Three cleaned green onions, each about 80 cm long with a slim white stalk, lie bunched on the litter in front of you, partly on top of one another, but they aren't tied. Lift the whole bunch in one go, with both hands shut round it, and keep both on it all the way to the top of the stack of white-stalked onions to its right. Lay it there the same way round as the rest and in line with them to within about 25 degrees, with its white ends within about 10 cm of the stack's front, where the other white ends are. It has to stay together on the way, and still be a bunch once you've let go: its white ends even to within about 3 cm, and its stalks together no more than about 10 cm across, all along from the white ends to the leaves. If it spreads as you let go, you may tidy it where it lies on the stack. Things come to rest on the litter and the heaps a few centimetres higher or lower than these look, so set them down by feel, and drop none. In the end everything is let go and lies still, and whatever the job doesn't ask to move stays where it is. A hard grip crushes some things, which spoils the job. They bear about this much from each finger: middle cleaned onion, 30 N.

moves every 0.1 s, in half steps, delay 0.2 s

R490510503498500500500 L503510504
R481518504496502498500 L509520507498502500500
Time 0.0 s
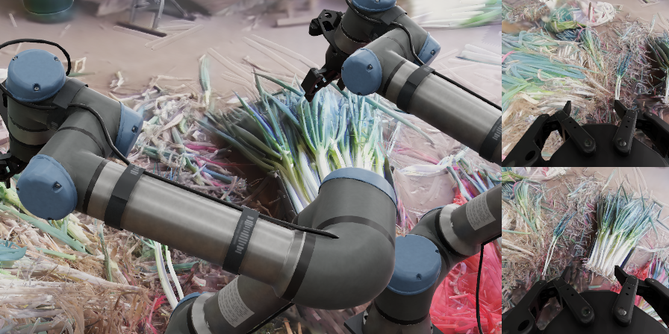C536 R541675563477590538583498555088 L404666473469586541583503556088

R459538507492502497500 L518540516496502498500
R446550510491504495500 L526552521496504498500
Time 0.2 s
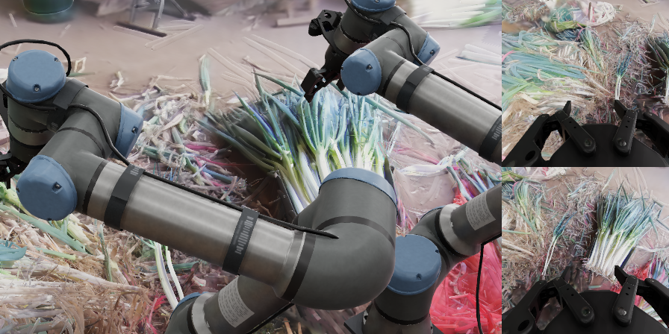C536 R540676563477590538583498555088 L404667473470586540583503556088

R422574515485504494500 L536576533496506498500
R409586517483506492500 L542590537494506497500
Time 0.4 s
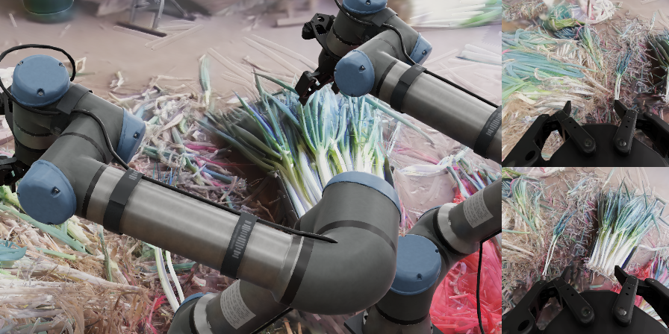C536 R536679564478591536584499554088 L405671474471587540584503555088

R395600519481508492500 L551602544492508497500
R391602521481508492500 L551608544493508495500
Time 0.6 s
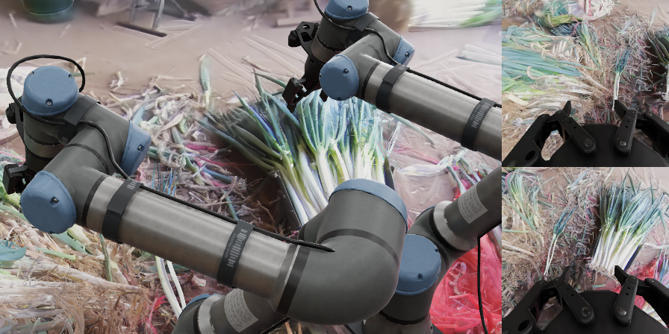C536 R529686565481593532585499553088 L409678477472588539585503553088

R389604521479508491500 L551614546493508493500
R386602522479508491500 L549614546493506493500
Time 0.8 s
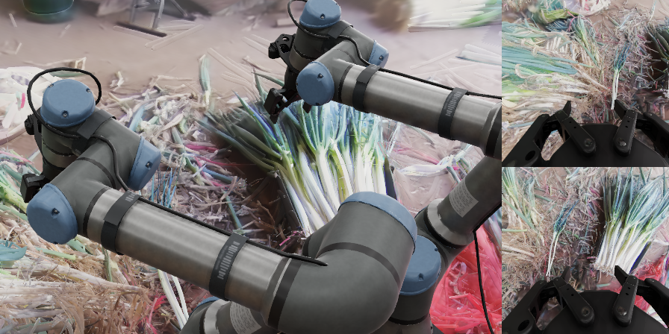C536 R520695567484595526586500551088 L413687481474589538586504551088

R387602520479508489500 L551614546491508495500
R386602522479508489500 L551616546491508495500
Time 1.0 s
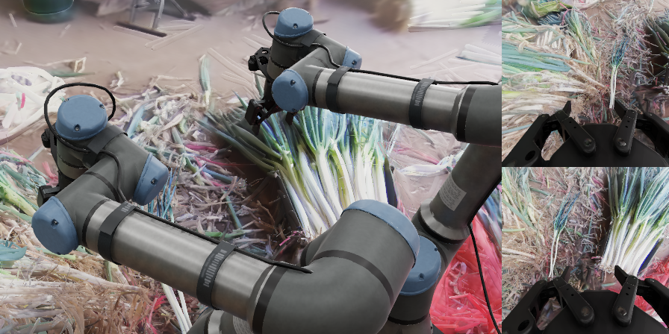C536 R507707570489598519588501548088 L419700487477590536587503549088

R387602520479506491500 L551614546493508495500
R386604522479508491500 L551614546493508495500
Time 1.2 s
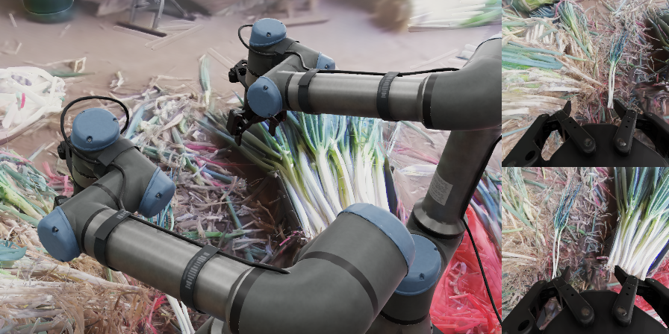C536 R499714571491599514589501546088 L423707490479591535588503547088

R387604520479508491500 L551614546493508495500
R387602520479508489500 L551616546491508495500
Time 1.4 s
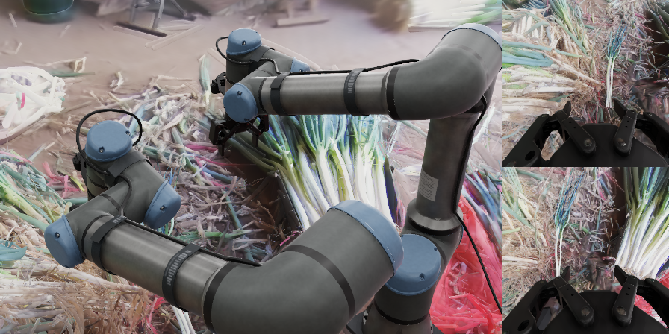C536 R489723573495600507590502544088 L427717494481592533589503545088

R389602521479506491500 L551616544491508495500
R389604521479506491500 L551616544491508495500
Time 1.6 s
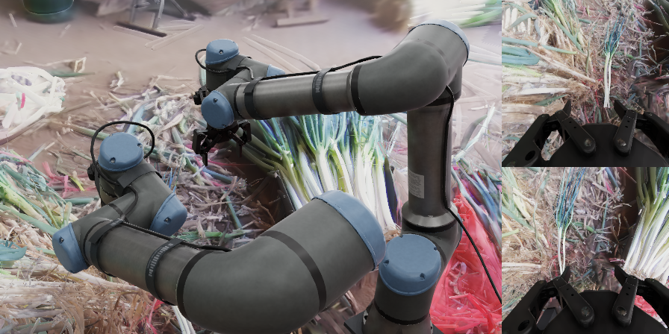C536 R479733575498600501591502542088 L432728498483593531591503542088

R389604521479508491500 L553614545493508495500
R387604520479508489500 L551614544493508495500
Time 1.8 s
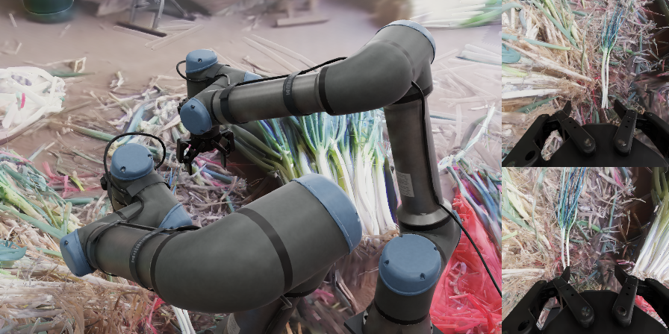C536 R469742577501600494592502540088 L436738502485594529592502540088

R391598519481508490500 L549610542493508495500
R397594518481506492500 L548606540493506495500
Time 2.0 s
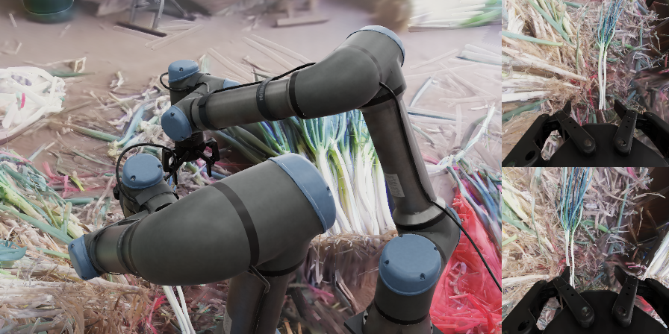C536 R459752579503599488593502537088 L441748507487595527593502537088

R413582516485506494500 L542592535493506495500
R422574515485506494500 L536580533495504495500
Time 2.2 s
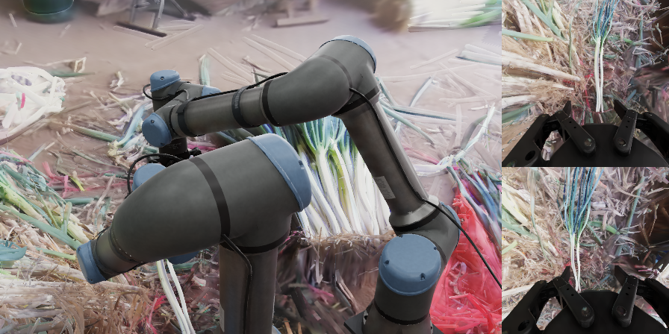C536 R449760581506598481594501535088 L445758511489596526594501535088

R438558513489506495500 L527562527494504497500
R446548510491504495500 L523552523
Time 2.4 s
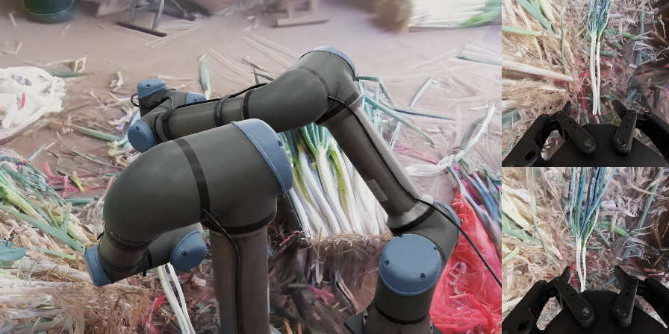C536 R441768582508597476594501533088 L449766514491597524594500533088

R465534506494502497500 L516536516496504500500
R473526503494500497500 L511528511
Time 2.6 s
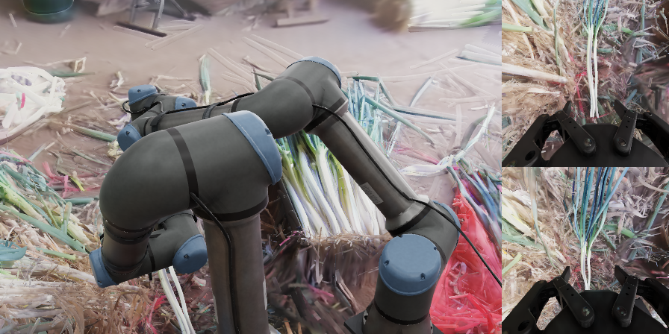C536 R434774584509596472595500531088 L452773516492597522595500532088

R486514500 L505514507
R494506501 L502506504
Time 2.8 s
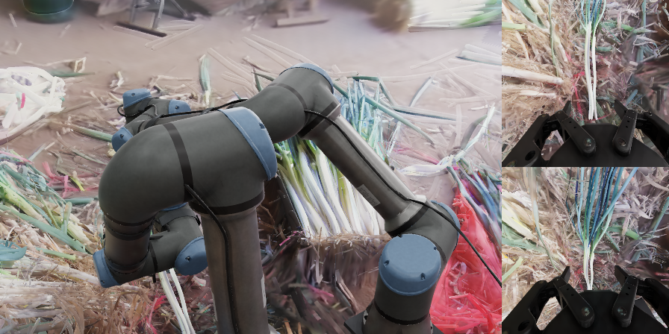C536 R432776584510595471595500531088 L453775517493597521595500532088

L500500502
hold
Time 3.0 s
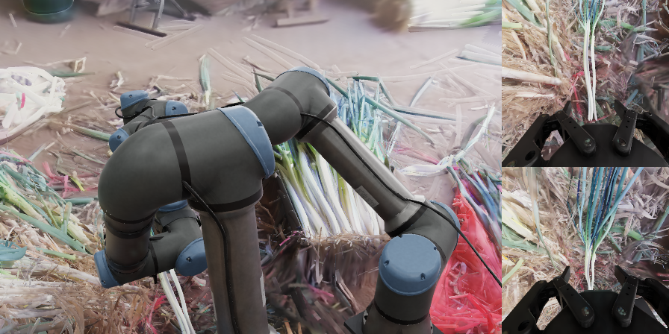C536 R431777584510595470595500531088 L454776518493597521595500531088

hold
R504510497500502502500 L502512502
R509520493499502506500 L503522504502500502500
R518542486497502510471 L507546509505500507471
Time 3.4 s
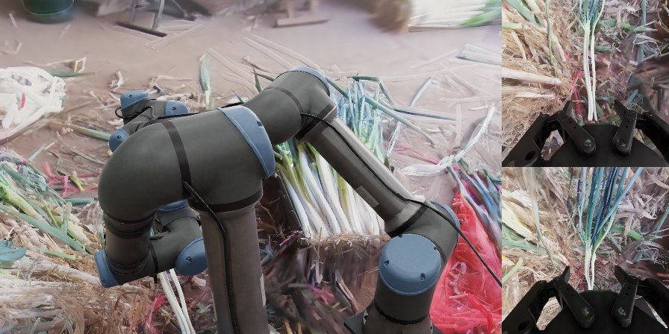C536 R431777584510595470595500531088 L454776518493597521595500531088

R522552485496500514471 L509564511505502509471
R525572477496500518472 L508584517507502511472
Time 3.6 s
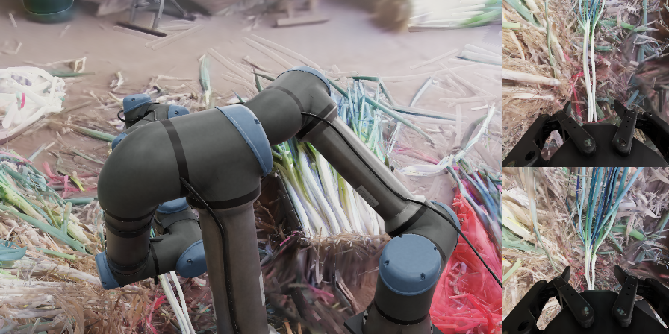C536 R432780583508595469595502531087 L454778519492597522595501531087

R523580475495502522490 L504590521506502513490
R517578474493502521500 L500588520506502513500
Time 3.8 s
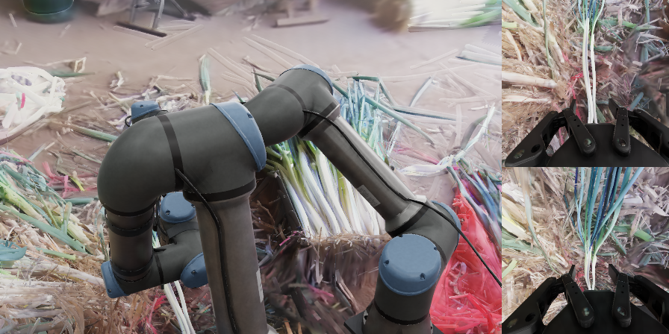C536 R434786581504595468595506531063 L455784520489596524595503531064

R511572475494502519500 L498582520506502513500
R505566476496500516500 L494570519507502511500
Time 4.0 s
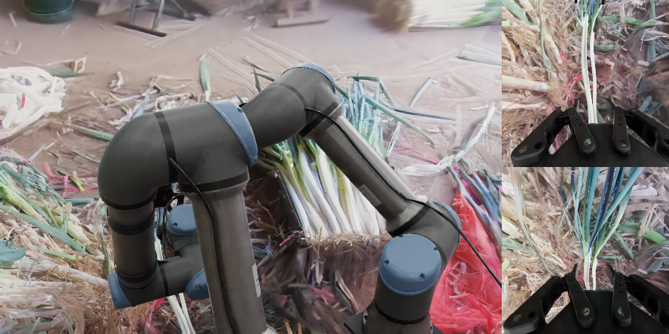C536 R436793579497594466594513530058 L455792522485595527595506530058

R503562478496502516500 L494562517505502509500
R498548482497502512500 L492550513503502506500
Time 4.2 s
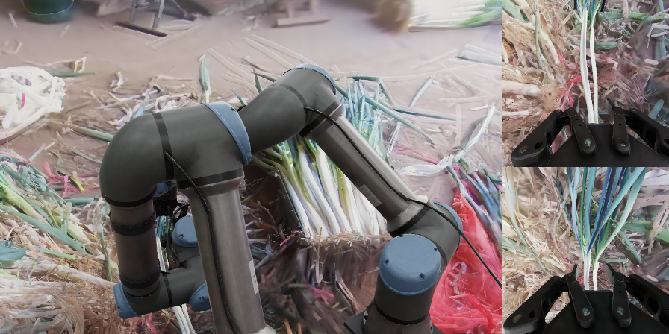C536 R437799577491593465594520529058 L454799524482594529595509530058

R498542484497502510500 L494542513503502506500
R497528488497500506500 L495530509
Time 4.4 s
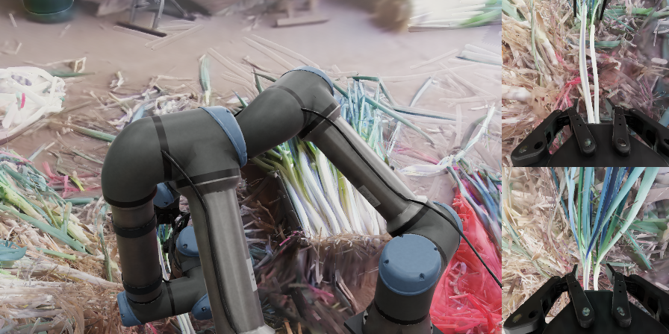C536 R437805575487592464593524529058 L454805525479593530595511529058

R497524490 L495522507
R499512494 L498512502
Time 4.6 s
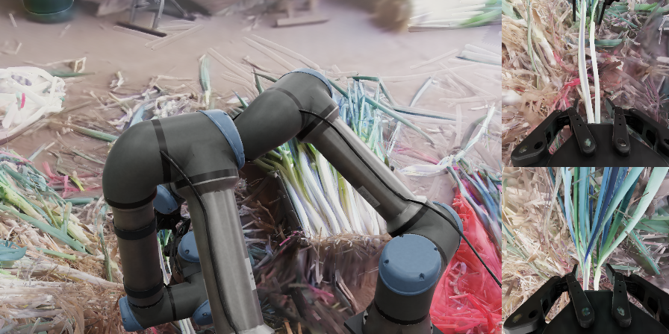C536 R436808574484592463592527528058 L453808527478592532595513529058

R500506498 L498506500
hold
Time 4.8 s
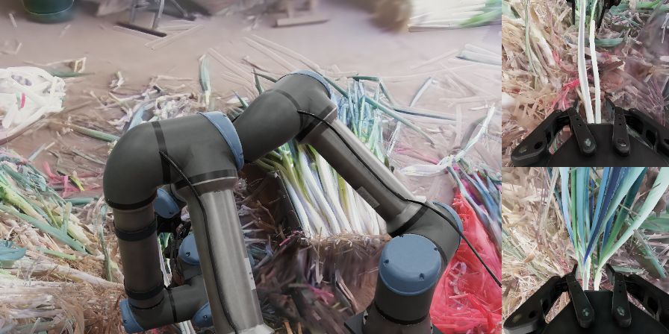C536 R436810573483591462592528528058 L453810527477592532595513529058

hold
R500502498 L502504500
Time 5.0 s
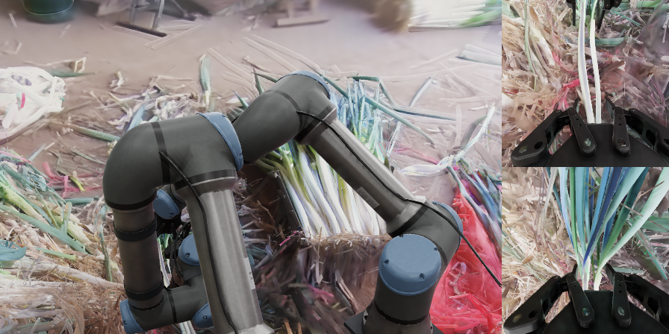C536 R436810573483591462592528528058 L452810527477592532595513529058

R500504498 L502504500
R500504500500500502475 L500504500500500500471
R500504500500500502475 L500502500500500502471
R500504500500500502477 L500502500500500502473
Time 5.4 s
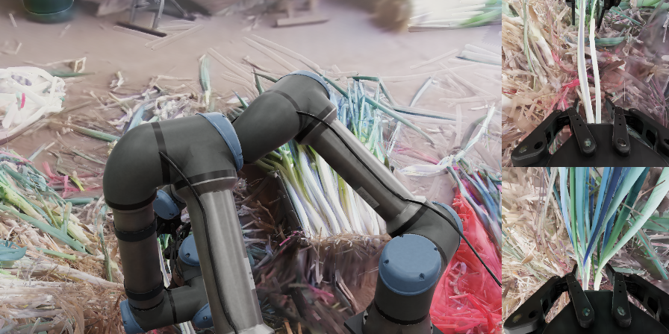C536 R436810573483591462592528528057 L453811527477592532595513529058

R502502500500500500493 L502502500500500500490
hold
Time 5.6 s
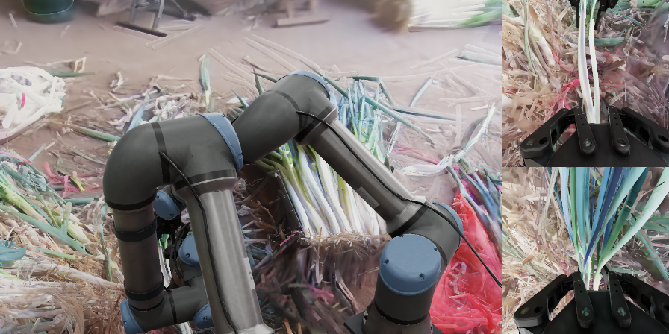C536 R436810573482591462591529528039 L452811527477592532595514529036

hold
hold
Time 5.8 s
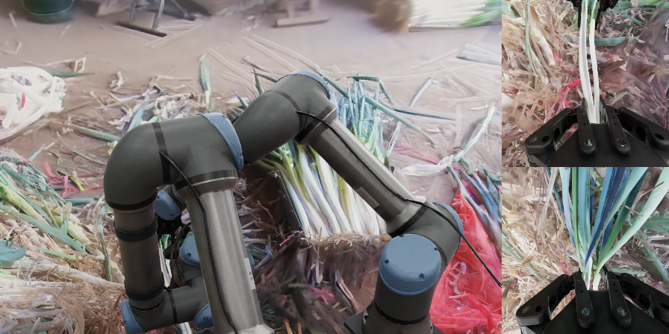C536 R436811573482591462591529528036 L452811527476592532595514529031

hold
hold
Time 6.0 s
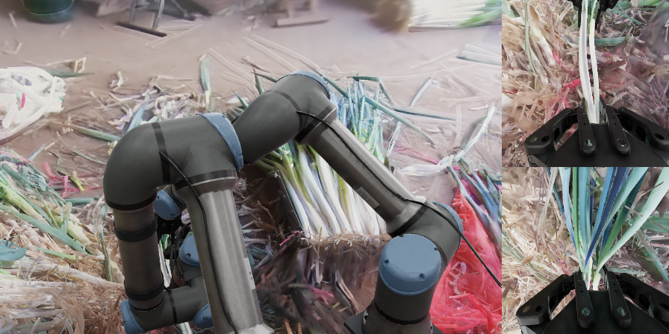C536 R436811573482591462591529528036 L452811527477592532595514529031

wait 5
R500492498500500500504 L502494500502500500500
R500484498502500500500 L502488500
R500468500504500500500 L502476500506500501500
R498454502508500503500 L502466502508500501500
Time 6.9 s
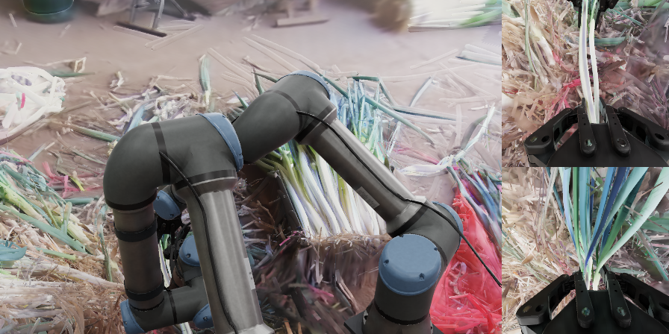C536 R436810573483591462591529528038 L452810527476592532595514529031

R498436504510500503500 L499454506512500503500
R497428506513500506500 L497450506512500503500
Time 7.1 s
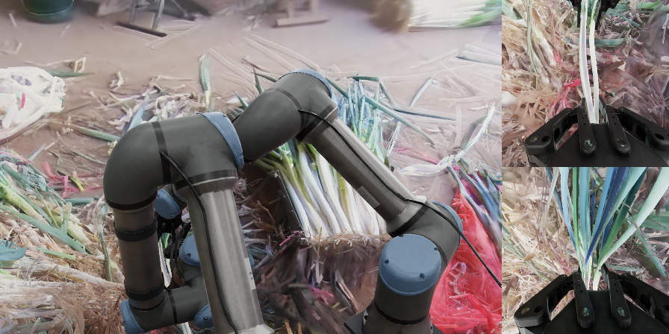C536 R436808572483591464591529529040 L453809527476591533595514529031

R495436505512500503500 L497456508512500503500
R496450503510500503500 L499466506510500503500
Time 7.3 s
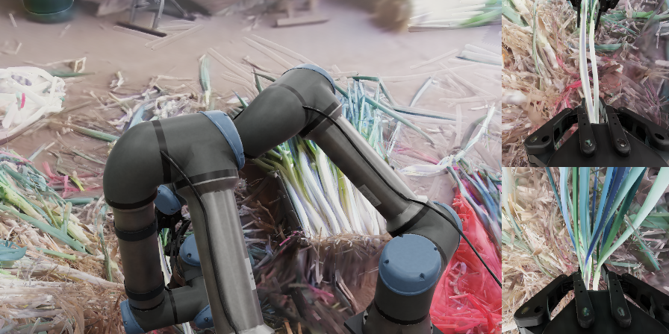C536 R436803573482592466591529529040 L453805527476590536594514530030

R496472503 L499480506
R498486502 L500488502
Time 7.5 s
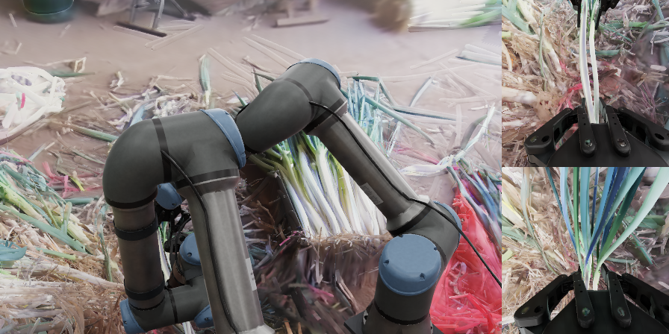C536 R436797573481593470591529531040 L452802528475589539594514530030

R498496502 L500494502
R498496502 L500496502
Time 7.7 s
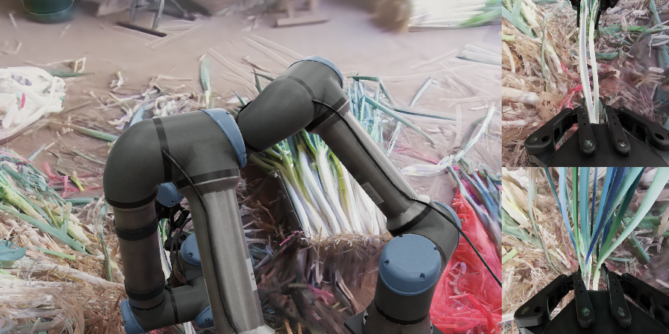C536 R436795573481594471591528531040 L452800528474588540594514530030

R498496502 L500496502
R498496502 L500496502
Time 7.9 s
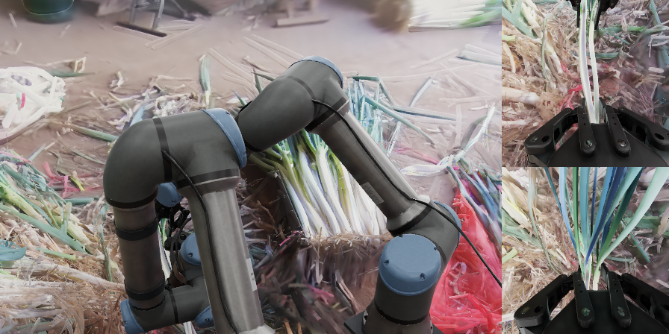C536 R436795573480594471591528531040 L452800528474588540594514530030

R498496502 L500496502
R498496502
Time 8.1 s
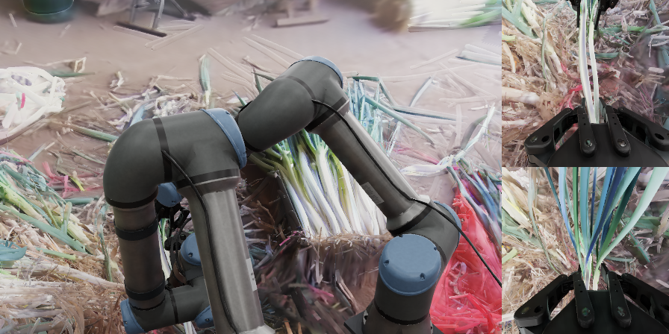C536 R436795573480594471591528531040 L452800528474588540594514530030

hold
hold
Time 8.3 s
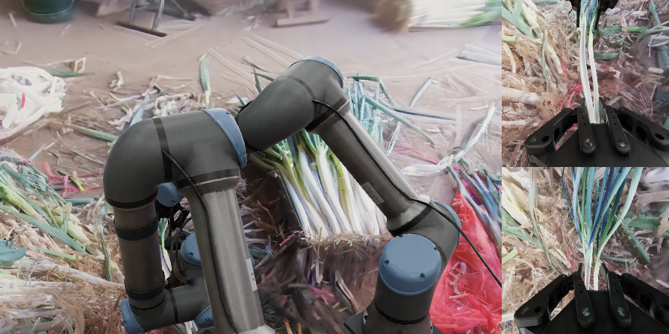C536 R436795573480594471591529531040 L452800528474588541594514530030

hold
hold
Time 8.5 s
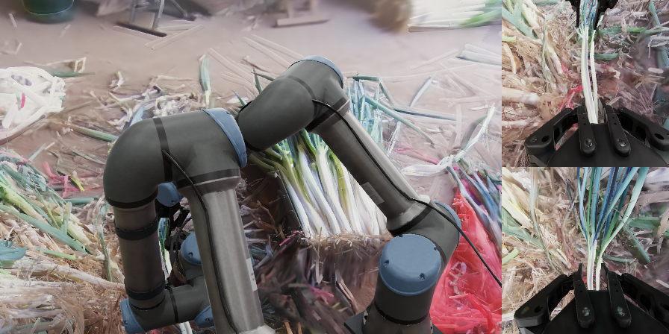C536 R436795573480594471591529531040 L452800528474588541594514530030

R502506500498500500517 L500504498498500502520
R502514502498500500517 L502508496496498503520
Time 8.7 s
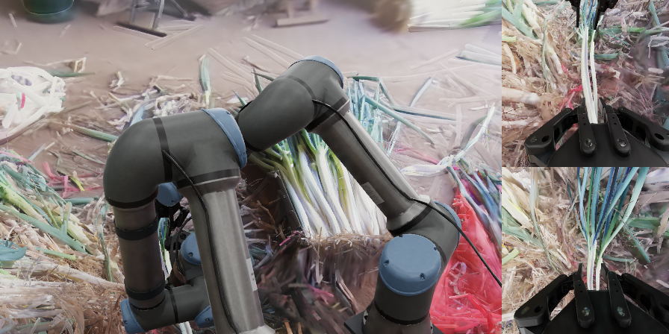C536 R436795573480594471591529531040 L452800528474588541594514530030

R503526504496500500515 L503516494493496509519
R503538504494500497500 L503524492491494511506
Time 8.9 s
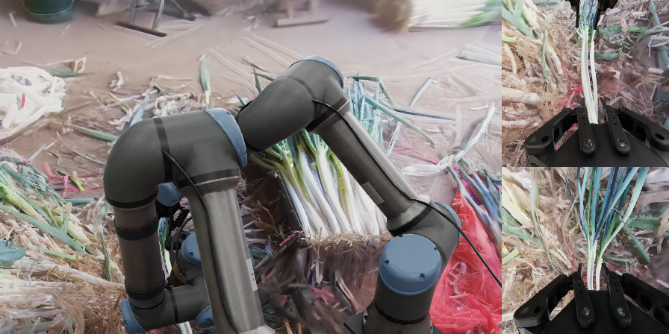C536 R436795573480594471591529531048 L452800528473588540594515531038

R502544502492500497500 L501532490488494515500
R502548500492500497500 L501534490486492514500
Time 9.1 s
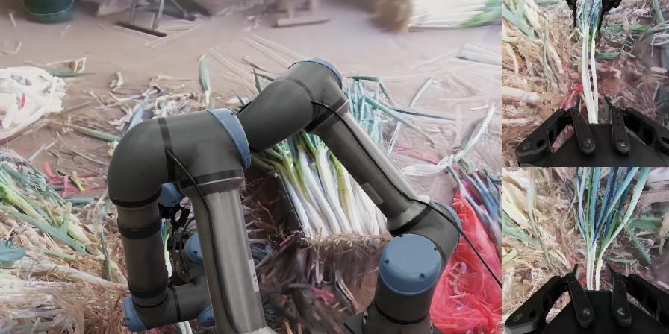C536 R436797574480593470591529531056 L453800528470587538593518532050

R502546498494500497500 L499532492488494515500
R502542496494500497500 L499530494488494513500
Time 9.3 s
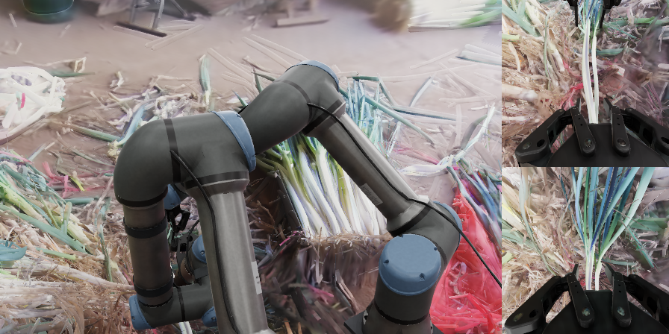C536 R436800574481593468591529530056 L453803527465587535592523533050

R501534494494500497500 L497528496489494511500
R501530494494500497500 L496526498489494511500
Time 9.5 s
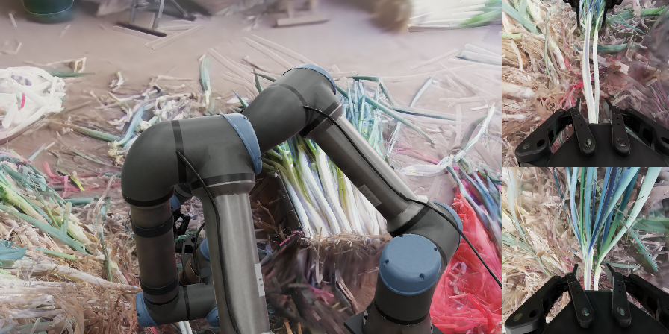C536 R436804574481592466591529529056 L452805527461587531590529534050

R501526494 L494522497491496509500
R501524494496500500500 L494520497493498507500
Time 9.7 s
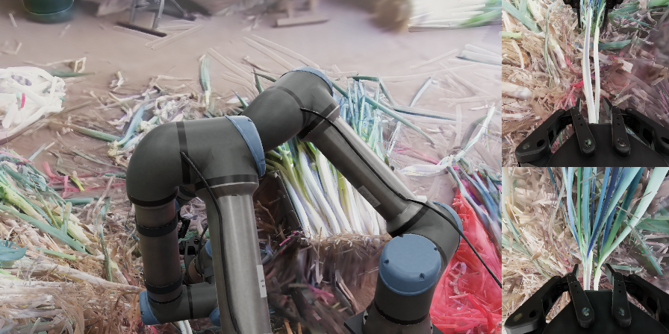C536 R435807573482592464591529529056 L452807527456586527587534535050

R501518494 L494516497495498505500
R501516494 L496514498496498503500
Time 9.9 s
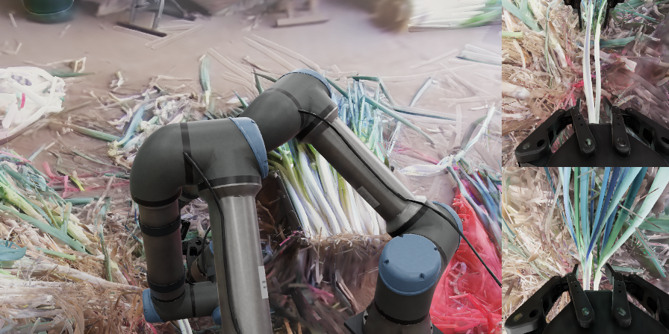C536 R435808573482592464591529529056 L452808527454585525586536535050

R500510498 L498510496
R502508498 L500508496
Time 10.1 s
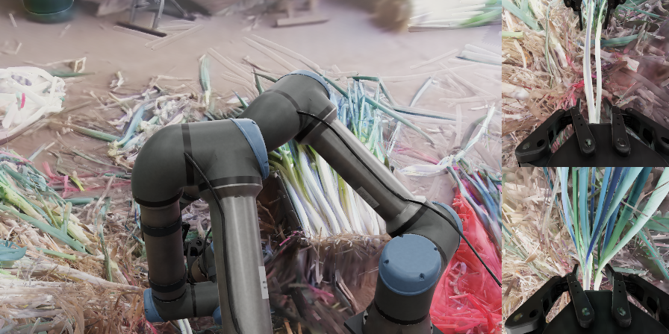C536 R435810572482591463591530528056 L451809527453585524586538535050

R502506498 L500508496
R502506498 L500508496
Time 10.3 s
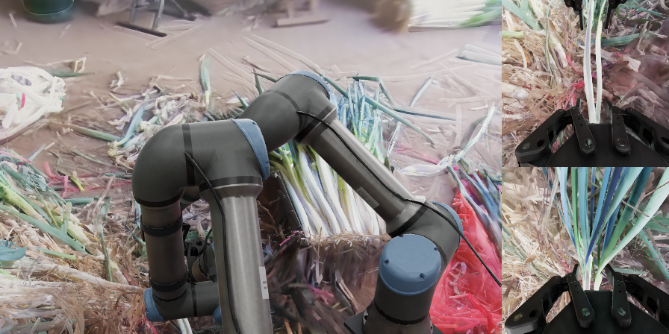C536 R435810572482591463591530528056 L451809527452585523585539535050

R502506498 L500508496
R502504498 L500504498
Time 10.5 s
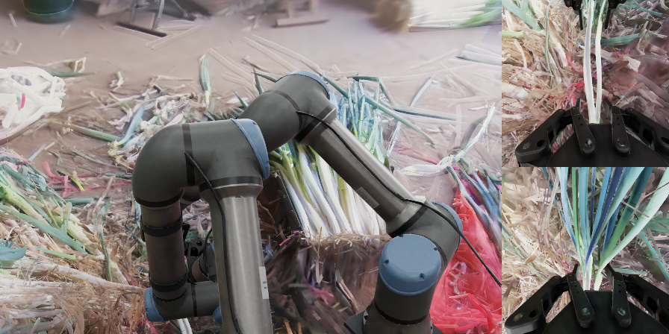C536 R435810572482591463591530528056 L451809527452585523585539535050

hold
hold
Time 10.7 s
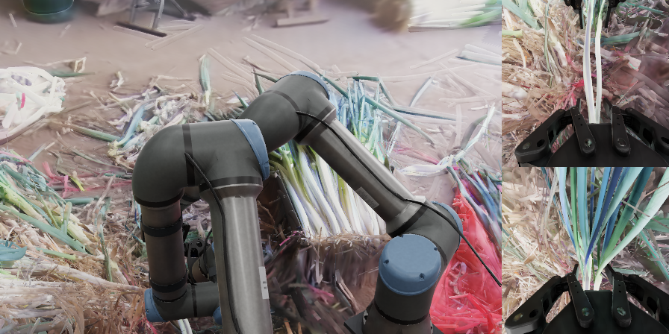C536 R435810572482591463591530528056 L451810527452585523585539535050

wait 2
R500502500498500498489 L500502500500500496500
R500500500498500498489 L500502500503498492500
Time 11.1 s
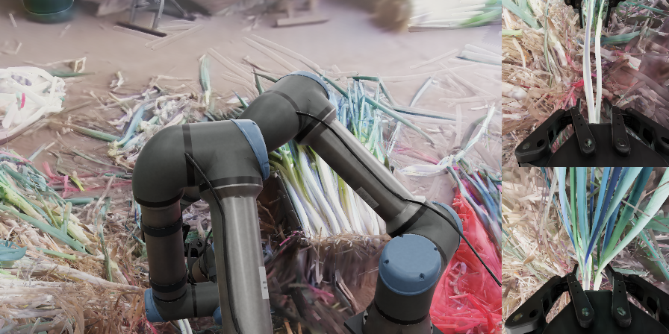C536 R435811572482591463591529528056 L451810527452585523585539535050

R498500502500500500490 L502502498506498483494
L502498500509498475494
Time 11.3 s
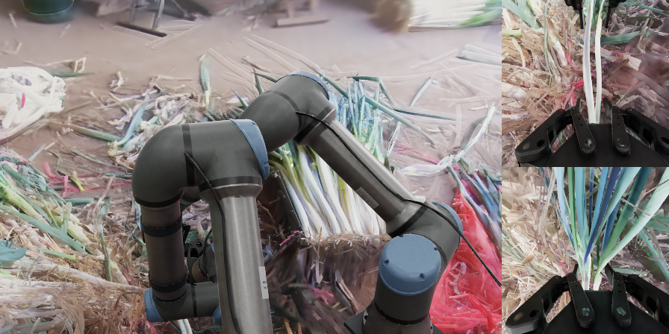C536 R435811572483591462592529528050 L451810527453585523586538535050

L502496502512500467494
L501498506512498465500
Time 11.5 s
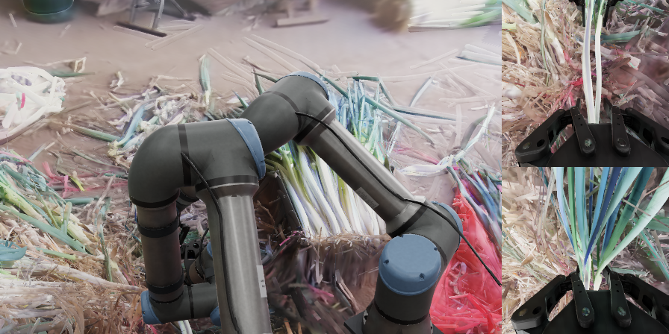C536 R435811572483591462592529528045 L451811526458588524587532536048

L502500504512498469500
L500498504509498475500
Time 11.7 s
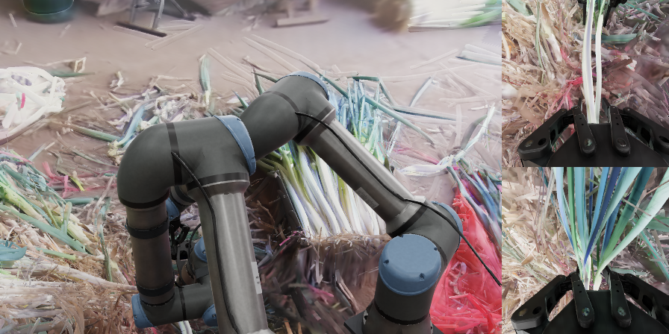C536 R435811572483591462591529528045 L452811526468591527590521537044

L500496504506500483500
L500496504506500487500
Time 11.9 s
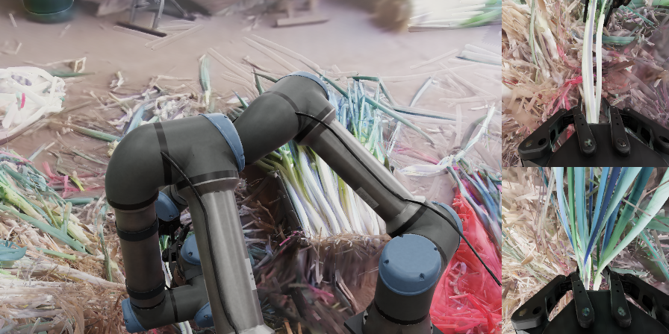C536 R435811572483591462591529528045 L452812526476593529591511539044

L500496504503500494500
L500494502
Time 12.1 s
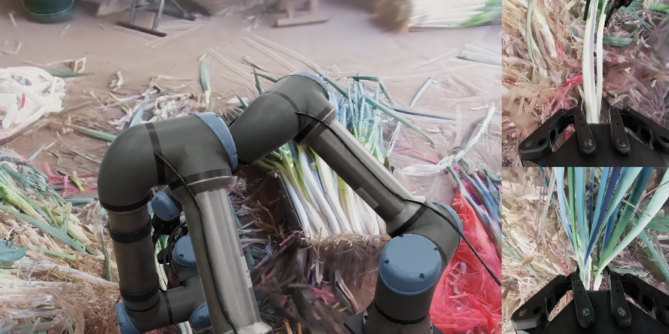C536 R435811572483591462591529528045 L452812526482593531592505539044

L500496502
L500494504
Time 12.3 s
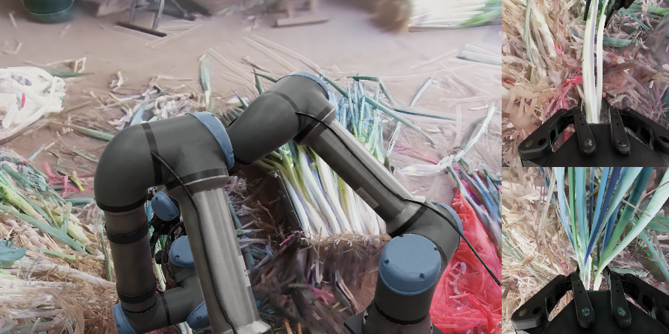C536 R435811572483591462591529528045 L452812526483594531592503539044

L500494504
L500496504
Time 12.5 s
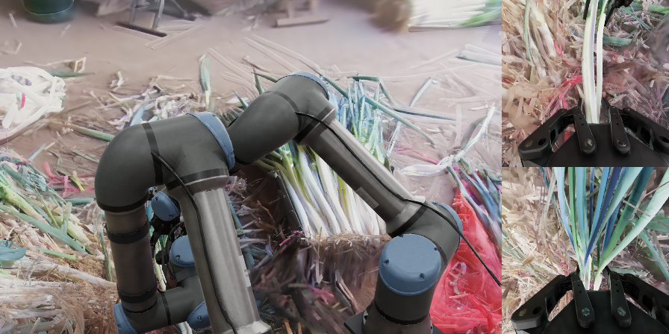C536 R435811572483591462591529528045 L452812526483594531592504539044

L500498502
hold
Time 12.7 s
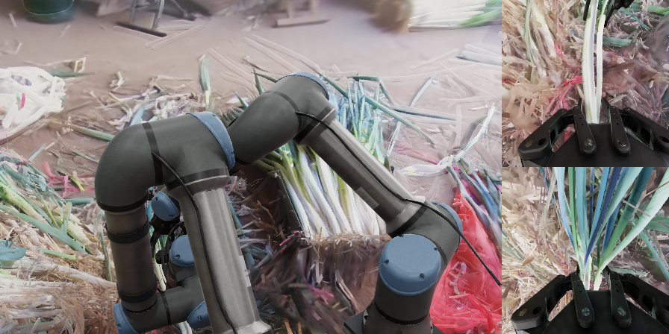C536 R435811572483591462591529528045 L452812527483593531592504539044

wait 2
R500500500500500500491 L500500500500500500481
R500500500500500500491 L500502500500500500481
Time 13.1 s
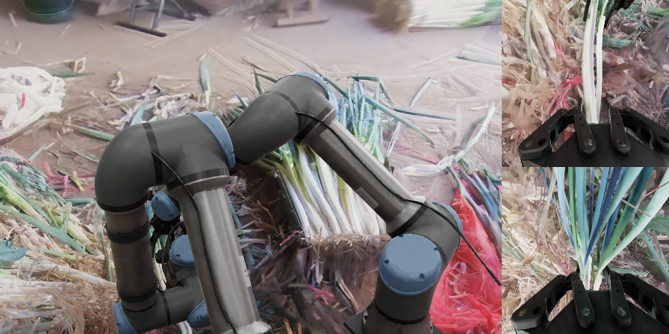C536 R435811572483591462591529528045 L452812527483593531592504539044

R500500500500500500492 L500502500500500500483
hold
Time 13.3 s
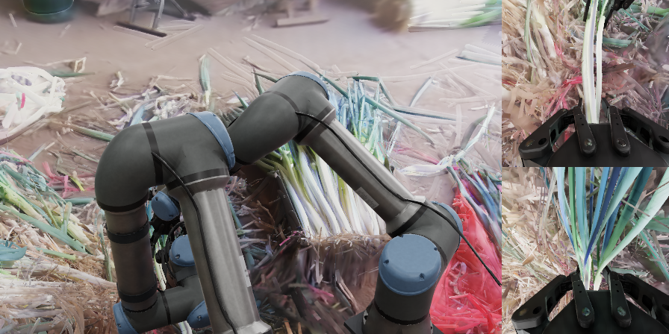C536 R435811572482591463591529528041 L452812527483593531592504539036

hold
hold
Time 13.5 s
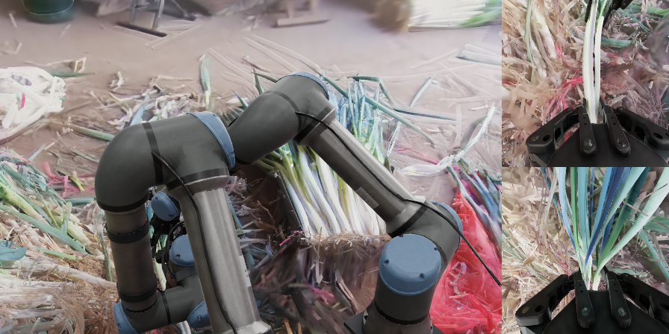C536 R435811572482591463591529528037 L452812527483593531592504539027

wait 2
R502494498 L500498500
R502488498 L500492500502500500500
R502476498504500500500 L500484500504500500500
R500470500506500503500 L500476500506500501500
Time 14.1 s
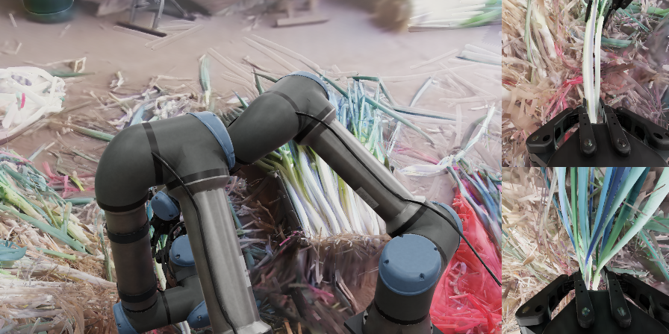C536 R435810572483591463591529528037 L452812527483593532592504539027

R498460502508500503500 L498472502508500503500
R498456502508500503500 L498468504510500503500
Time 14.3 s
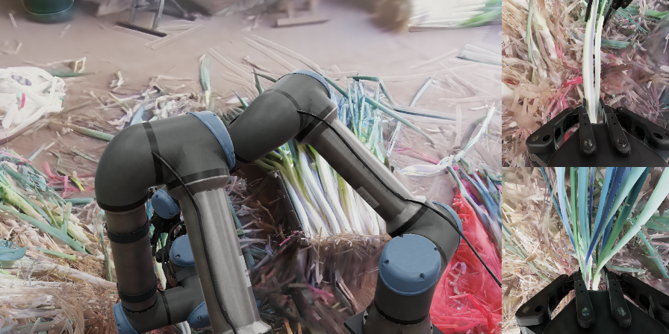C536 R436808572482591464591529528037 L452810527483593533592503539027

R498460502508500503500 L498474504508500503500
R498468502508500503500 L498478502506500503500
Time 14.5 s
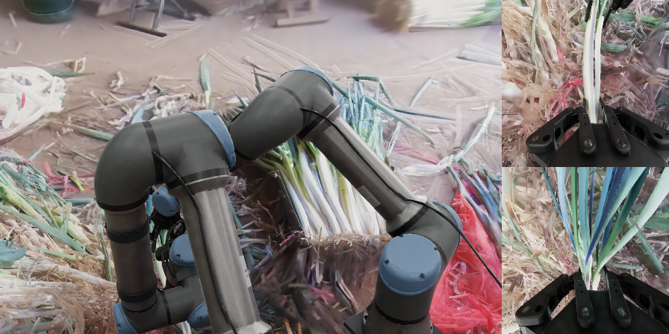C536 R435805573482592466591529529037 L452808527482592535592503539027

R498484500 L498488502
R498492500 L498494500
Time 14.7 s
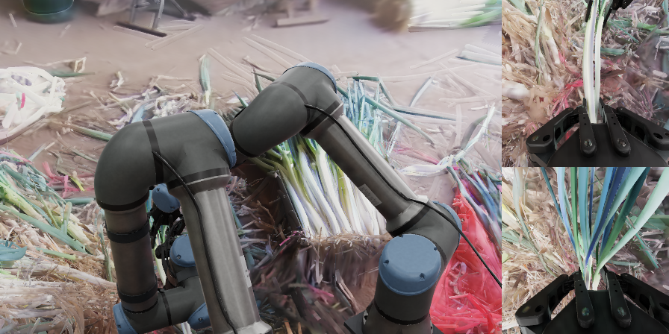C536 R435801573481593468591529530037 L452806528481591537592503539027

hold
hold
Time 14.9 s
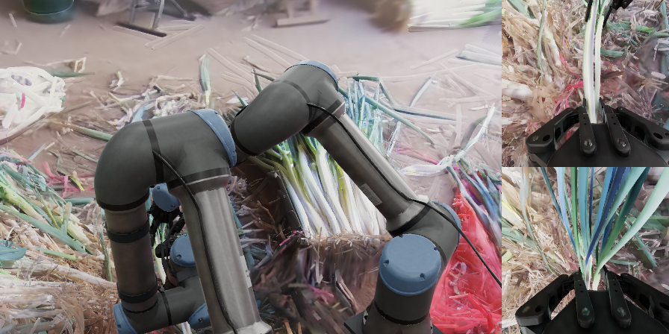C536 R435800573480593469591529530037 L452805528481590538592503539027

hold
R502488500 L502486500
R504476502 L504474502
R515452510 L515452510
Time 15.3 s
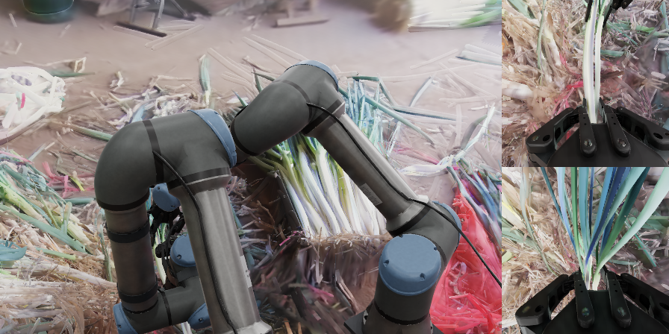C536 R435799573480593469591529530037 L452805528481590538592503539027

R524440515 L522438515
R547422530500502498500 L543422529502500498500
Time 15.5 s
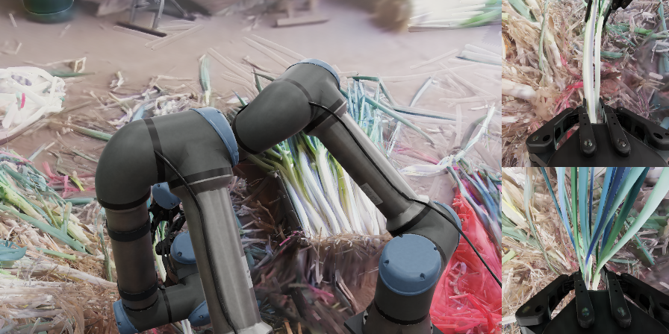C536 R436797573480593469591529530037 L452802528481590538592503539027

R559414541 L558414539
R586412557502504498500 L580414556504502498500
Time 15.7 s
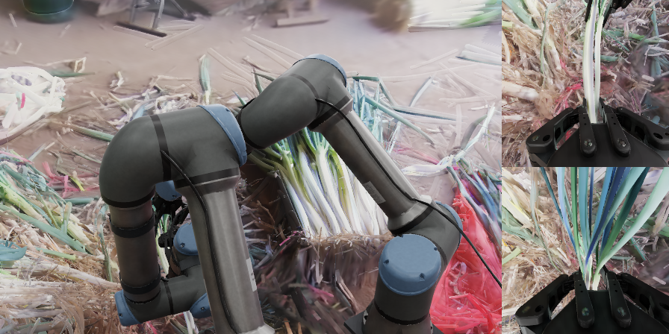C536 R438791575480593469591529530037 L455796529481590538592503539027

R597416564 L591418561
R608426572504504498500 L602430569502504498500
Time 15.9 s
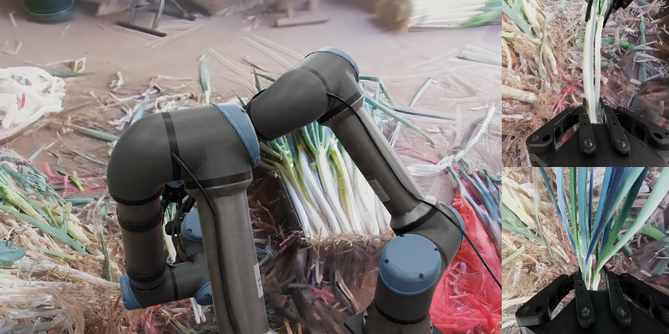C536 R444783579481593469591528530037 L460788533482590539592502539027

R610434574 L606434571502504498500
R616444575504504498500 L610446574
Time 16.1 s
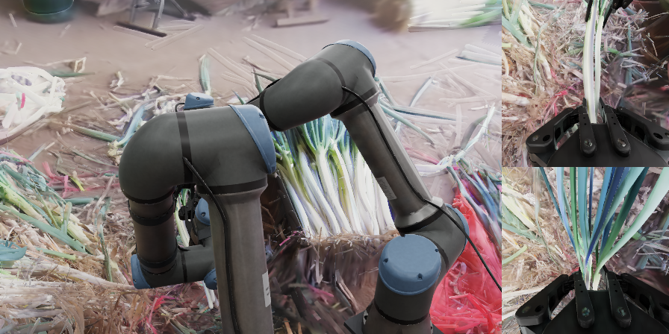C536 R453775585481594470592528529037 L469781539482590540592501538027

R618448577 L612450576504504498500
R620454577504504498500 L612458576
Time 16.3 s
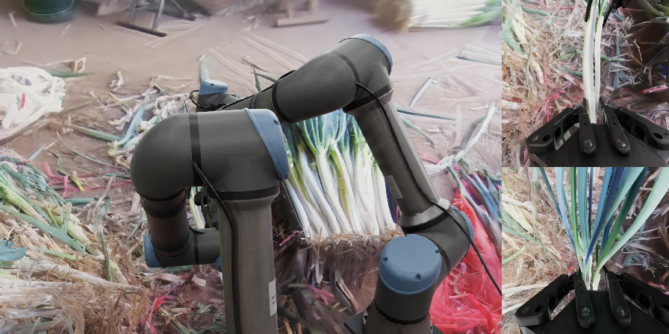C536 R463770591481594472592527528037 L479776546483590541593501537027

R620458577504504497500 L612464576504504497500
R622464577504504497500 L614472576
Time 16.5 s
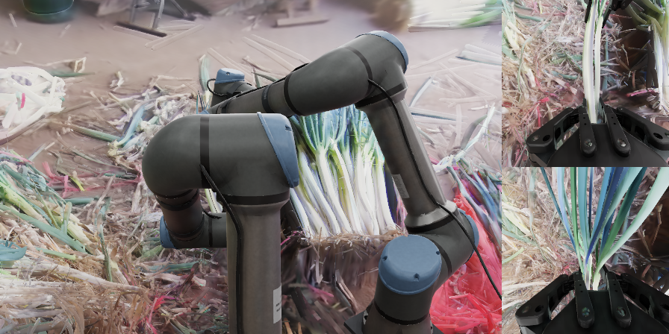C536 R474765598481594473592527528037 L489771553484589542593500536027

R622466577502504496500 L613474578504504497500
R623470579502504498500 L615480579
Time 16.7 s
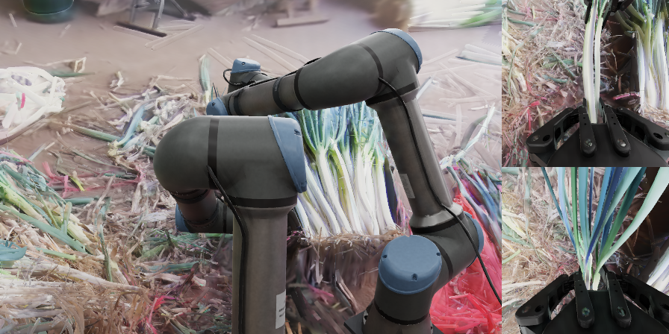C536 R485761605482595475593525527037 L499767560485589544594498535027

R624472578504504498500 L613484578504504498500
R625476580504504498500 L615488579502504498500
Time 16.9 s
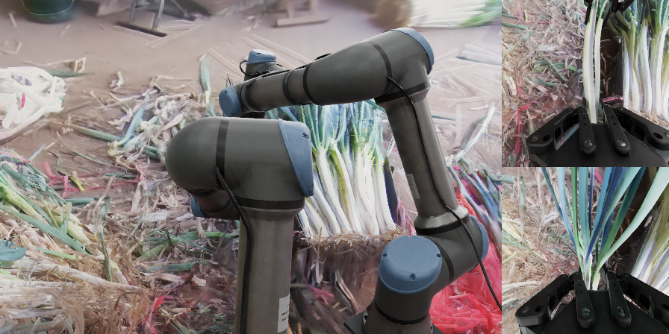C536 R496758613482595476594524526037 L510764567487588545594497534027

R624478578504504497500 L616490577504504498500
R625484580502504496500 L617494579502504498500
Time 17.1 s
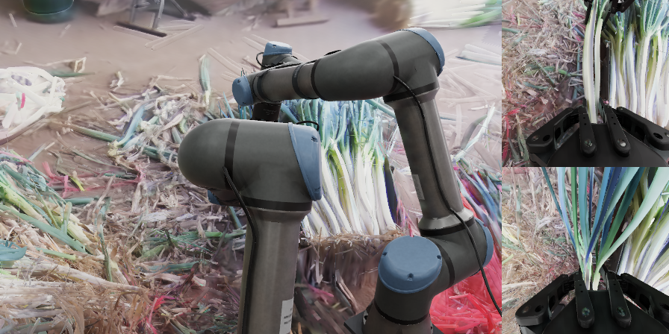C536 R507756620482596477594523525037 L520762574488588546594496532027

R626492578502504496500 L618500577502504498500
R625496580504504498500 L617506579502504498500
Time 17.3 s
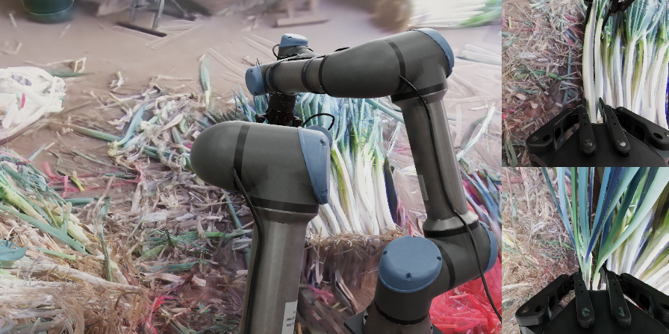C536 R518753627483596479594522524037 L531761581489587548595495531027

R626498578504504498500 L618508577504504498500
R622506577502504498500 L614516574
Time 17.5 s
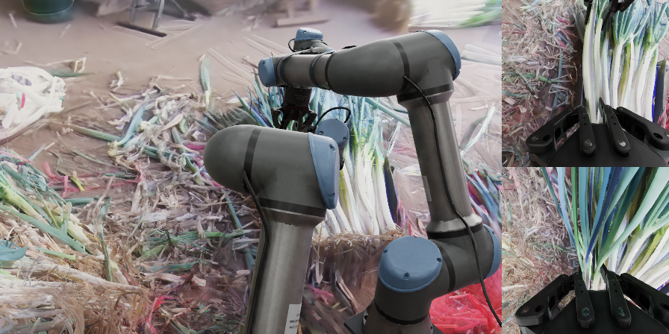C536 R529752634483597480595521523037 L542760589490587549595494530027

R618512575502504498500 L608520572502504498500
R607522567 L599532566
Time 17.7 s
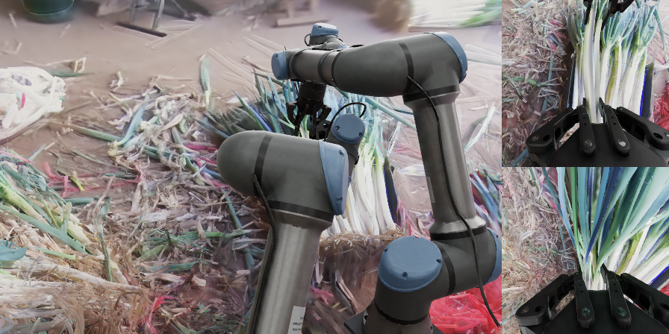C536 R541751641483597482595521522037 L553760596492586550596493528027

R599528562502502498500 L593538562
R584544555 L580552554
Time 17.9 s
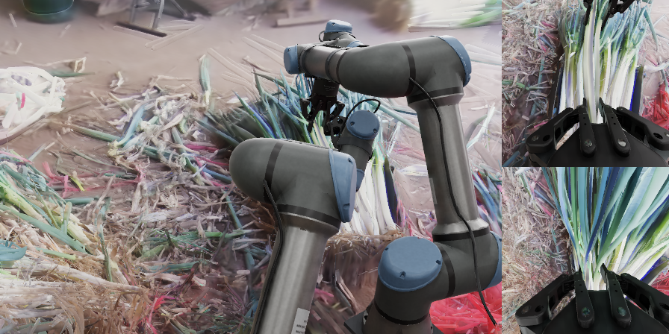C536 R551752648484597483596520521037 L563761602493586551596492527027

R573554549 L569558547
R552564535 L548570532
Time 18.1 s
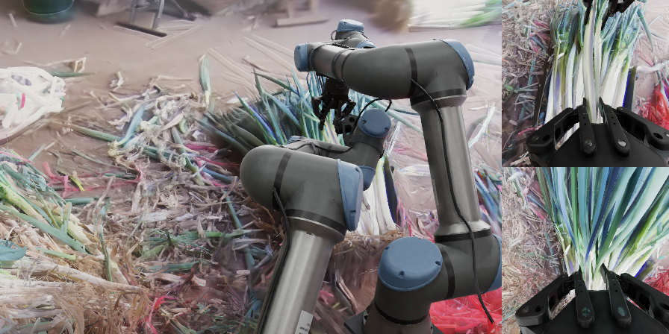C536 R559755654484597484596519521037 L571764608493586551596492527027

R539566525 L535574524
R523566513 L519576512
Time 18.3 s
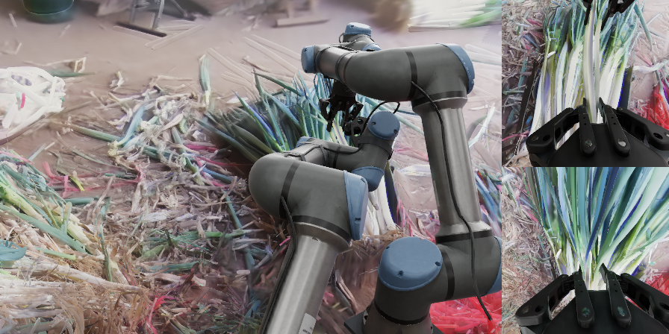C536 R566760658484597484596519521037 L577769612493586551596492527027

R517564510 L511570507
R507554505 L504558502
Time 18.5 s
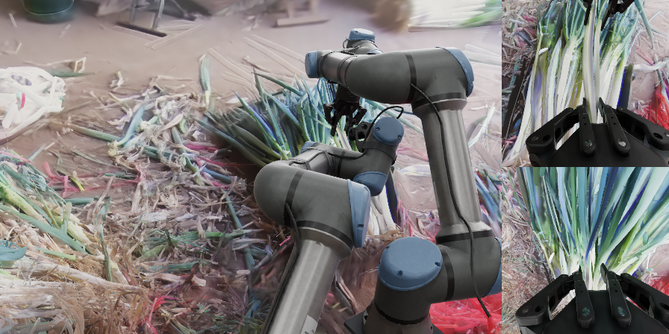C536 R568765660484597484596519521037 L580774614493586551596492527027

R506548503 L502552500
R504534500 L500542498
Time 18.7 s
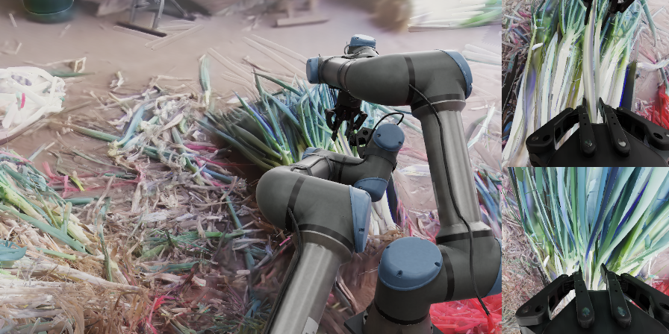C536 R569770661484597483596519521037 L581780615493586551596492527027

R504530498 L500536496
R502522498 L502522496
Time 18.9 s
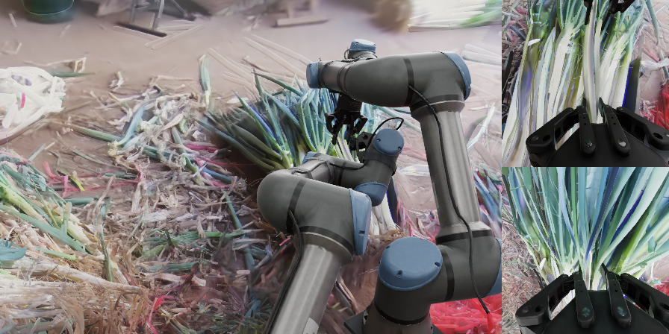C536 R570774661484597484596519521037 L581783615493586551596492527027

R502516498 L502516496
R502512496 L502512496
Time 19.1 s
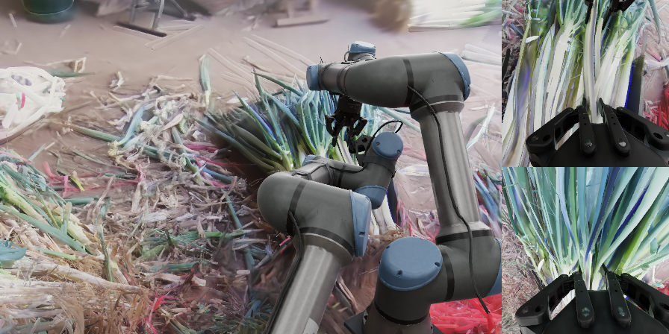C536 R570775661484597484596519521037 L581785615493585551596492527027

R502510496 L502512496
R502510496 L502512496
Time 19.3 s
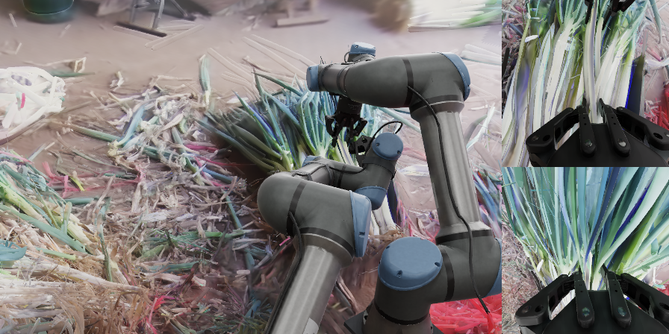C536 R570776661484597484596519521037 L581785615493585551596492527027

R502510496 L500510496
R502510496 L500510496
R502508496 L500508496
R502508498 L500508496
R502508498 L500508496
R502508498 L500508496
R502506498 L500508496
R502506498 L500508496
R502506498 L500508496
R502506498 L500508496
R502506498 L500508496
R502506498 L500508496
R502506498 L500508496
R502506498 L500508496
R502508498 L500510496
R502508498 L500512496
R502510498 L500514496
R502512498 L500514496
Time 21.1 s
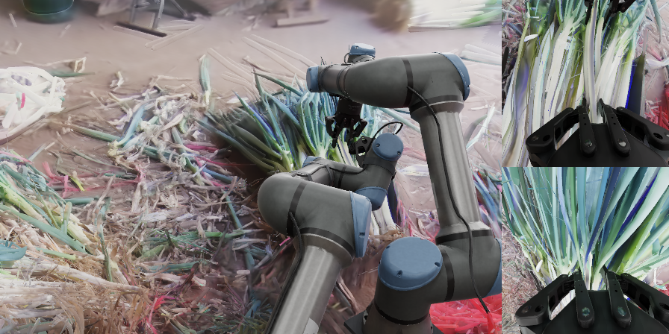C536 R570776661484597484596519521037 L581786615493585551596492527027

R502510498 L500514496
R500508498 L500512496
R500508498 L500512496
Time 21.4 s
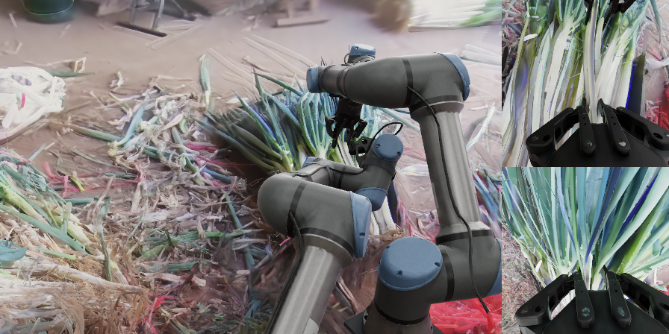C536 R570777661484597484596519521037 L581786615493585552596492527027

R500506498 L500512496
R500506498 L500512496
R500506496 L500512496
R500506496 L500512496
R500506498 L500512496
R500504498 L500512496
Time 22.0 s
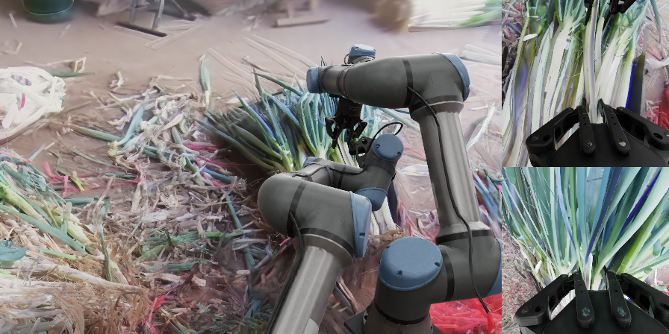C536 R570777661484597484596519521037 L581786615493585552596492527027

R500504498 L500512496
R500504498 L500512496
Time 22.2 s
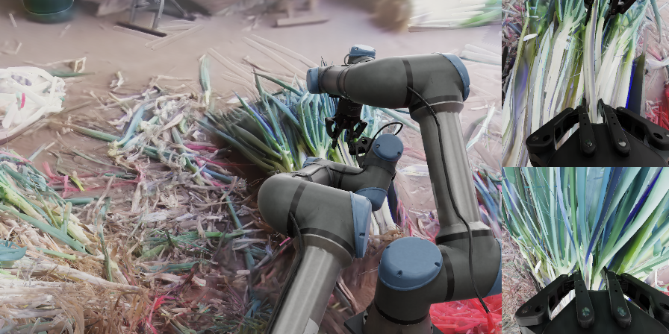C536 R570777661484597484596519521037 L581786615493585552596492527027

R500504498 L500512496
R500504498 L500512496
R500504498 L500512496
R500504498 L500512496
R500504498498500500509 L500508496498502500518
R500506498498500500509 L500504496498502500518
R500508498500500500519 L498506496498502500517
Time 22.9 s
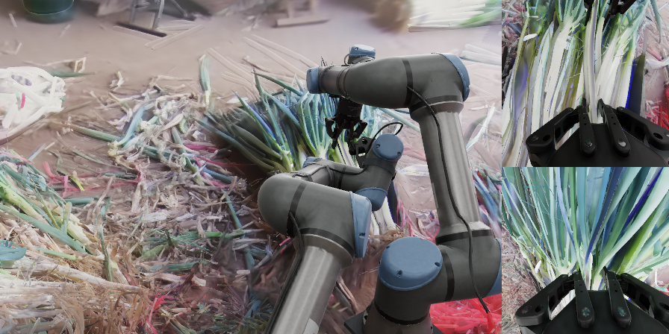C536 R570777661484597484596519521037 L581786615493585552596492527027

R500500500500500500510 L500500500
R500500500500500500509
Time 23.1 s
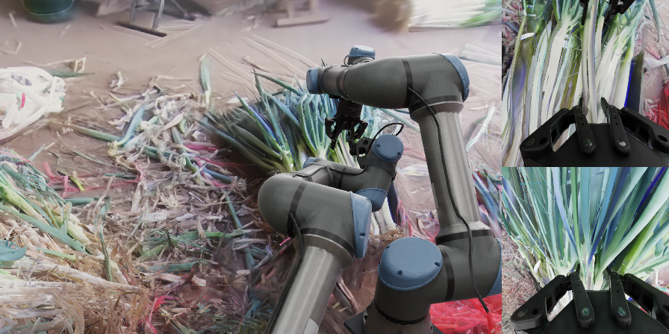C536 R570778661484597483596519521047 L582786615494586551596491526042

R500496502 L502488502
L500490502
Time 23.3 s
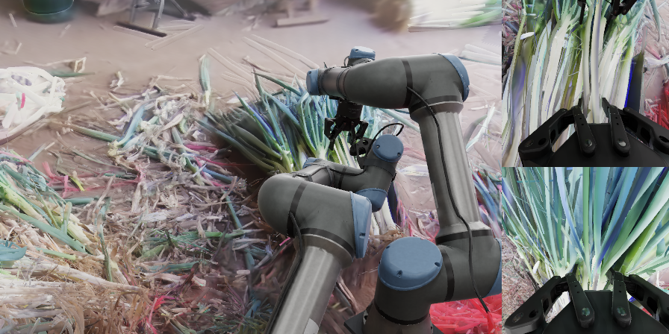C536 R570778661484597483596519521057 L582786615494586551596492526044

L500490504
L500490504
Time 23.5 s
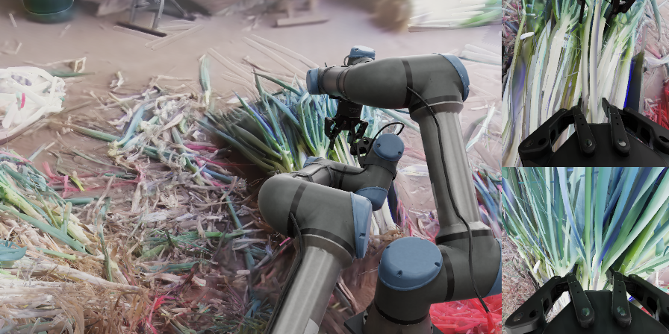C536 R570778661484597483596519521056 L582786615494586550596492526044

L500490504
L498494502
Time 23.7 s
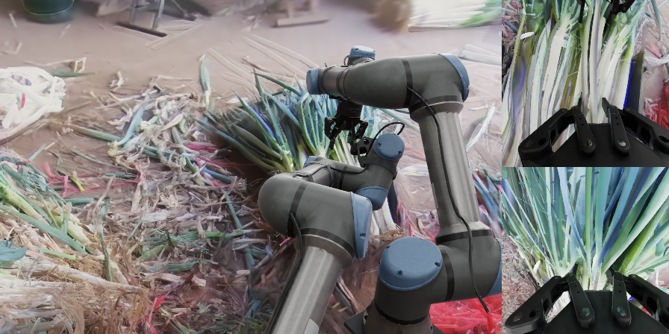C536 R570778661484597483596519521056 L582786615494586550596492526044

L498494504
R500498500500500500508 L498494504
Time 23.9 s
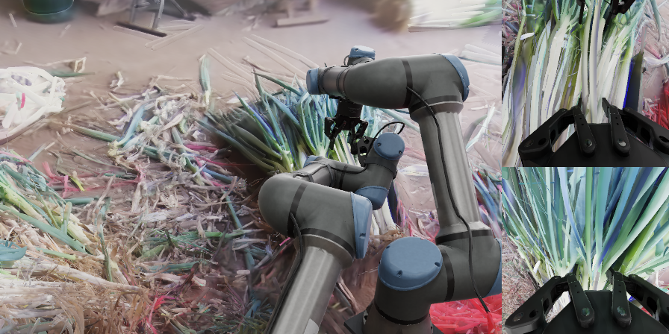C536 R570778661484597483596519521056 L582786615493586550596492526044

R502498500500500500508 L500492504
R506498501500500500516 L500494502
R510496501500500500508 L500494502
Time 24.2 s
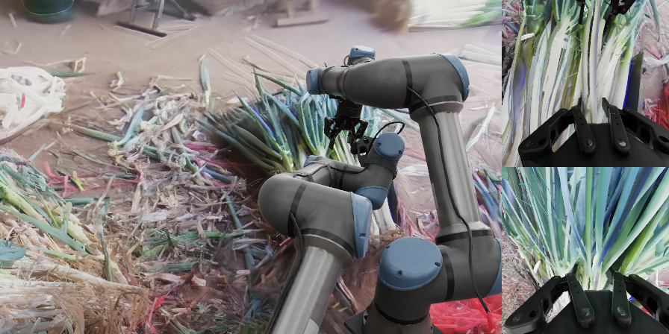C536 R570778661484597483596519521060 L582786615493586551596492526044

R514496502500500500516 L500494500
R516496502500500500508 L500494500
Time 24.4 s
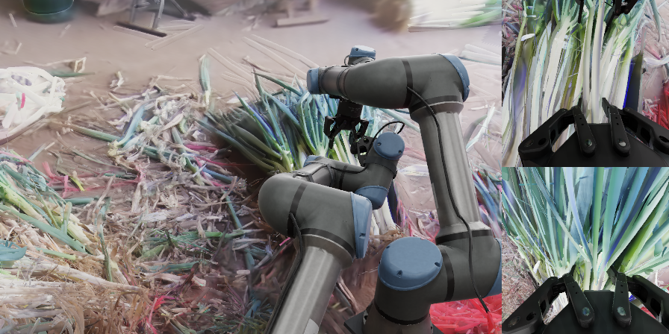C536 R571778661484597483596519521069 L582786615493586551596492526044

R518496502500500500516
R518496502500500500507
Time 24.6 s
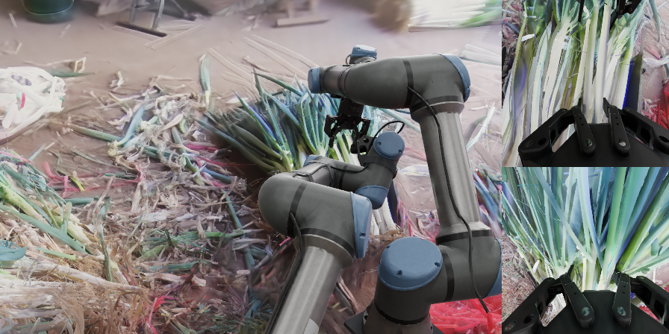C536 R572778661484597483596519521077 L582785615493586551596492526044

R514498502500500500507
R512500501
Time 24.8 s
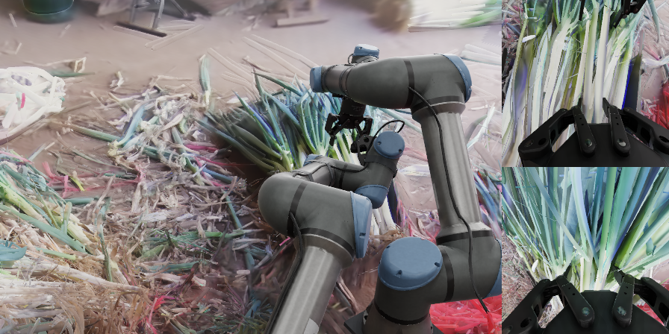C536 R573777662484597483596519521085 L582785615493586551596492526044

R506500501
R504500500
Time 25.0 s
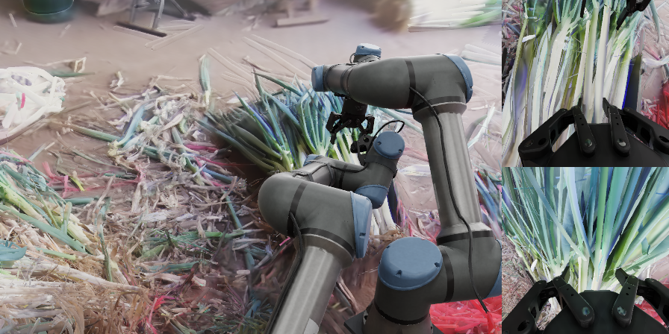C536 R574777662484597483596519521088 L582785615493586551596492526044

hold
hold
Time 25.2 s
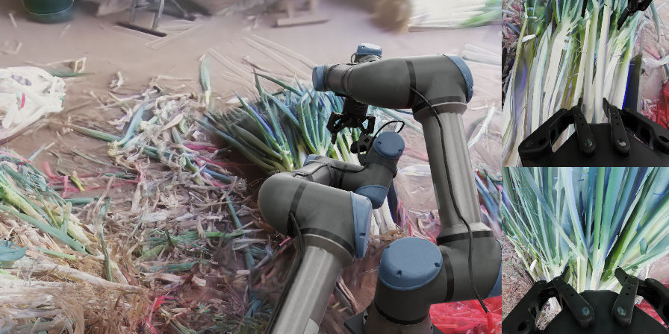C536 R575777662484597483596519521088 L582785615493586551596492526044

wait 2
R500494498 L500494500500500498514
R500486498 L500486500500500498514
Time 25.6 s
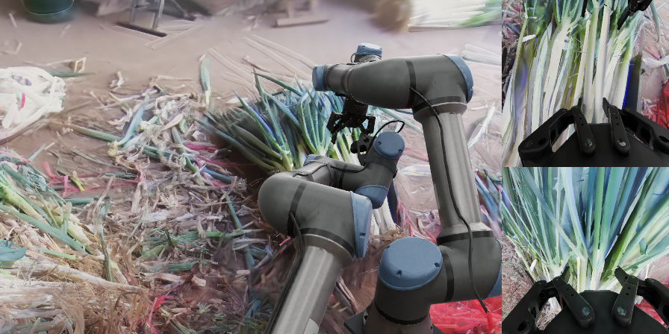C536 R575777662484597483596519521088 L582785615493586551596492526044

R500472498 L500472498500500500529
R500458498 L500464498500500500517
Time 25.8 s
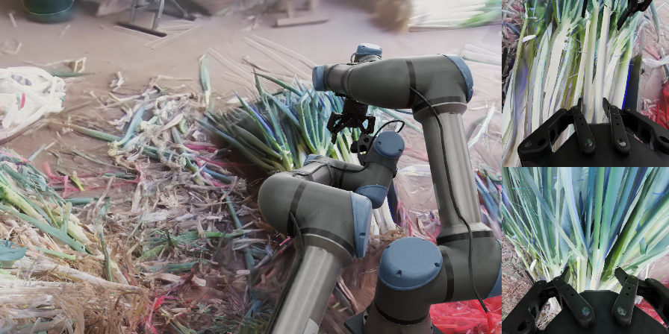C536 R575777662484597483596519521088 L582784615494586551596491526052

R501444494 L499452492500500500529
R501438490 L502444486500500500515
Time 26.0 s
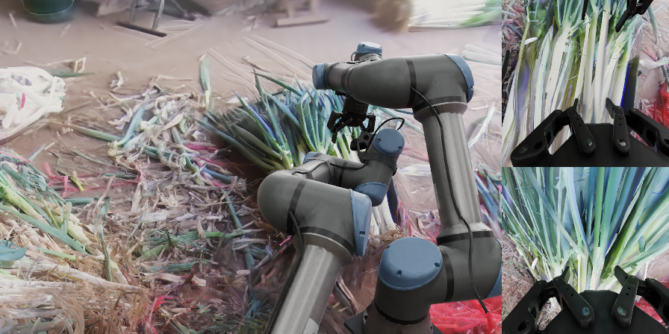C536 R575774661484597483596519521088 L582782615494586551596491526066

R502428480 L501434476500500500512
R501424472 L504430470
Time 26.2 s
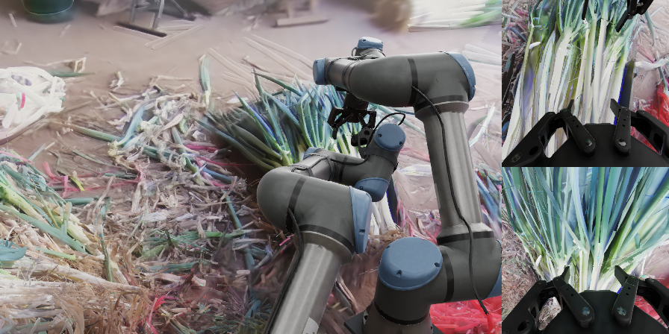C536 R575770661484597483596519521088 L582777614494586551596491526082

R503416456 L504424454
R503414446 L507420444
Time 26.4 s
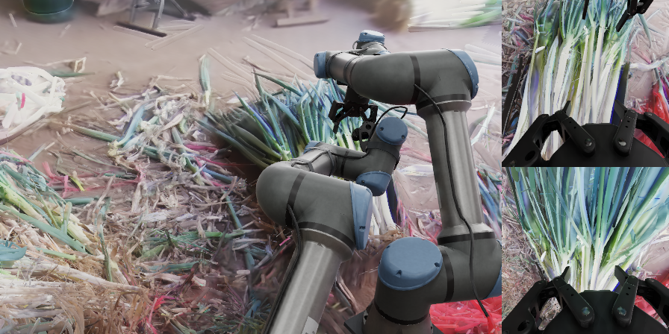C536 R575764659484597483596519521088 L582771612494586551596491526088

R504418432 L506424432
R503426430 L506430430
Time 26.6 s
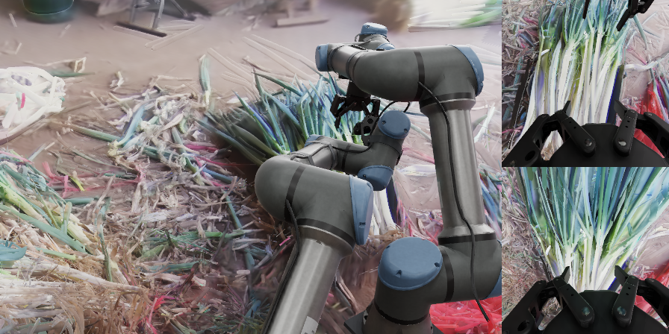C536 R576756655484597483596519521088 L582764608494586551596491526088

R503446442 L505452442
R501462458 L503466456
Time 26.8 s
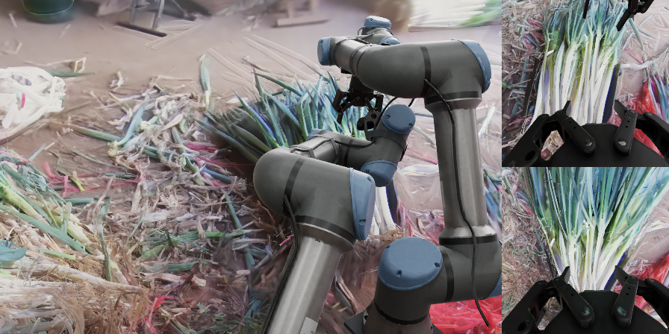C536 R576749649484597483596519521088 L583757602494586551596491526088

R500482480 L502486480
R499490490 L501494490
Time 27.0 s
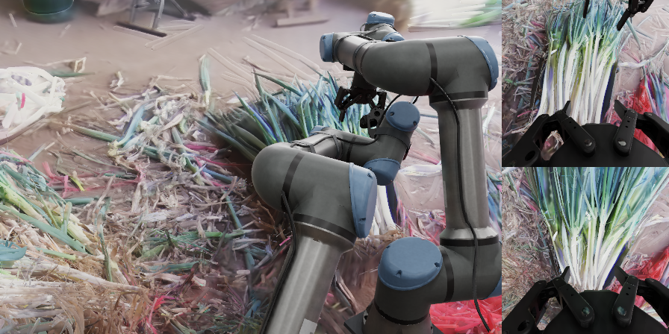C536 R577745644484597483596519521088 L583753597494586551596491526088

R498496498
R498498498
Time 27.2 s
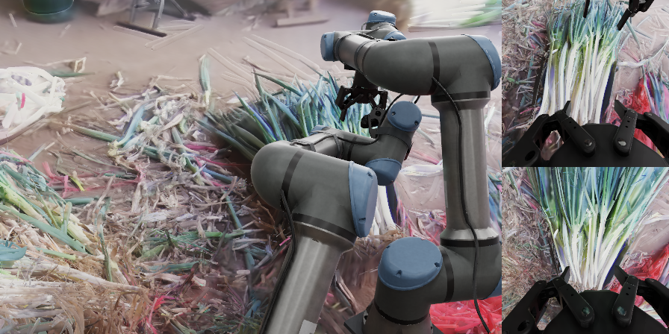C536 R577743642484597483596519521088 L583751595494586551596491526088

R498496500
R498496500
R498496500
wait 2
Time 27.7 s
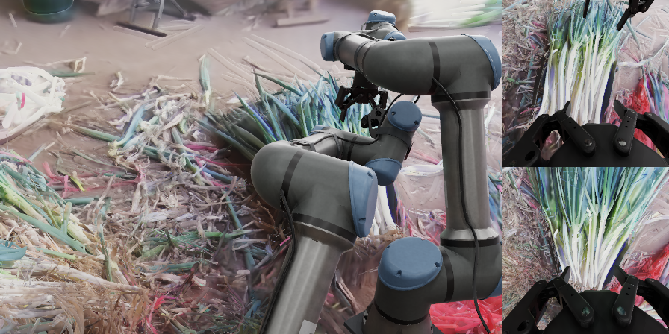C536 R577743642484597483596519521088 L583751595494586551596491526088

hold
hold
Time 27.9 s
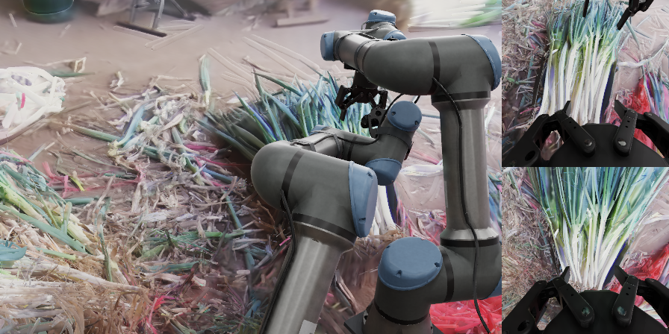C536 R577743642484597483596519521088 L583751595494586551596491526088

hold
hold
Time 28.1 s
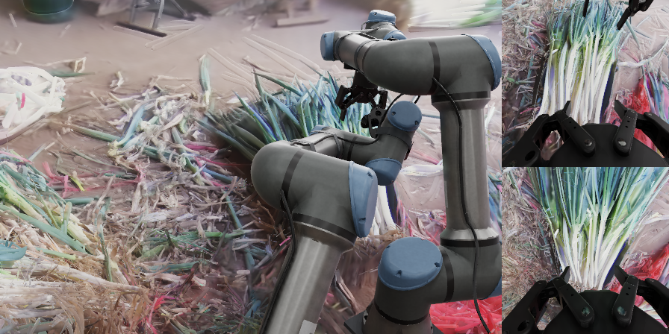C536 R577743642484597483596519521088 L583751595494586551596491526088

hold
hold
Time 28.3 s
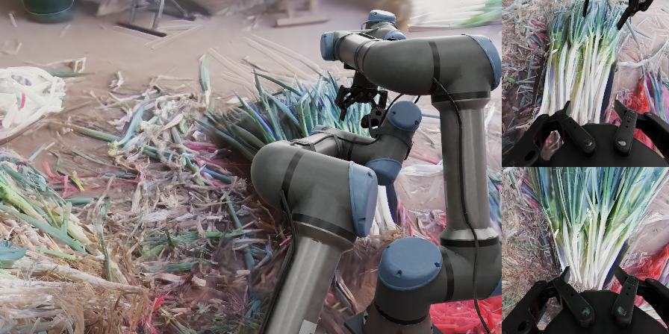C536 R577743642484597483596519521088 L583751595494586551596491526088

hold
hold
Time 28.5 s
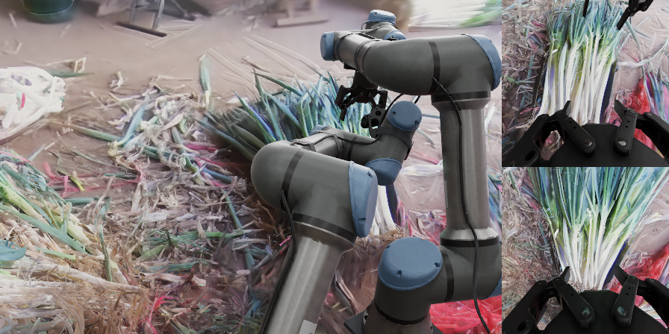C536 R577743642484597483596519521088 L583751595494586551596491526088

hold
hold
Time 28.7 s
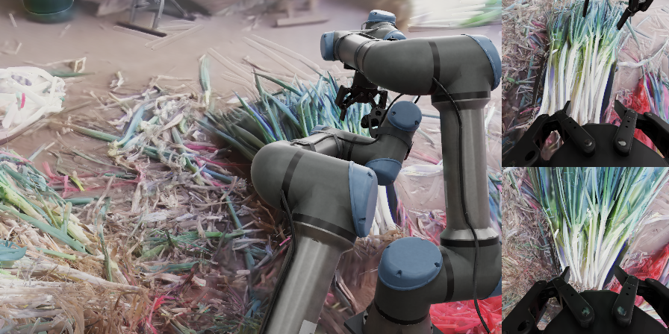C536 R577743642484597483596519521088 L583751595494586551596491526088

hold
hold
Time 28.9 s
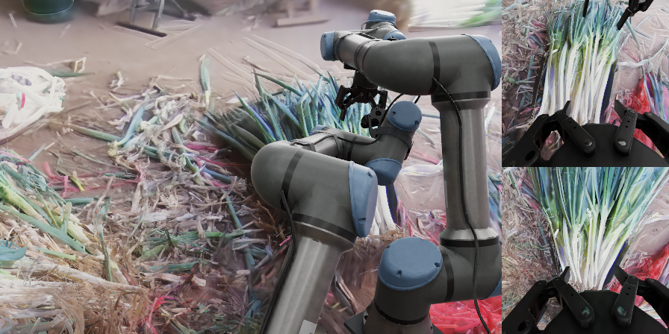C536 R577743642484597483596519521088 L583751595494586551596491526088

done
